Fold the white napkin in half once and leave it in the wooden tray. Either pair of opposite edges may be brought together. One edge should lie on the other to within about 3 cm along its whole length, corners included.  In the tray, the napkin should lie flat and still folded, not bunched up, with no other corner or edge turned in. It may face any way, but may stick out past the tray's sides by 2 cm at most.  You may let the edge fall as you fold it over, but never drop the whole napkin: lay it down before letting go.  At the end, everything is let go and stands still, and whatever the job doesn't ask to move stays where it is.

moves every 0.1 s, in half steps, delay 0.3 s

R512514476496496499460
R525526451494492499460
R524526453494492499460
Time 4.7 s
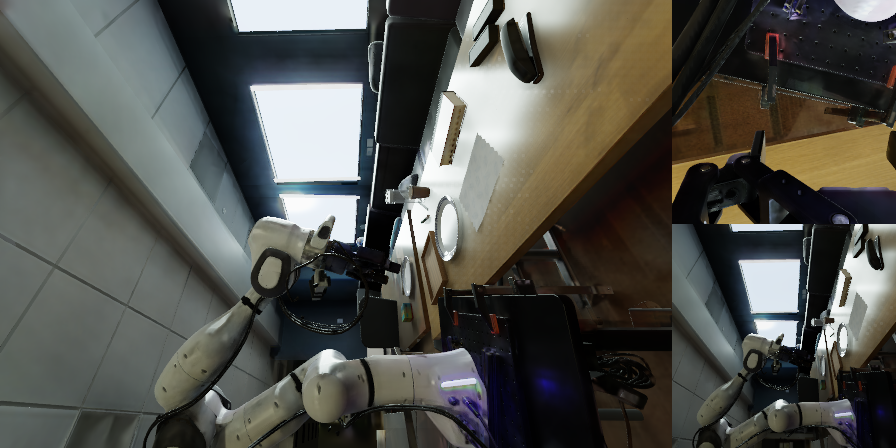C498 R666533285500595532587484546089e657412369

R533532441496490499460
R535534429494488497464
R538534421494488497474
R539538415494486497483
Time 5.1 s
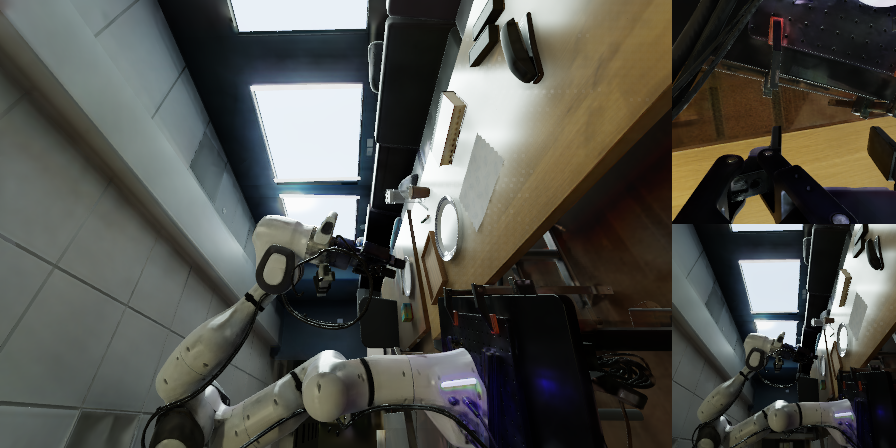C498 R668536280499596529586486549058e658411364

R542542410492486499493
R539540413492486499500
R542542412492486499500
R542542410492484497500
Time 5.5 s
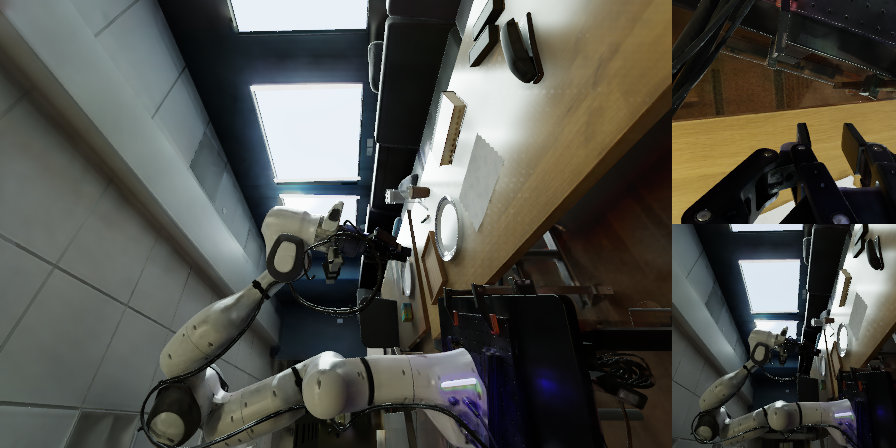C498 R674541270499597524583487554031e661410353

R539540413494486497500
R540542411494486497500
R542544410492486499500
R539544413492486499500
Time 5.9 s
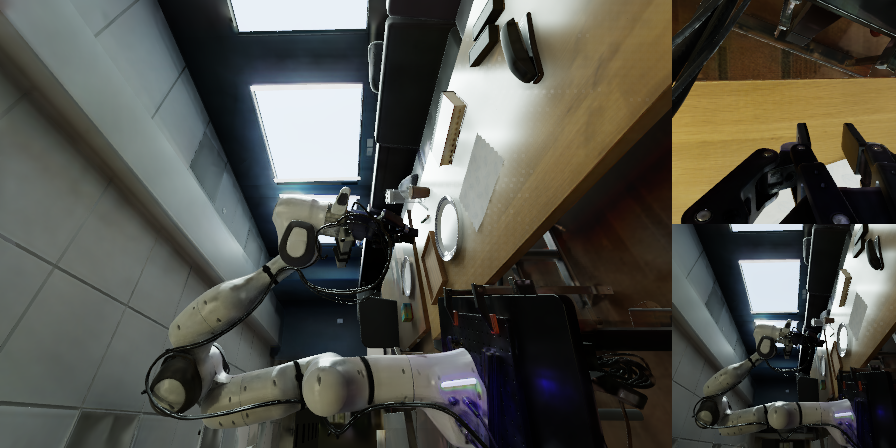C498 R679547259499598520579489560031e665409340

R542546412492484499500
R542548410492484497500
R541546414492486497500
R542550412490486496500
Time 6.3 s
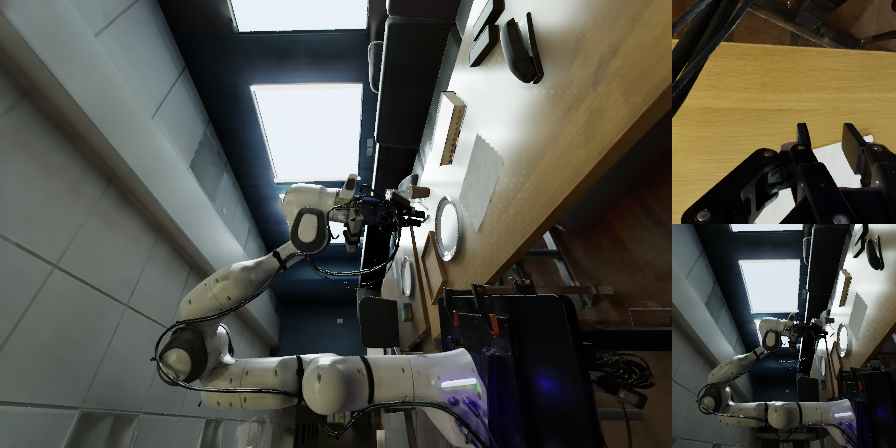C498 R685553249498599516575491565031e671411329

R542554412490486498500
R539552417490486498500
R541556418492486499500
R541560416492486497500
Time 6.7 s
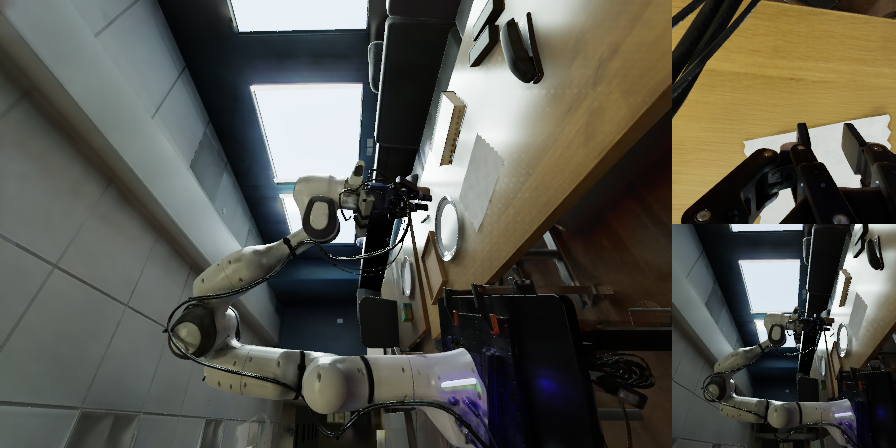C498 R690559238498599511571493570031e676415318

R538558419492486497500
R536564419492488497500
R536570419492490497500
R533566425494490497500
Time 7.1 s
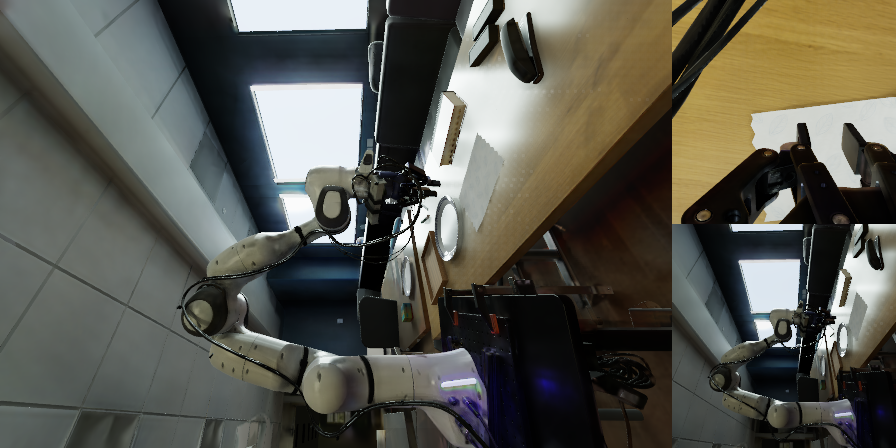C498 R695567228498600507567496574031e681421308

R531568426494490497500
R528564432494492497500
R525558437494492497500
R520550445494494497500
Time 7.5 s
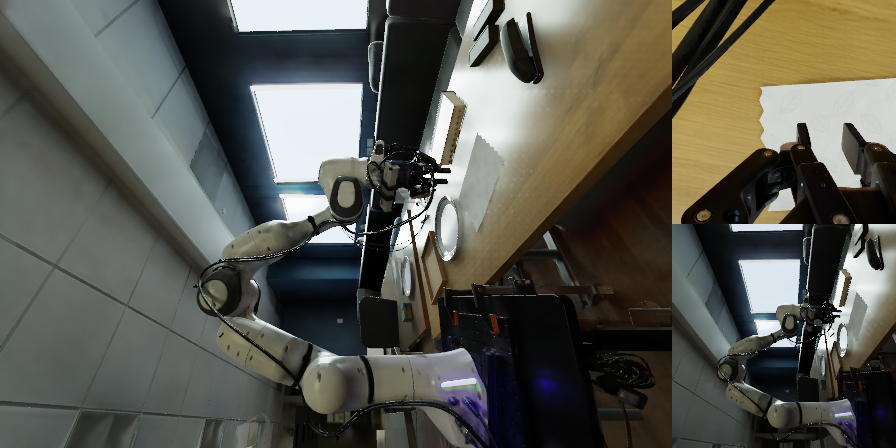C498 R700575219498600504563498577031e685428299

R516538456496494497500
R513530462497496495500
R512526466497496495500
R512522468497496495500
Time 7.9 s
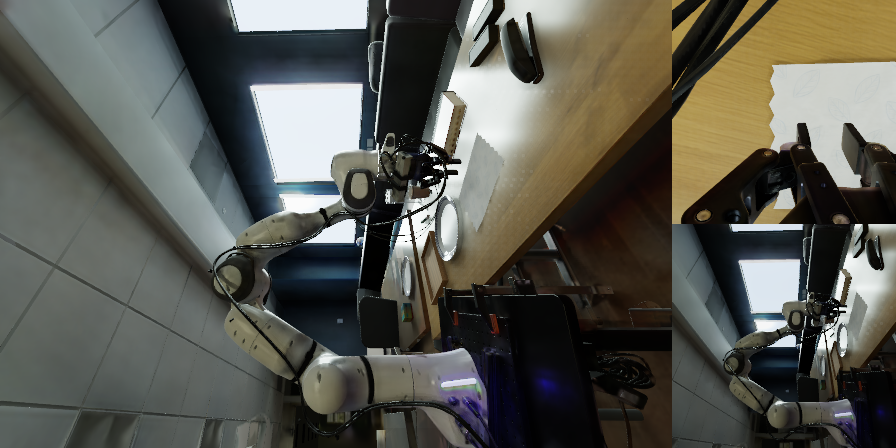C498 R703583213498600503561499579031e688435292

R511520471497496495500
R511520473496496497500
R511520473496496497500
R511520473
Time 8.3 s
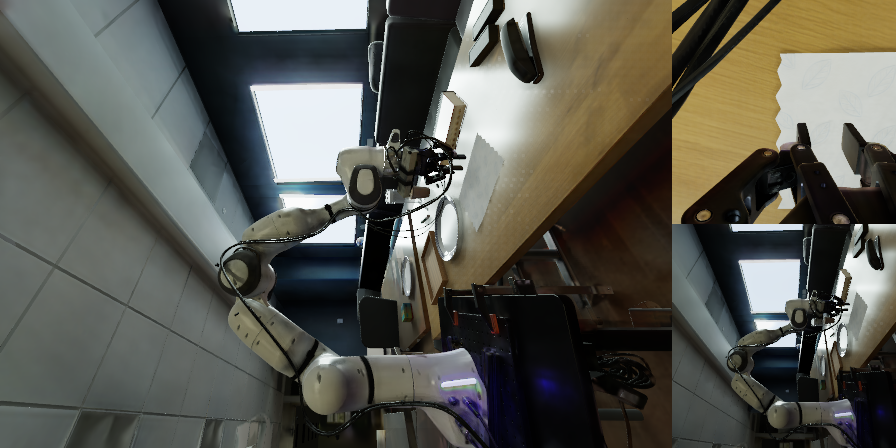C498 R704586210498600502560500580031e689438289

R508516477
R507510481
R505506485
R504504487
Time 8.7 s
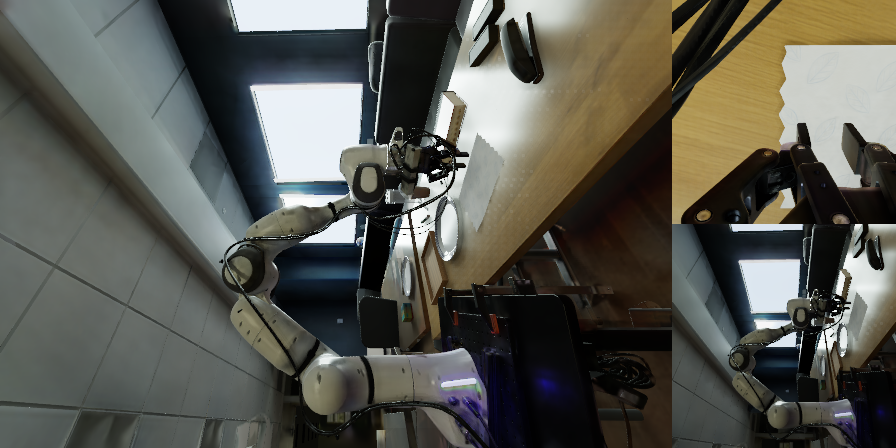C498 R705588209498600501560500580031e689439288

R504502487
R504502489
R504504490
R501504492
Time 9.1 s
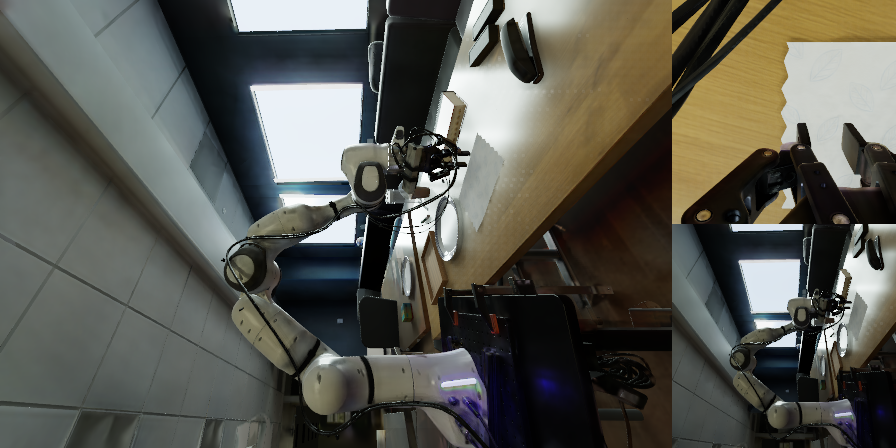C498 R705589208498600501559500580031e689440287

R501502496
hold
hold
hold
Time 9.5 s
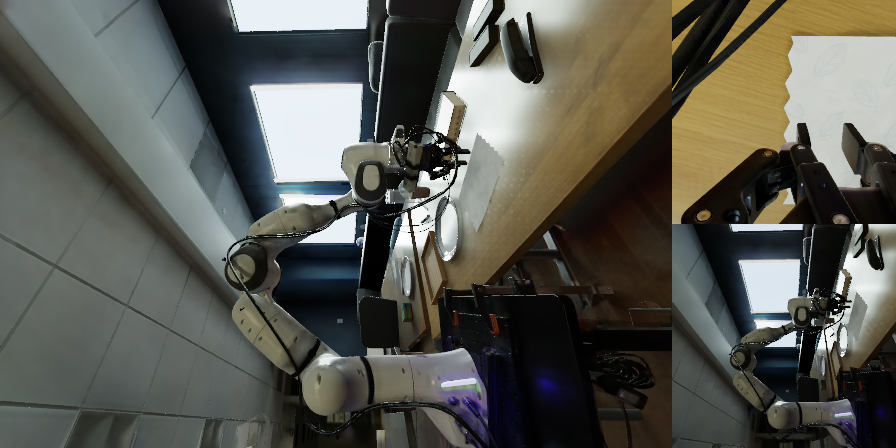C498 R705589207499600500559500581031e689441287

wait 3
R503518494
R507536485
R510554477
R513562474
R511560473
R510552475498502498500
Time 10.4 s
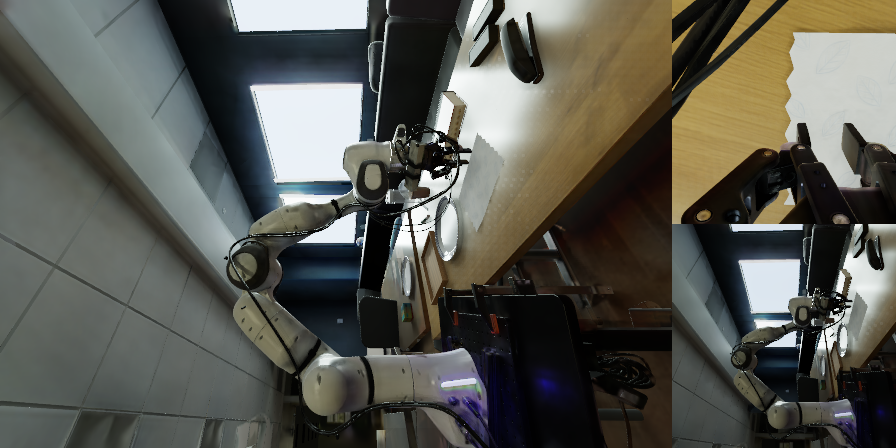C498 R706592206499600500559500581031e690443285

R508540477
R506532479
R505524483
R507522485
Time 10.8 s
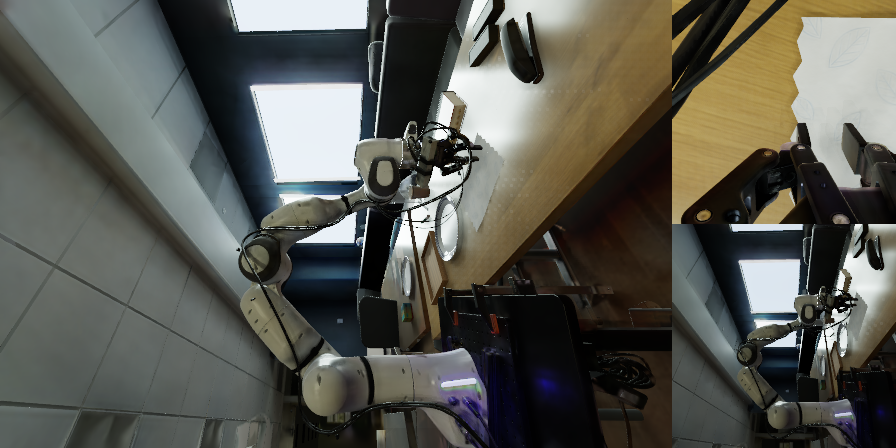C498 R708600203500600500559500581031e691449281

R506520487
R506522487
R504518489
R504514490
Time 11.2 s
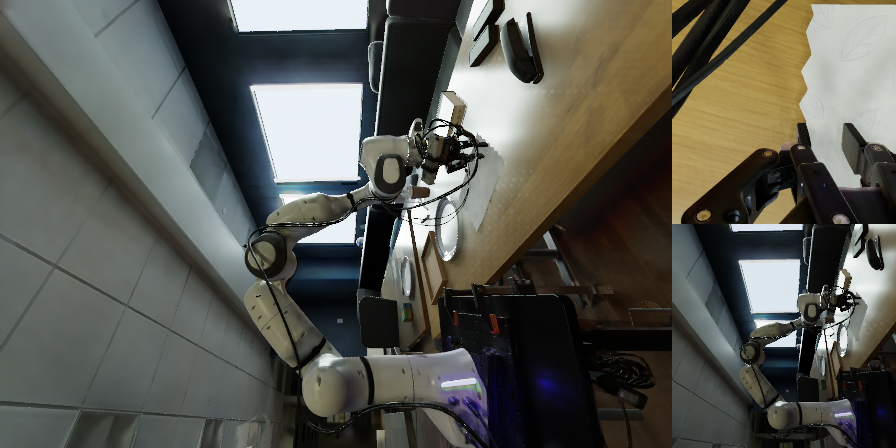C498 R708603201500600500559500581031e691453279

R501510494
R501506496
R500504498
R500504498
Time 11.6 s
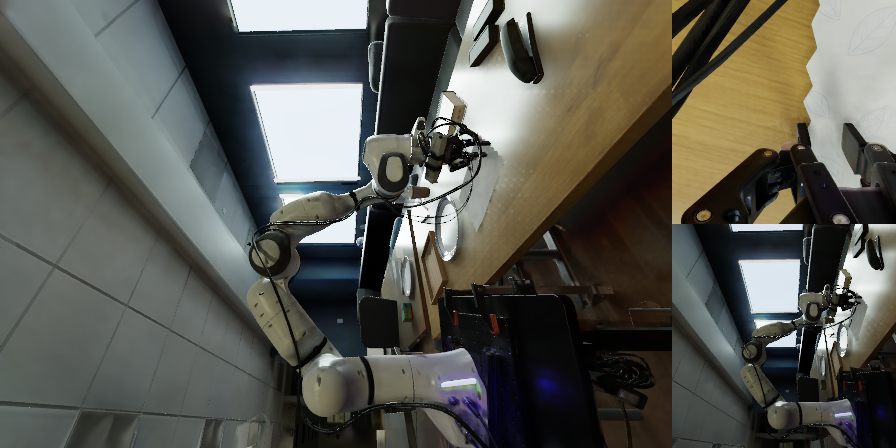C498 R709605200500600500559500581031e691455278

R500504498
R500504500
R500504500
R500504502
R500504502
R500504502
R500504502
R500504502
R500504502500500500469
R500504502500500500469
R500504502502500500472
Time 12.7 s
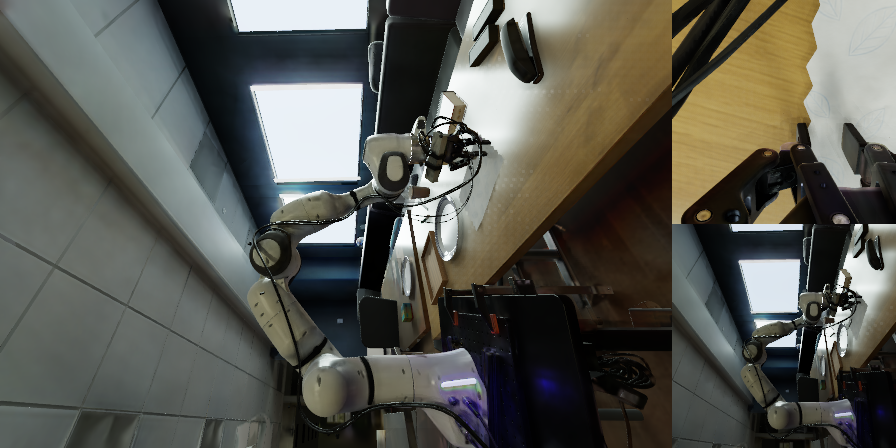C498 R709605200501600500559500581031e691455278

R497508506502500502481
R499508508502500502491
R499508508502500502492
R499508508502500502492
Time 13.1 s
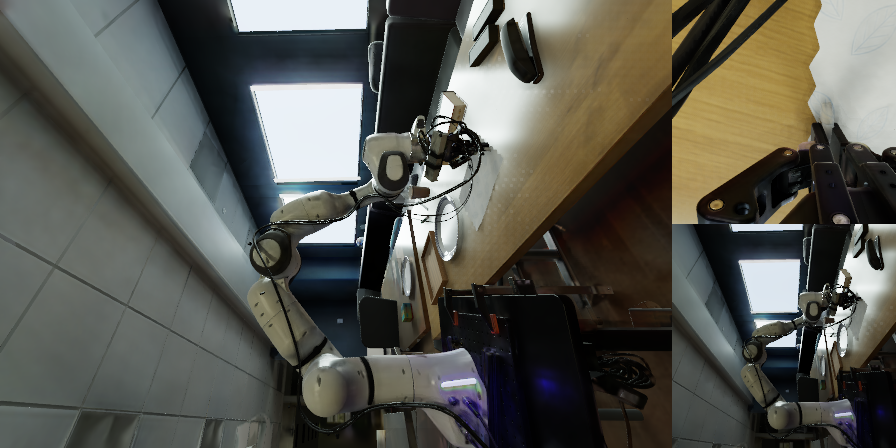C498 R709604199501600499559500581009e691455278

R499508508
R504486515
R508466522
R517428533
R525390545
R529354558
R519370554
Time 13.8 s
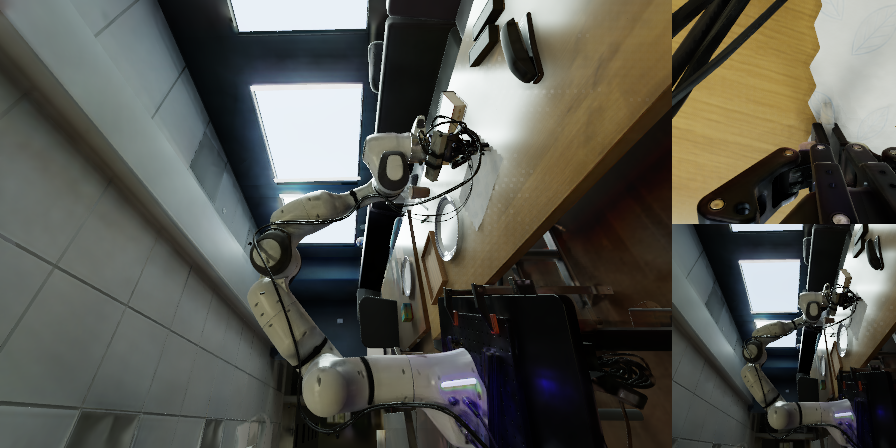C498 R710604199501600499559500581009e691453279

R512360561
R507358566
R506348570503502507492
R508336572503502507492
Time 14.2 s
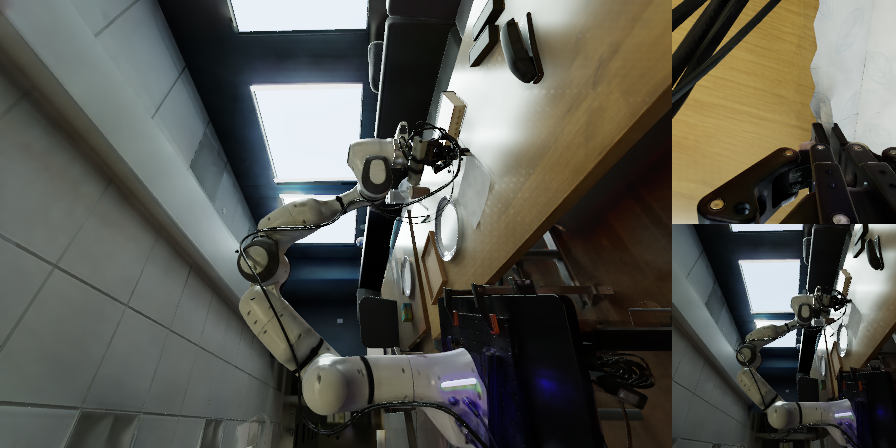C498 R716589202503600499559499581009e692444286

R501372563
R501370563
R501370565
R506358570
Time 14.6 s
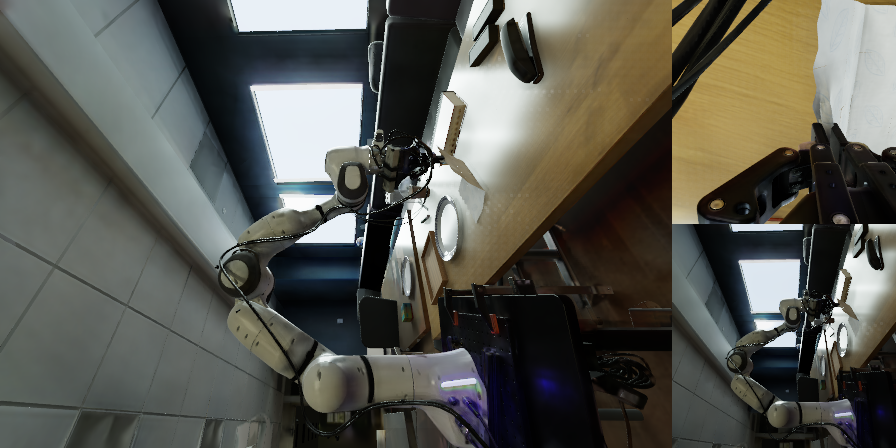C498 R720571207502600499559499581009e690433295

R519350576
R530348584
R543358593
R552372598499504504492
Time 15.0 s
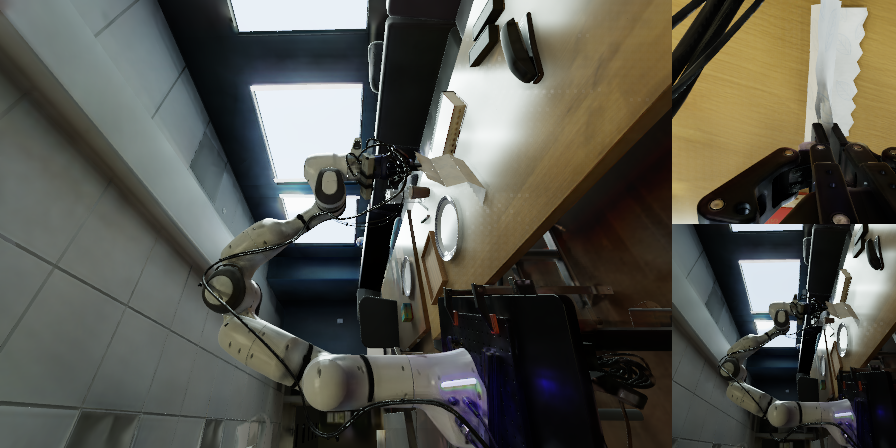C498 R724555212502600500559499581009e688424305

R556400599499506504492
R555426595499506504492
R547444589501506504492
R544464585501506504492
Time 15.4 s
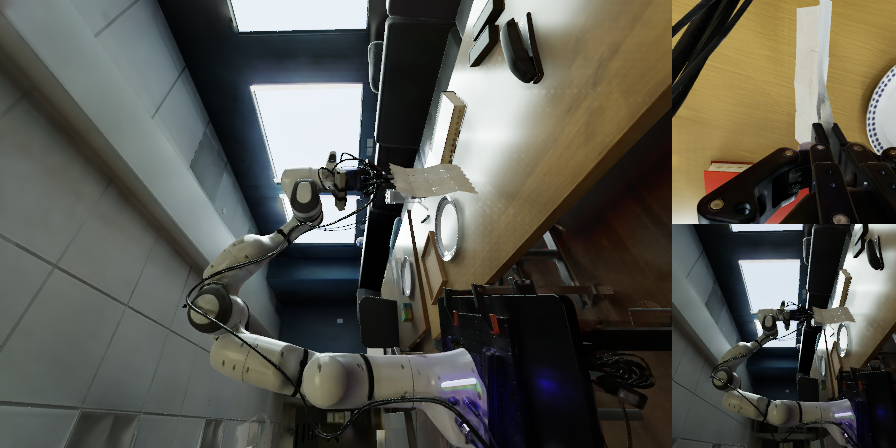C498 R735537221502600500559499581009e685417316

R546474583499508506492
R546480583499508506492
R548484584499508506492
R550486584499508506492
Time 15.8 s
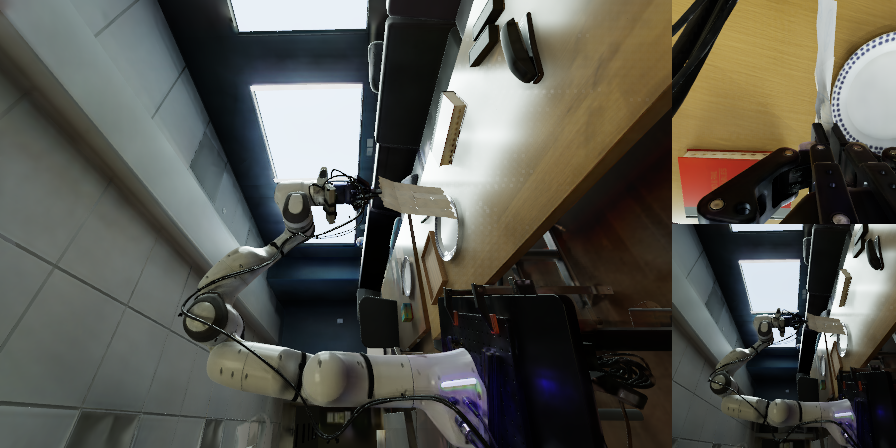C498 R746532231502600500561498579009e685415322

R547486581499508506492
R547486579499508504492
R548486577497508504492
R546486575497506504492
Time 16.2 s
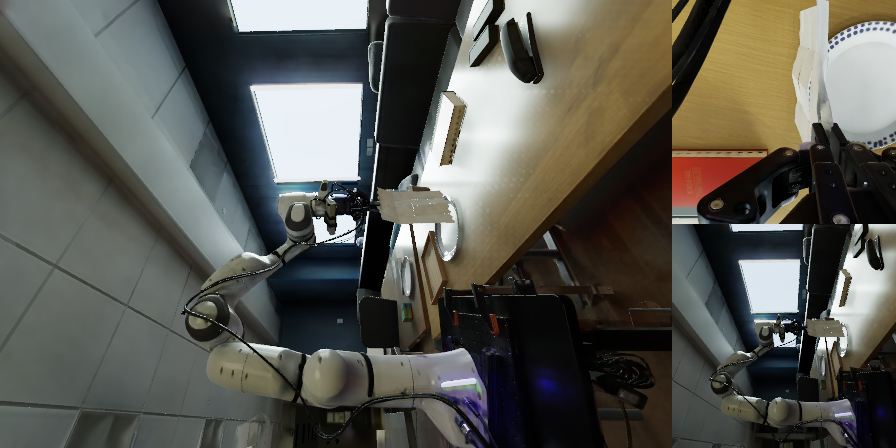C498 R757532241502600501563498578009e687415324

R548488573497506506491
R550490574497508506491
R551490570497508506492
R553492568497508506492
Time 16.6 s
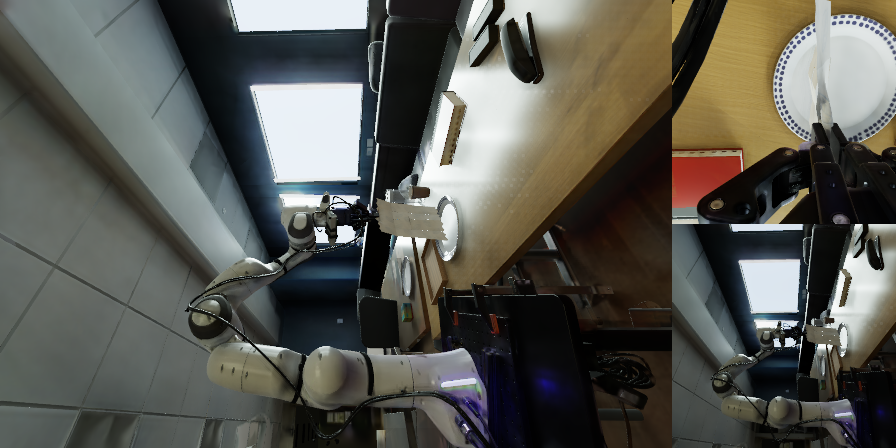C498 R768532251502600502565498576009e689415326

R556494564497508506492
R559494559497508506491
R563494556497506506492
R565494556497506506492
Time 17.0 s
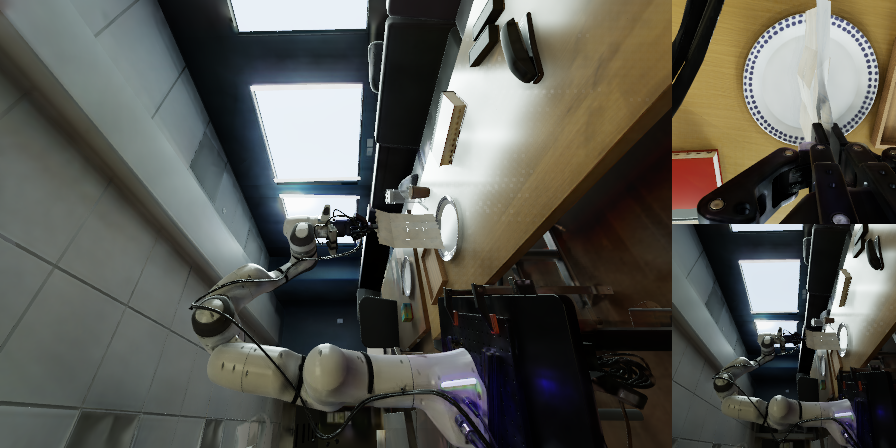C498 R778532262501600502567498574009e692415328

R564496554497508506492
R563496556497508506492
R563494556497508506492
R561494555497508506492
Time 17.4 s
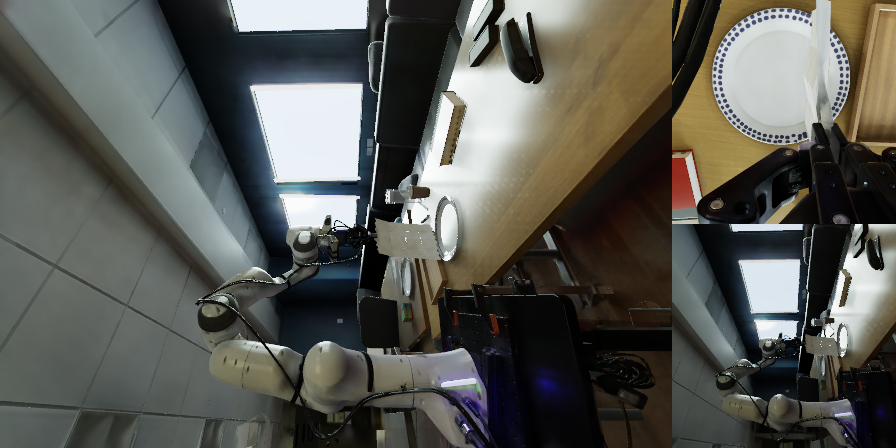C498 R789533271502600502569497573009e696416328

R558492551497506506492
R551492543497506508492
R541492535497506508492
R532492528497506508492
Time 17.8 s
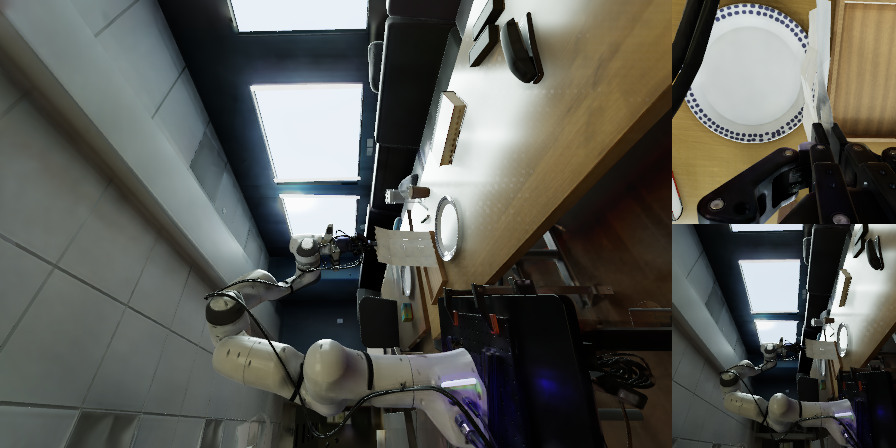C498 R800534281502600502571497571009e700418328

R525490521497504508492
R512490512495504505492
R508488510495504505492
R505488509495504505492
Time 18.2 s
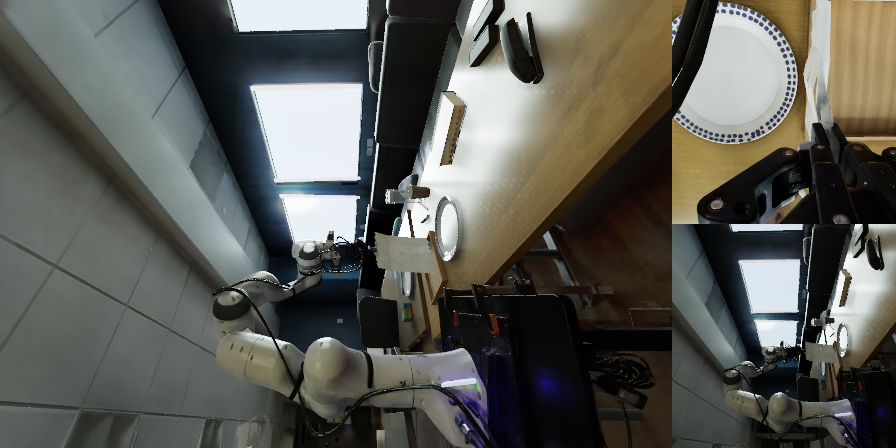C498 R807535286502600502572497570009e704420327

R504488511495504505492
R506488511495502505492
R506488513495502507492
R506488513495502507492
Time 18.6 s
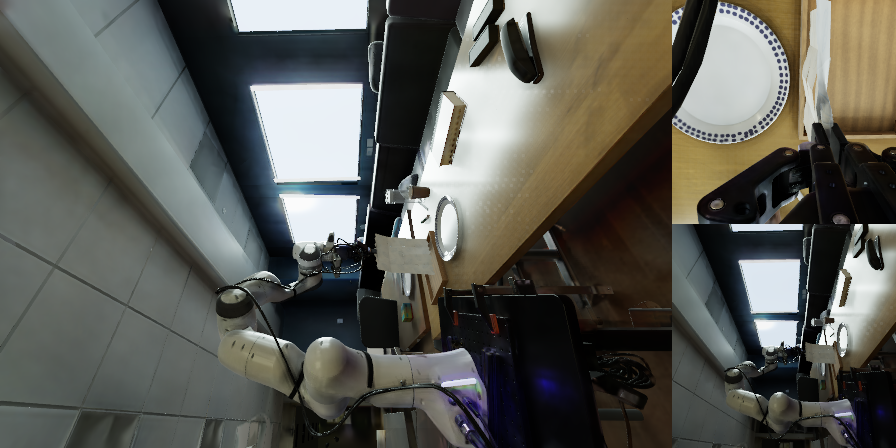C498 R810535288502600502572497569009e706421327

R503488509497502508492
R497488504497502506492
R494488501495502505492
R490488498495502505492
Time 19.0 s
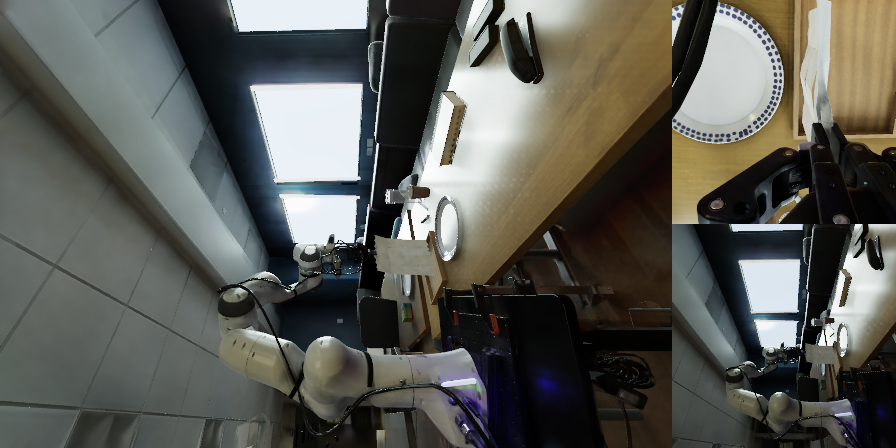C498 R812535290502600502572497569009e707422327

R490486500495502505492
R490486500495502505492
R490486500497502506492
R492488501
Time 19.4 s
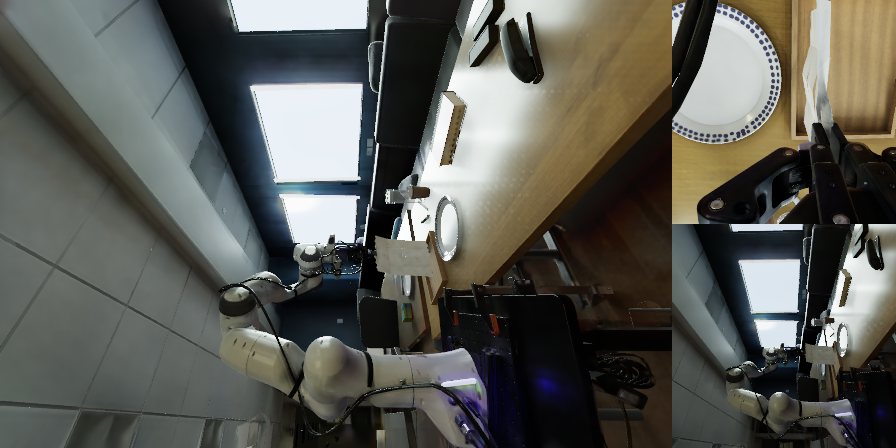C498 R812535290501600502572498569009e708422327

R492492499
R492494497
R494496499
R496498499
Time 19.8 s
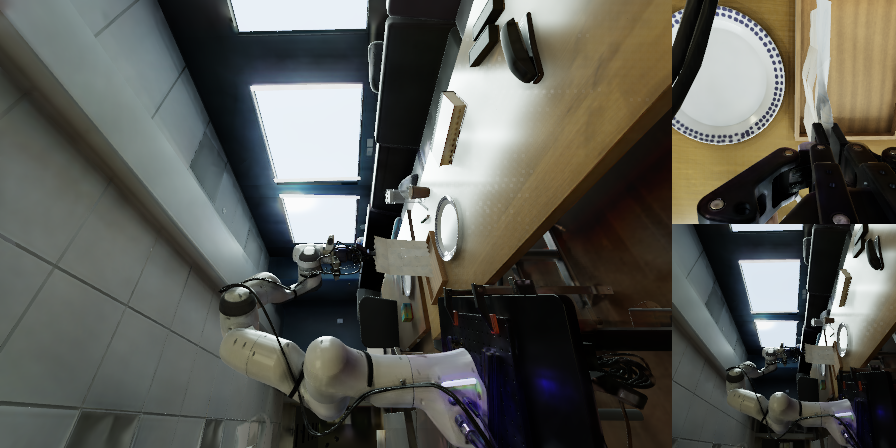C498 R812534290499600501573500568009e708422328

R496498501
hold
R498502502
R498502502
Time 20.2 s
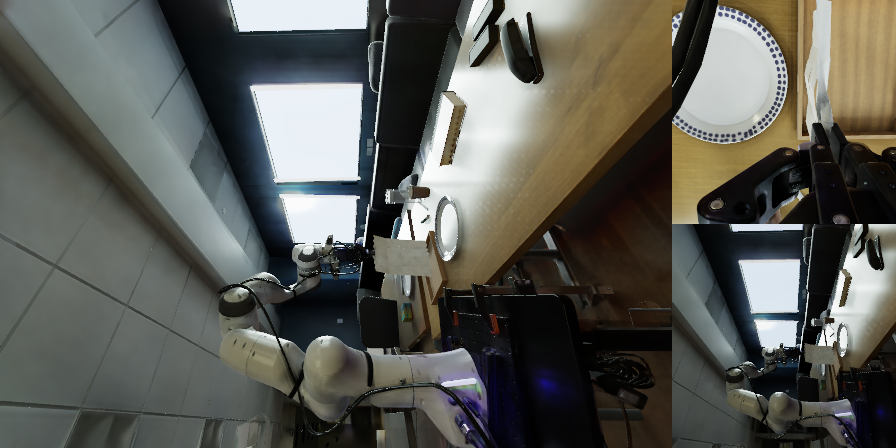C498 R812533290499600501573500568009e707422328

R498502502
R498502502
R498502502
R498502502
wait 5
R512514512
R524530524498498498492
R540548539
R553564548499498496492
R562576549
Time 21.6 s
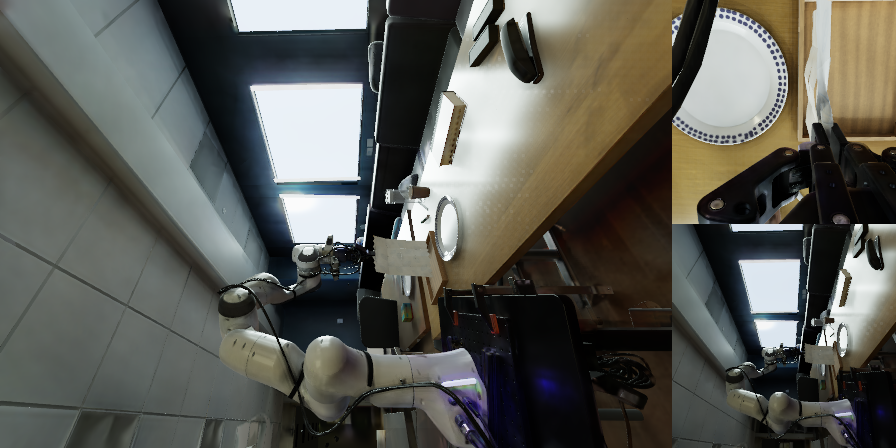C498 R812534292499600501573501569009e708422328

R569580546
R559564533
R562566527
R565570523
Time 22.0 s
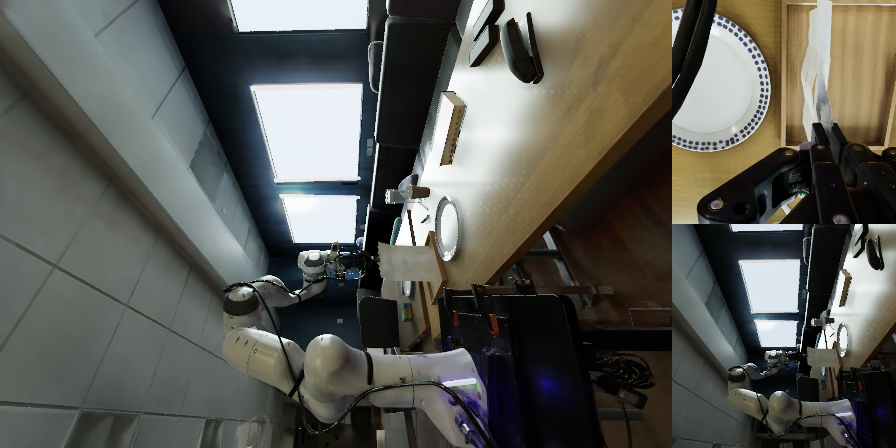C498 R816542299499600500572500570009e712424329

R562564519
R567572526
R570576530
R567566526
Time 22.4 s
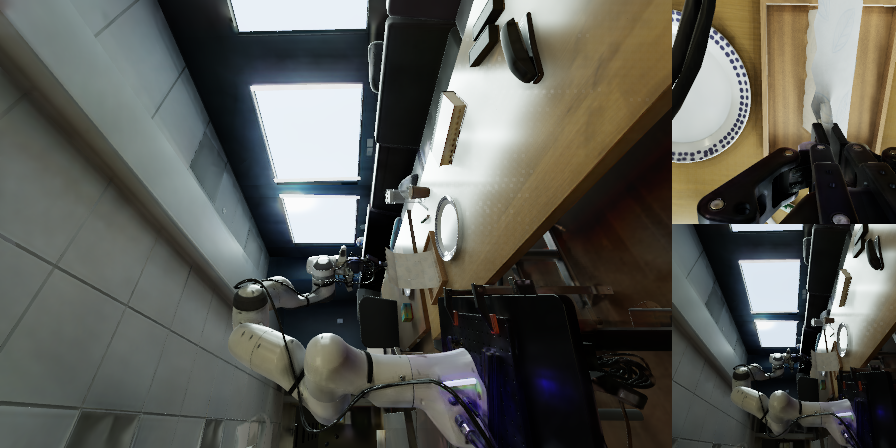C498 R821550305499600500571500570009e718429328

R568572528
R570578528
R562566519
R553578511
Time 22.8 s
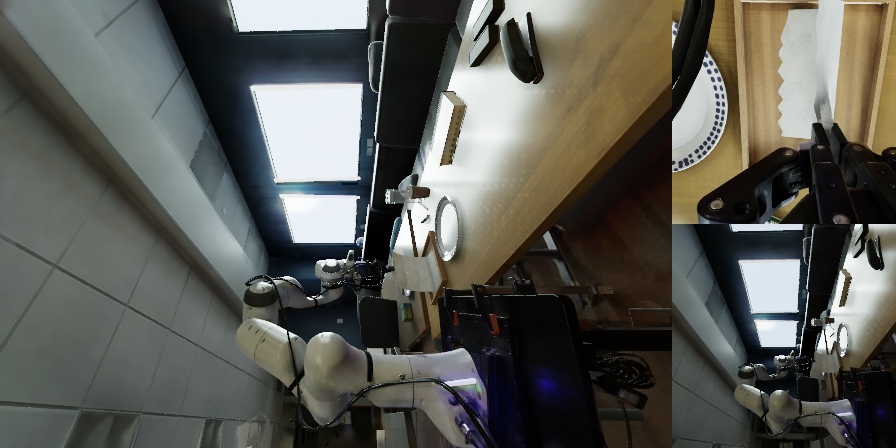C498 R827559310499600500571500570009e724434328

R544588502
R518588477
R495586457
R493564456
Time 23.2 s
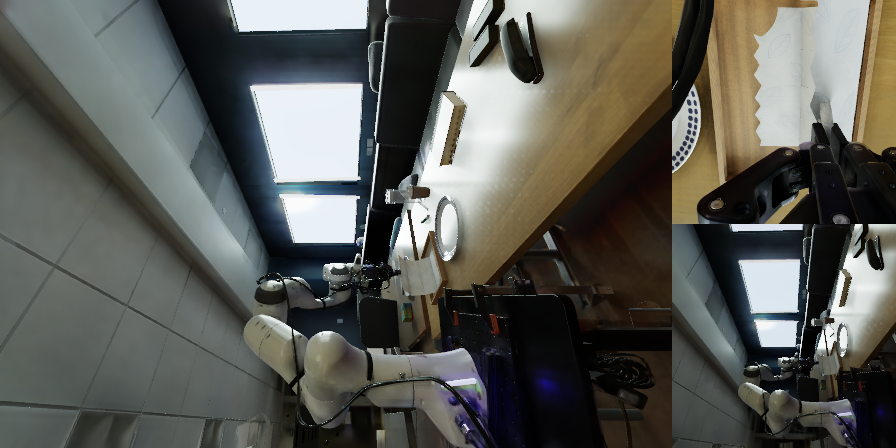C498 R831569314499600501571500570009e730441328

R482560454
R473562455
R472556461
R470568460
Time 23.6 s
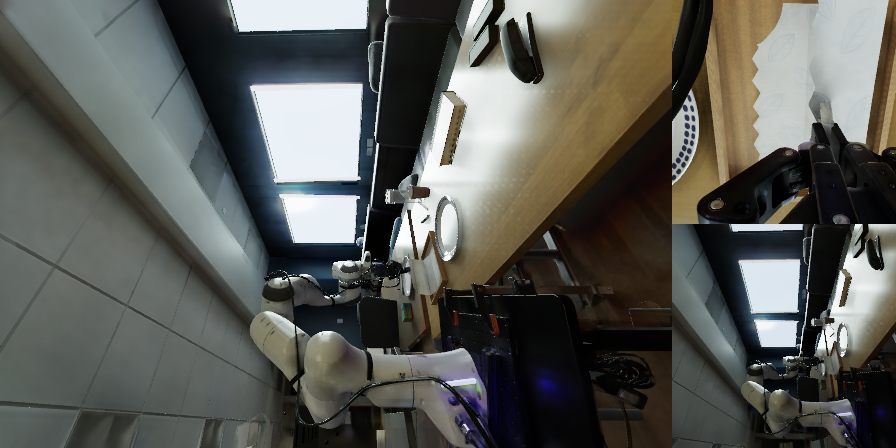C498 R829577309499600500573501569009e733445326

R472570465
R480564472
R486562477
R491556482
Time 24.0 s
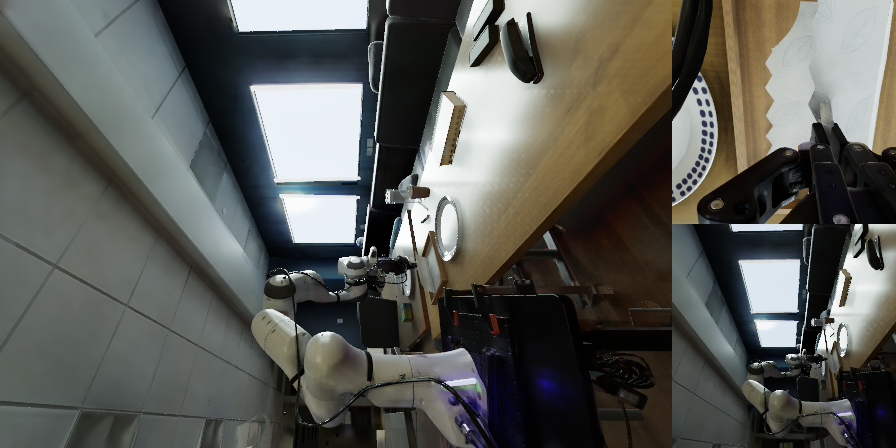C498 R823586303499600499573501568009e733447323

R495552485
R498546487
R500540488
R502538490
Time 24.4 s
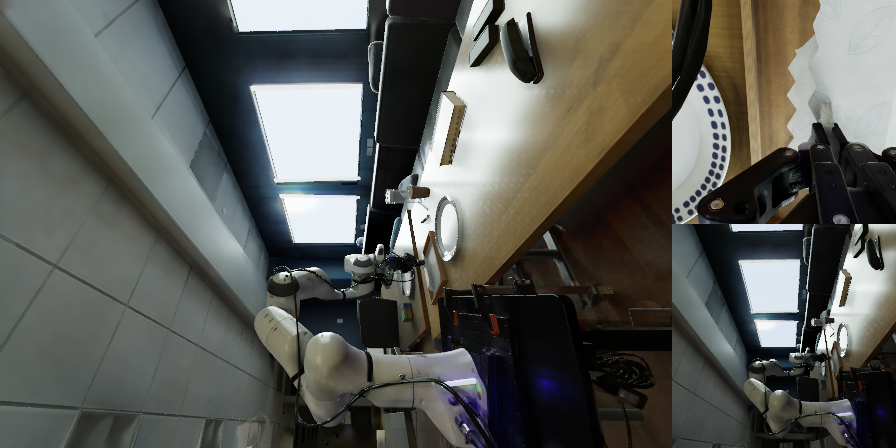C498 R821591301499600499573501568009e734449322

R504536490
R504536490
R506536491
R506534489
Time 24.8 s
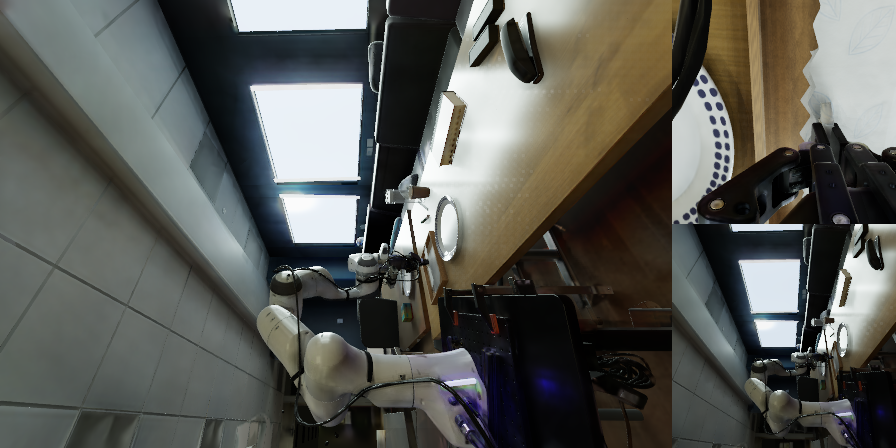C498 R820595300499600499573501569009e735451321

R508528491
R510524492
R512520492
R512518492
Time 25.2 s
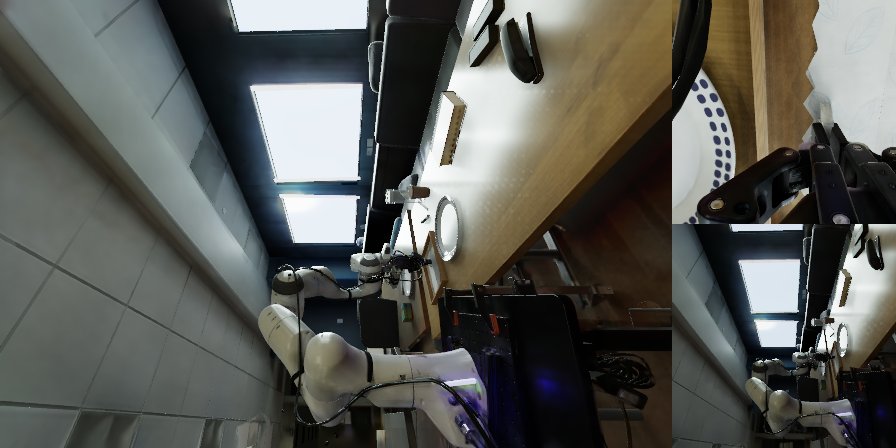C498 R819597300499600499573501569009e735453321

R512518492
R512518492
R511516494
R511512496
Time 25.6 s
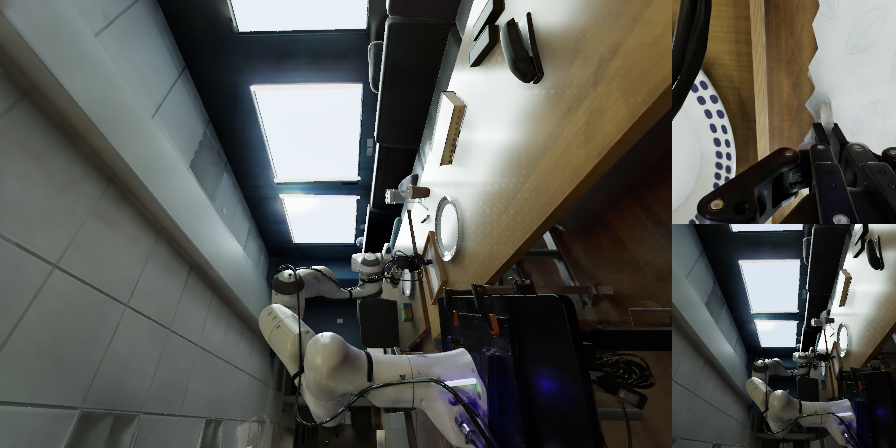C498 R819598300499600499573501569009e736454320

R510508500
R508502503
R504498503
R499496504
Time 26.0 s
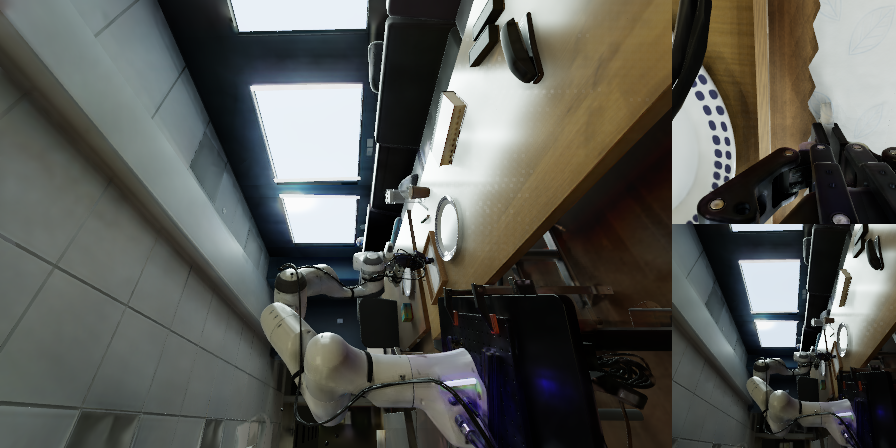C498 R820600298500600500572500569009e736455319

R498496502
R496498501
R496498499
R496498499
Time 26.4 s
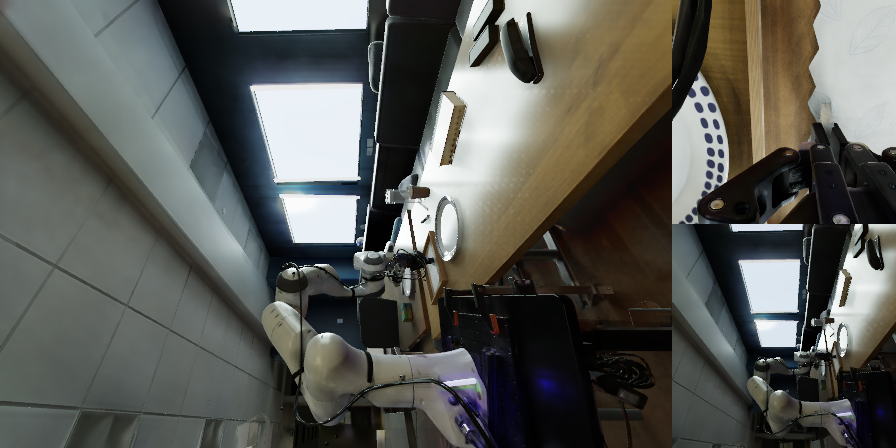C498 R821600299501600500572499569009e736456319

R496498499
R496498499
R496498501
R496498501
R496498501
R496498501
R496498501
R496498501
R496498501
R496498501500500502540
R496496501500500502540
R496496501500500502539
R498496500498500500530
R500470500498500500521
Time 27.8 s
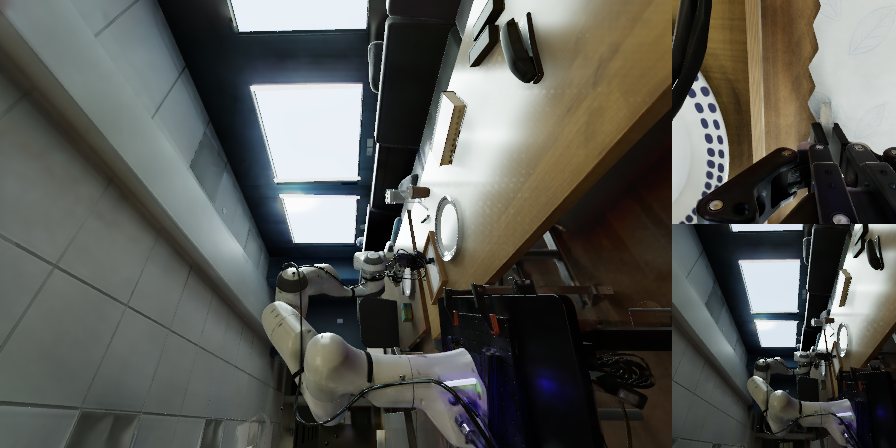C498 R820600299500600500572500569019e736456319

R500444502498500500512
R500410502
R497384506
R496370510
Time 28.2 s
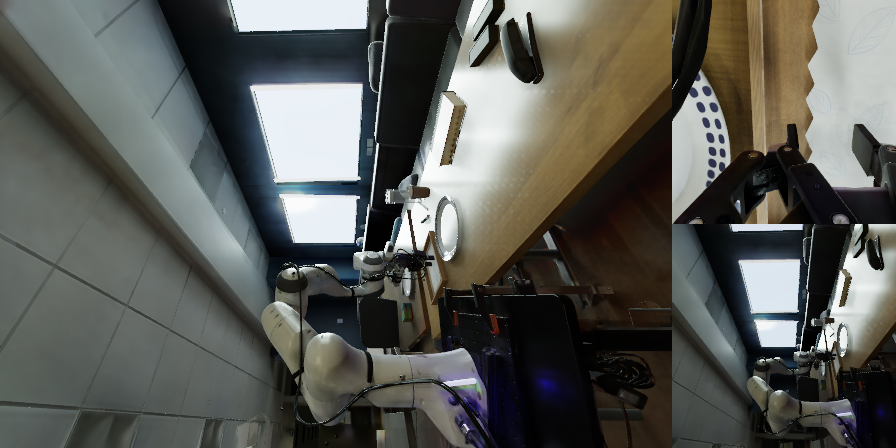C498 R821597298500600500572500569050e735452320

R496366513
R497370518
R501374520
R504378523
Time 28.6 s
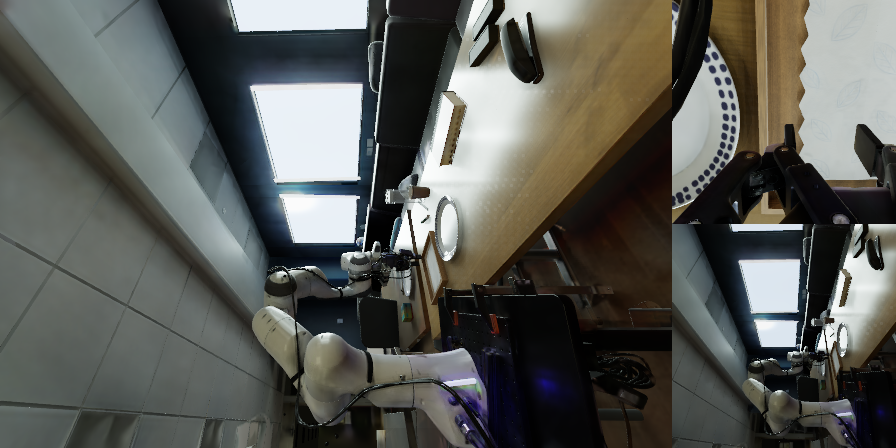C498 R822581298500600498571502570050e730444322

R506380523506502499500
R506390521506502499500
R507402517
R508436512
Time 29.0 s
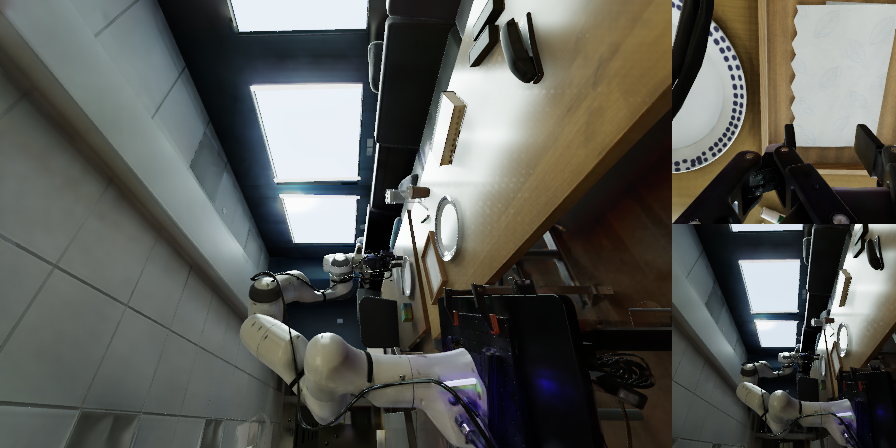C498 R823562300500600497572502570050e724435325

R509468508
R509492506
R509506506506500499500
R510508504506500499500
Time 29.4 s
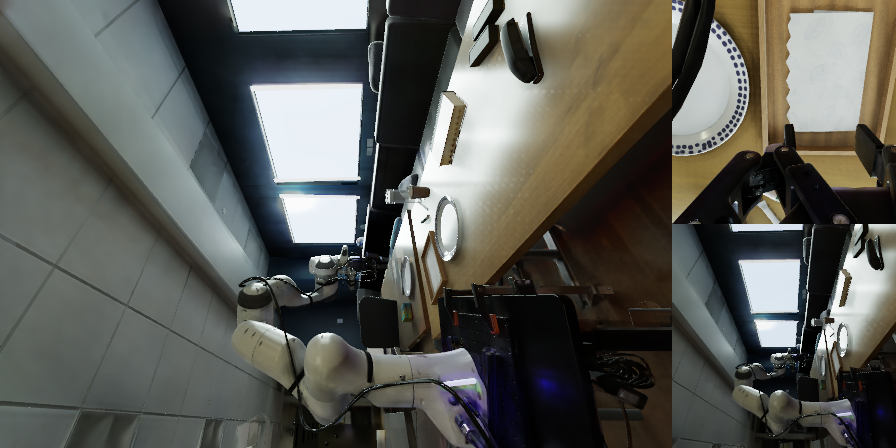C498 R823549302499600497572502569050e719430328

R510506504
R510506502
R512504500
R512502500
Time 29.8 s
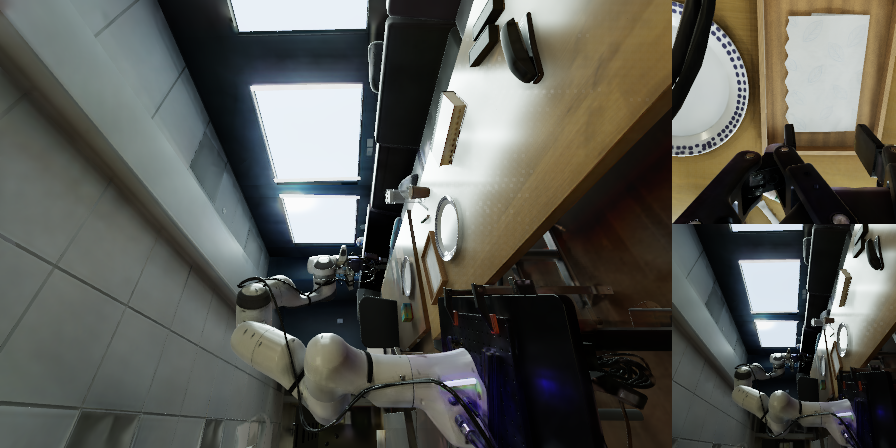C498 R823549303499600499572501569050e719429328

R510500500
R506500499
hold
hold
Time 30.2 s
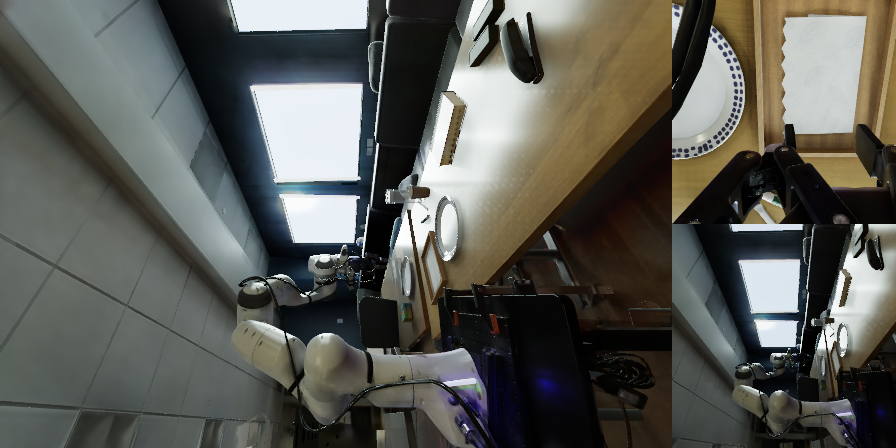C498 R824549303500600500572500569050e719430327

hold
hold
hold
hold
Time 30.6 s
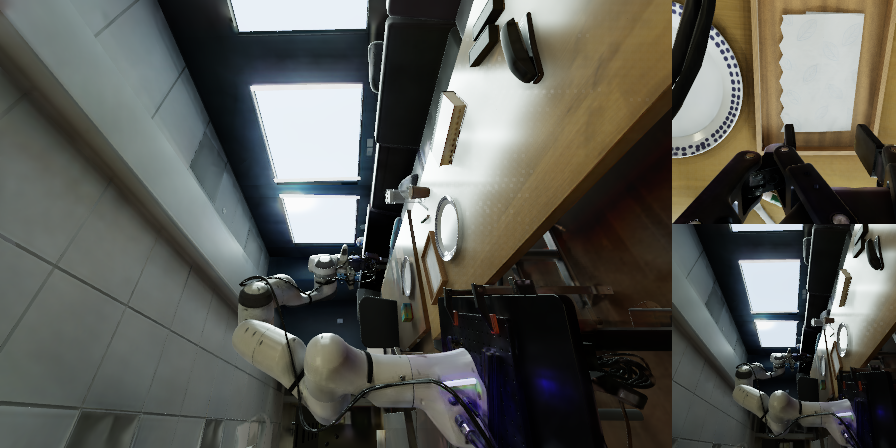C498 R825549303500600500572500569050e720430327

hold
hold
hold
hold
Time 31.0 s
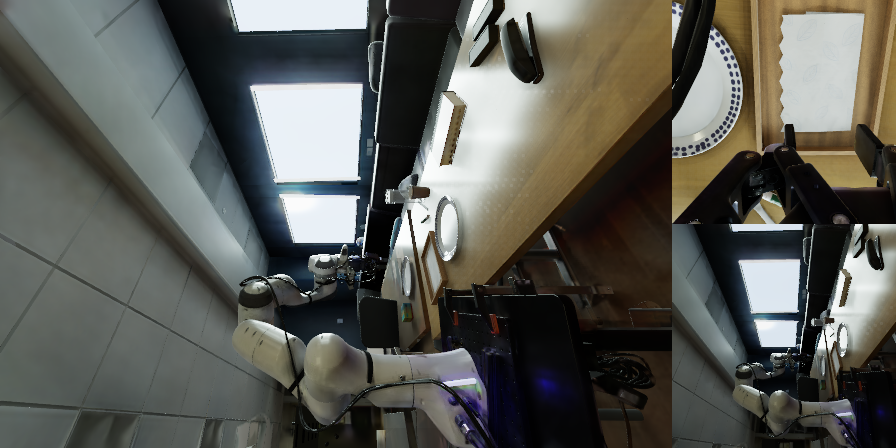C498 R824549303500600500572500569050e720430327

hold
hold
hold
hold
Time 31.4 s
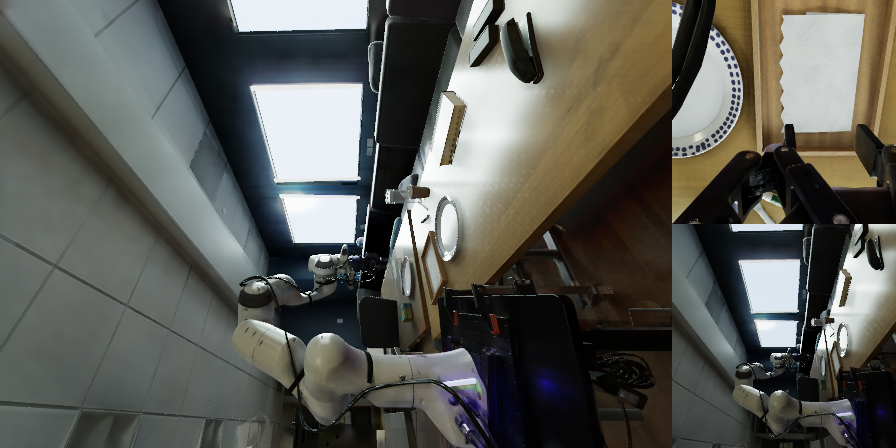C498 R824549303500600500572500569050e720430327

hold
hold
hold
hold
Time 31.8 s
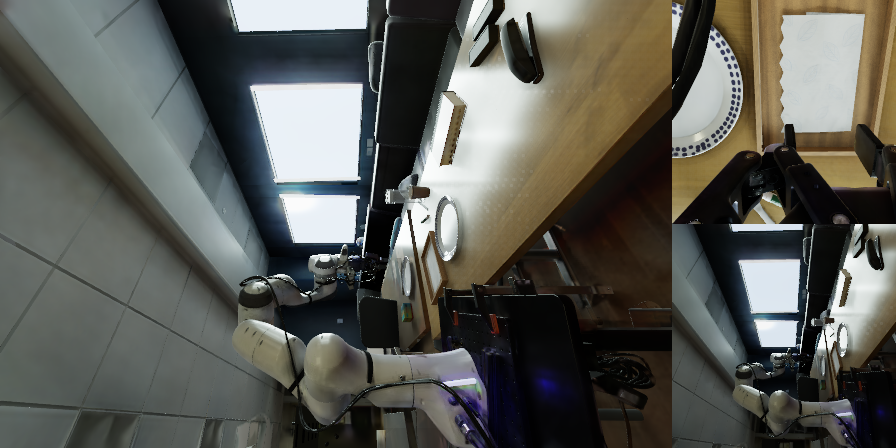C498 R824549303500600500572500569050e720430327

done
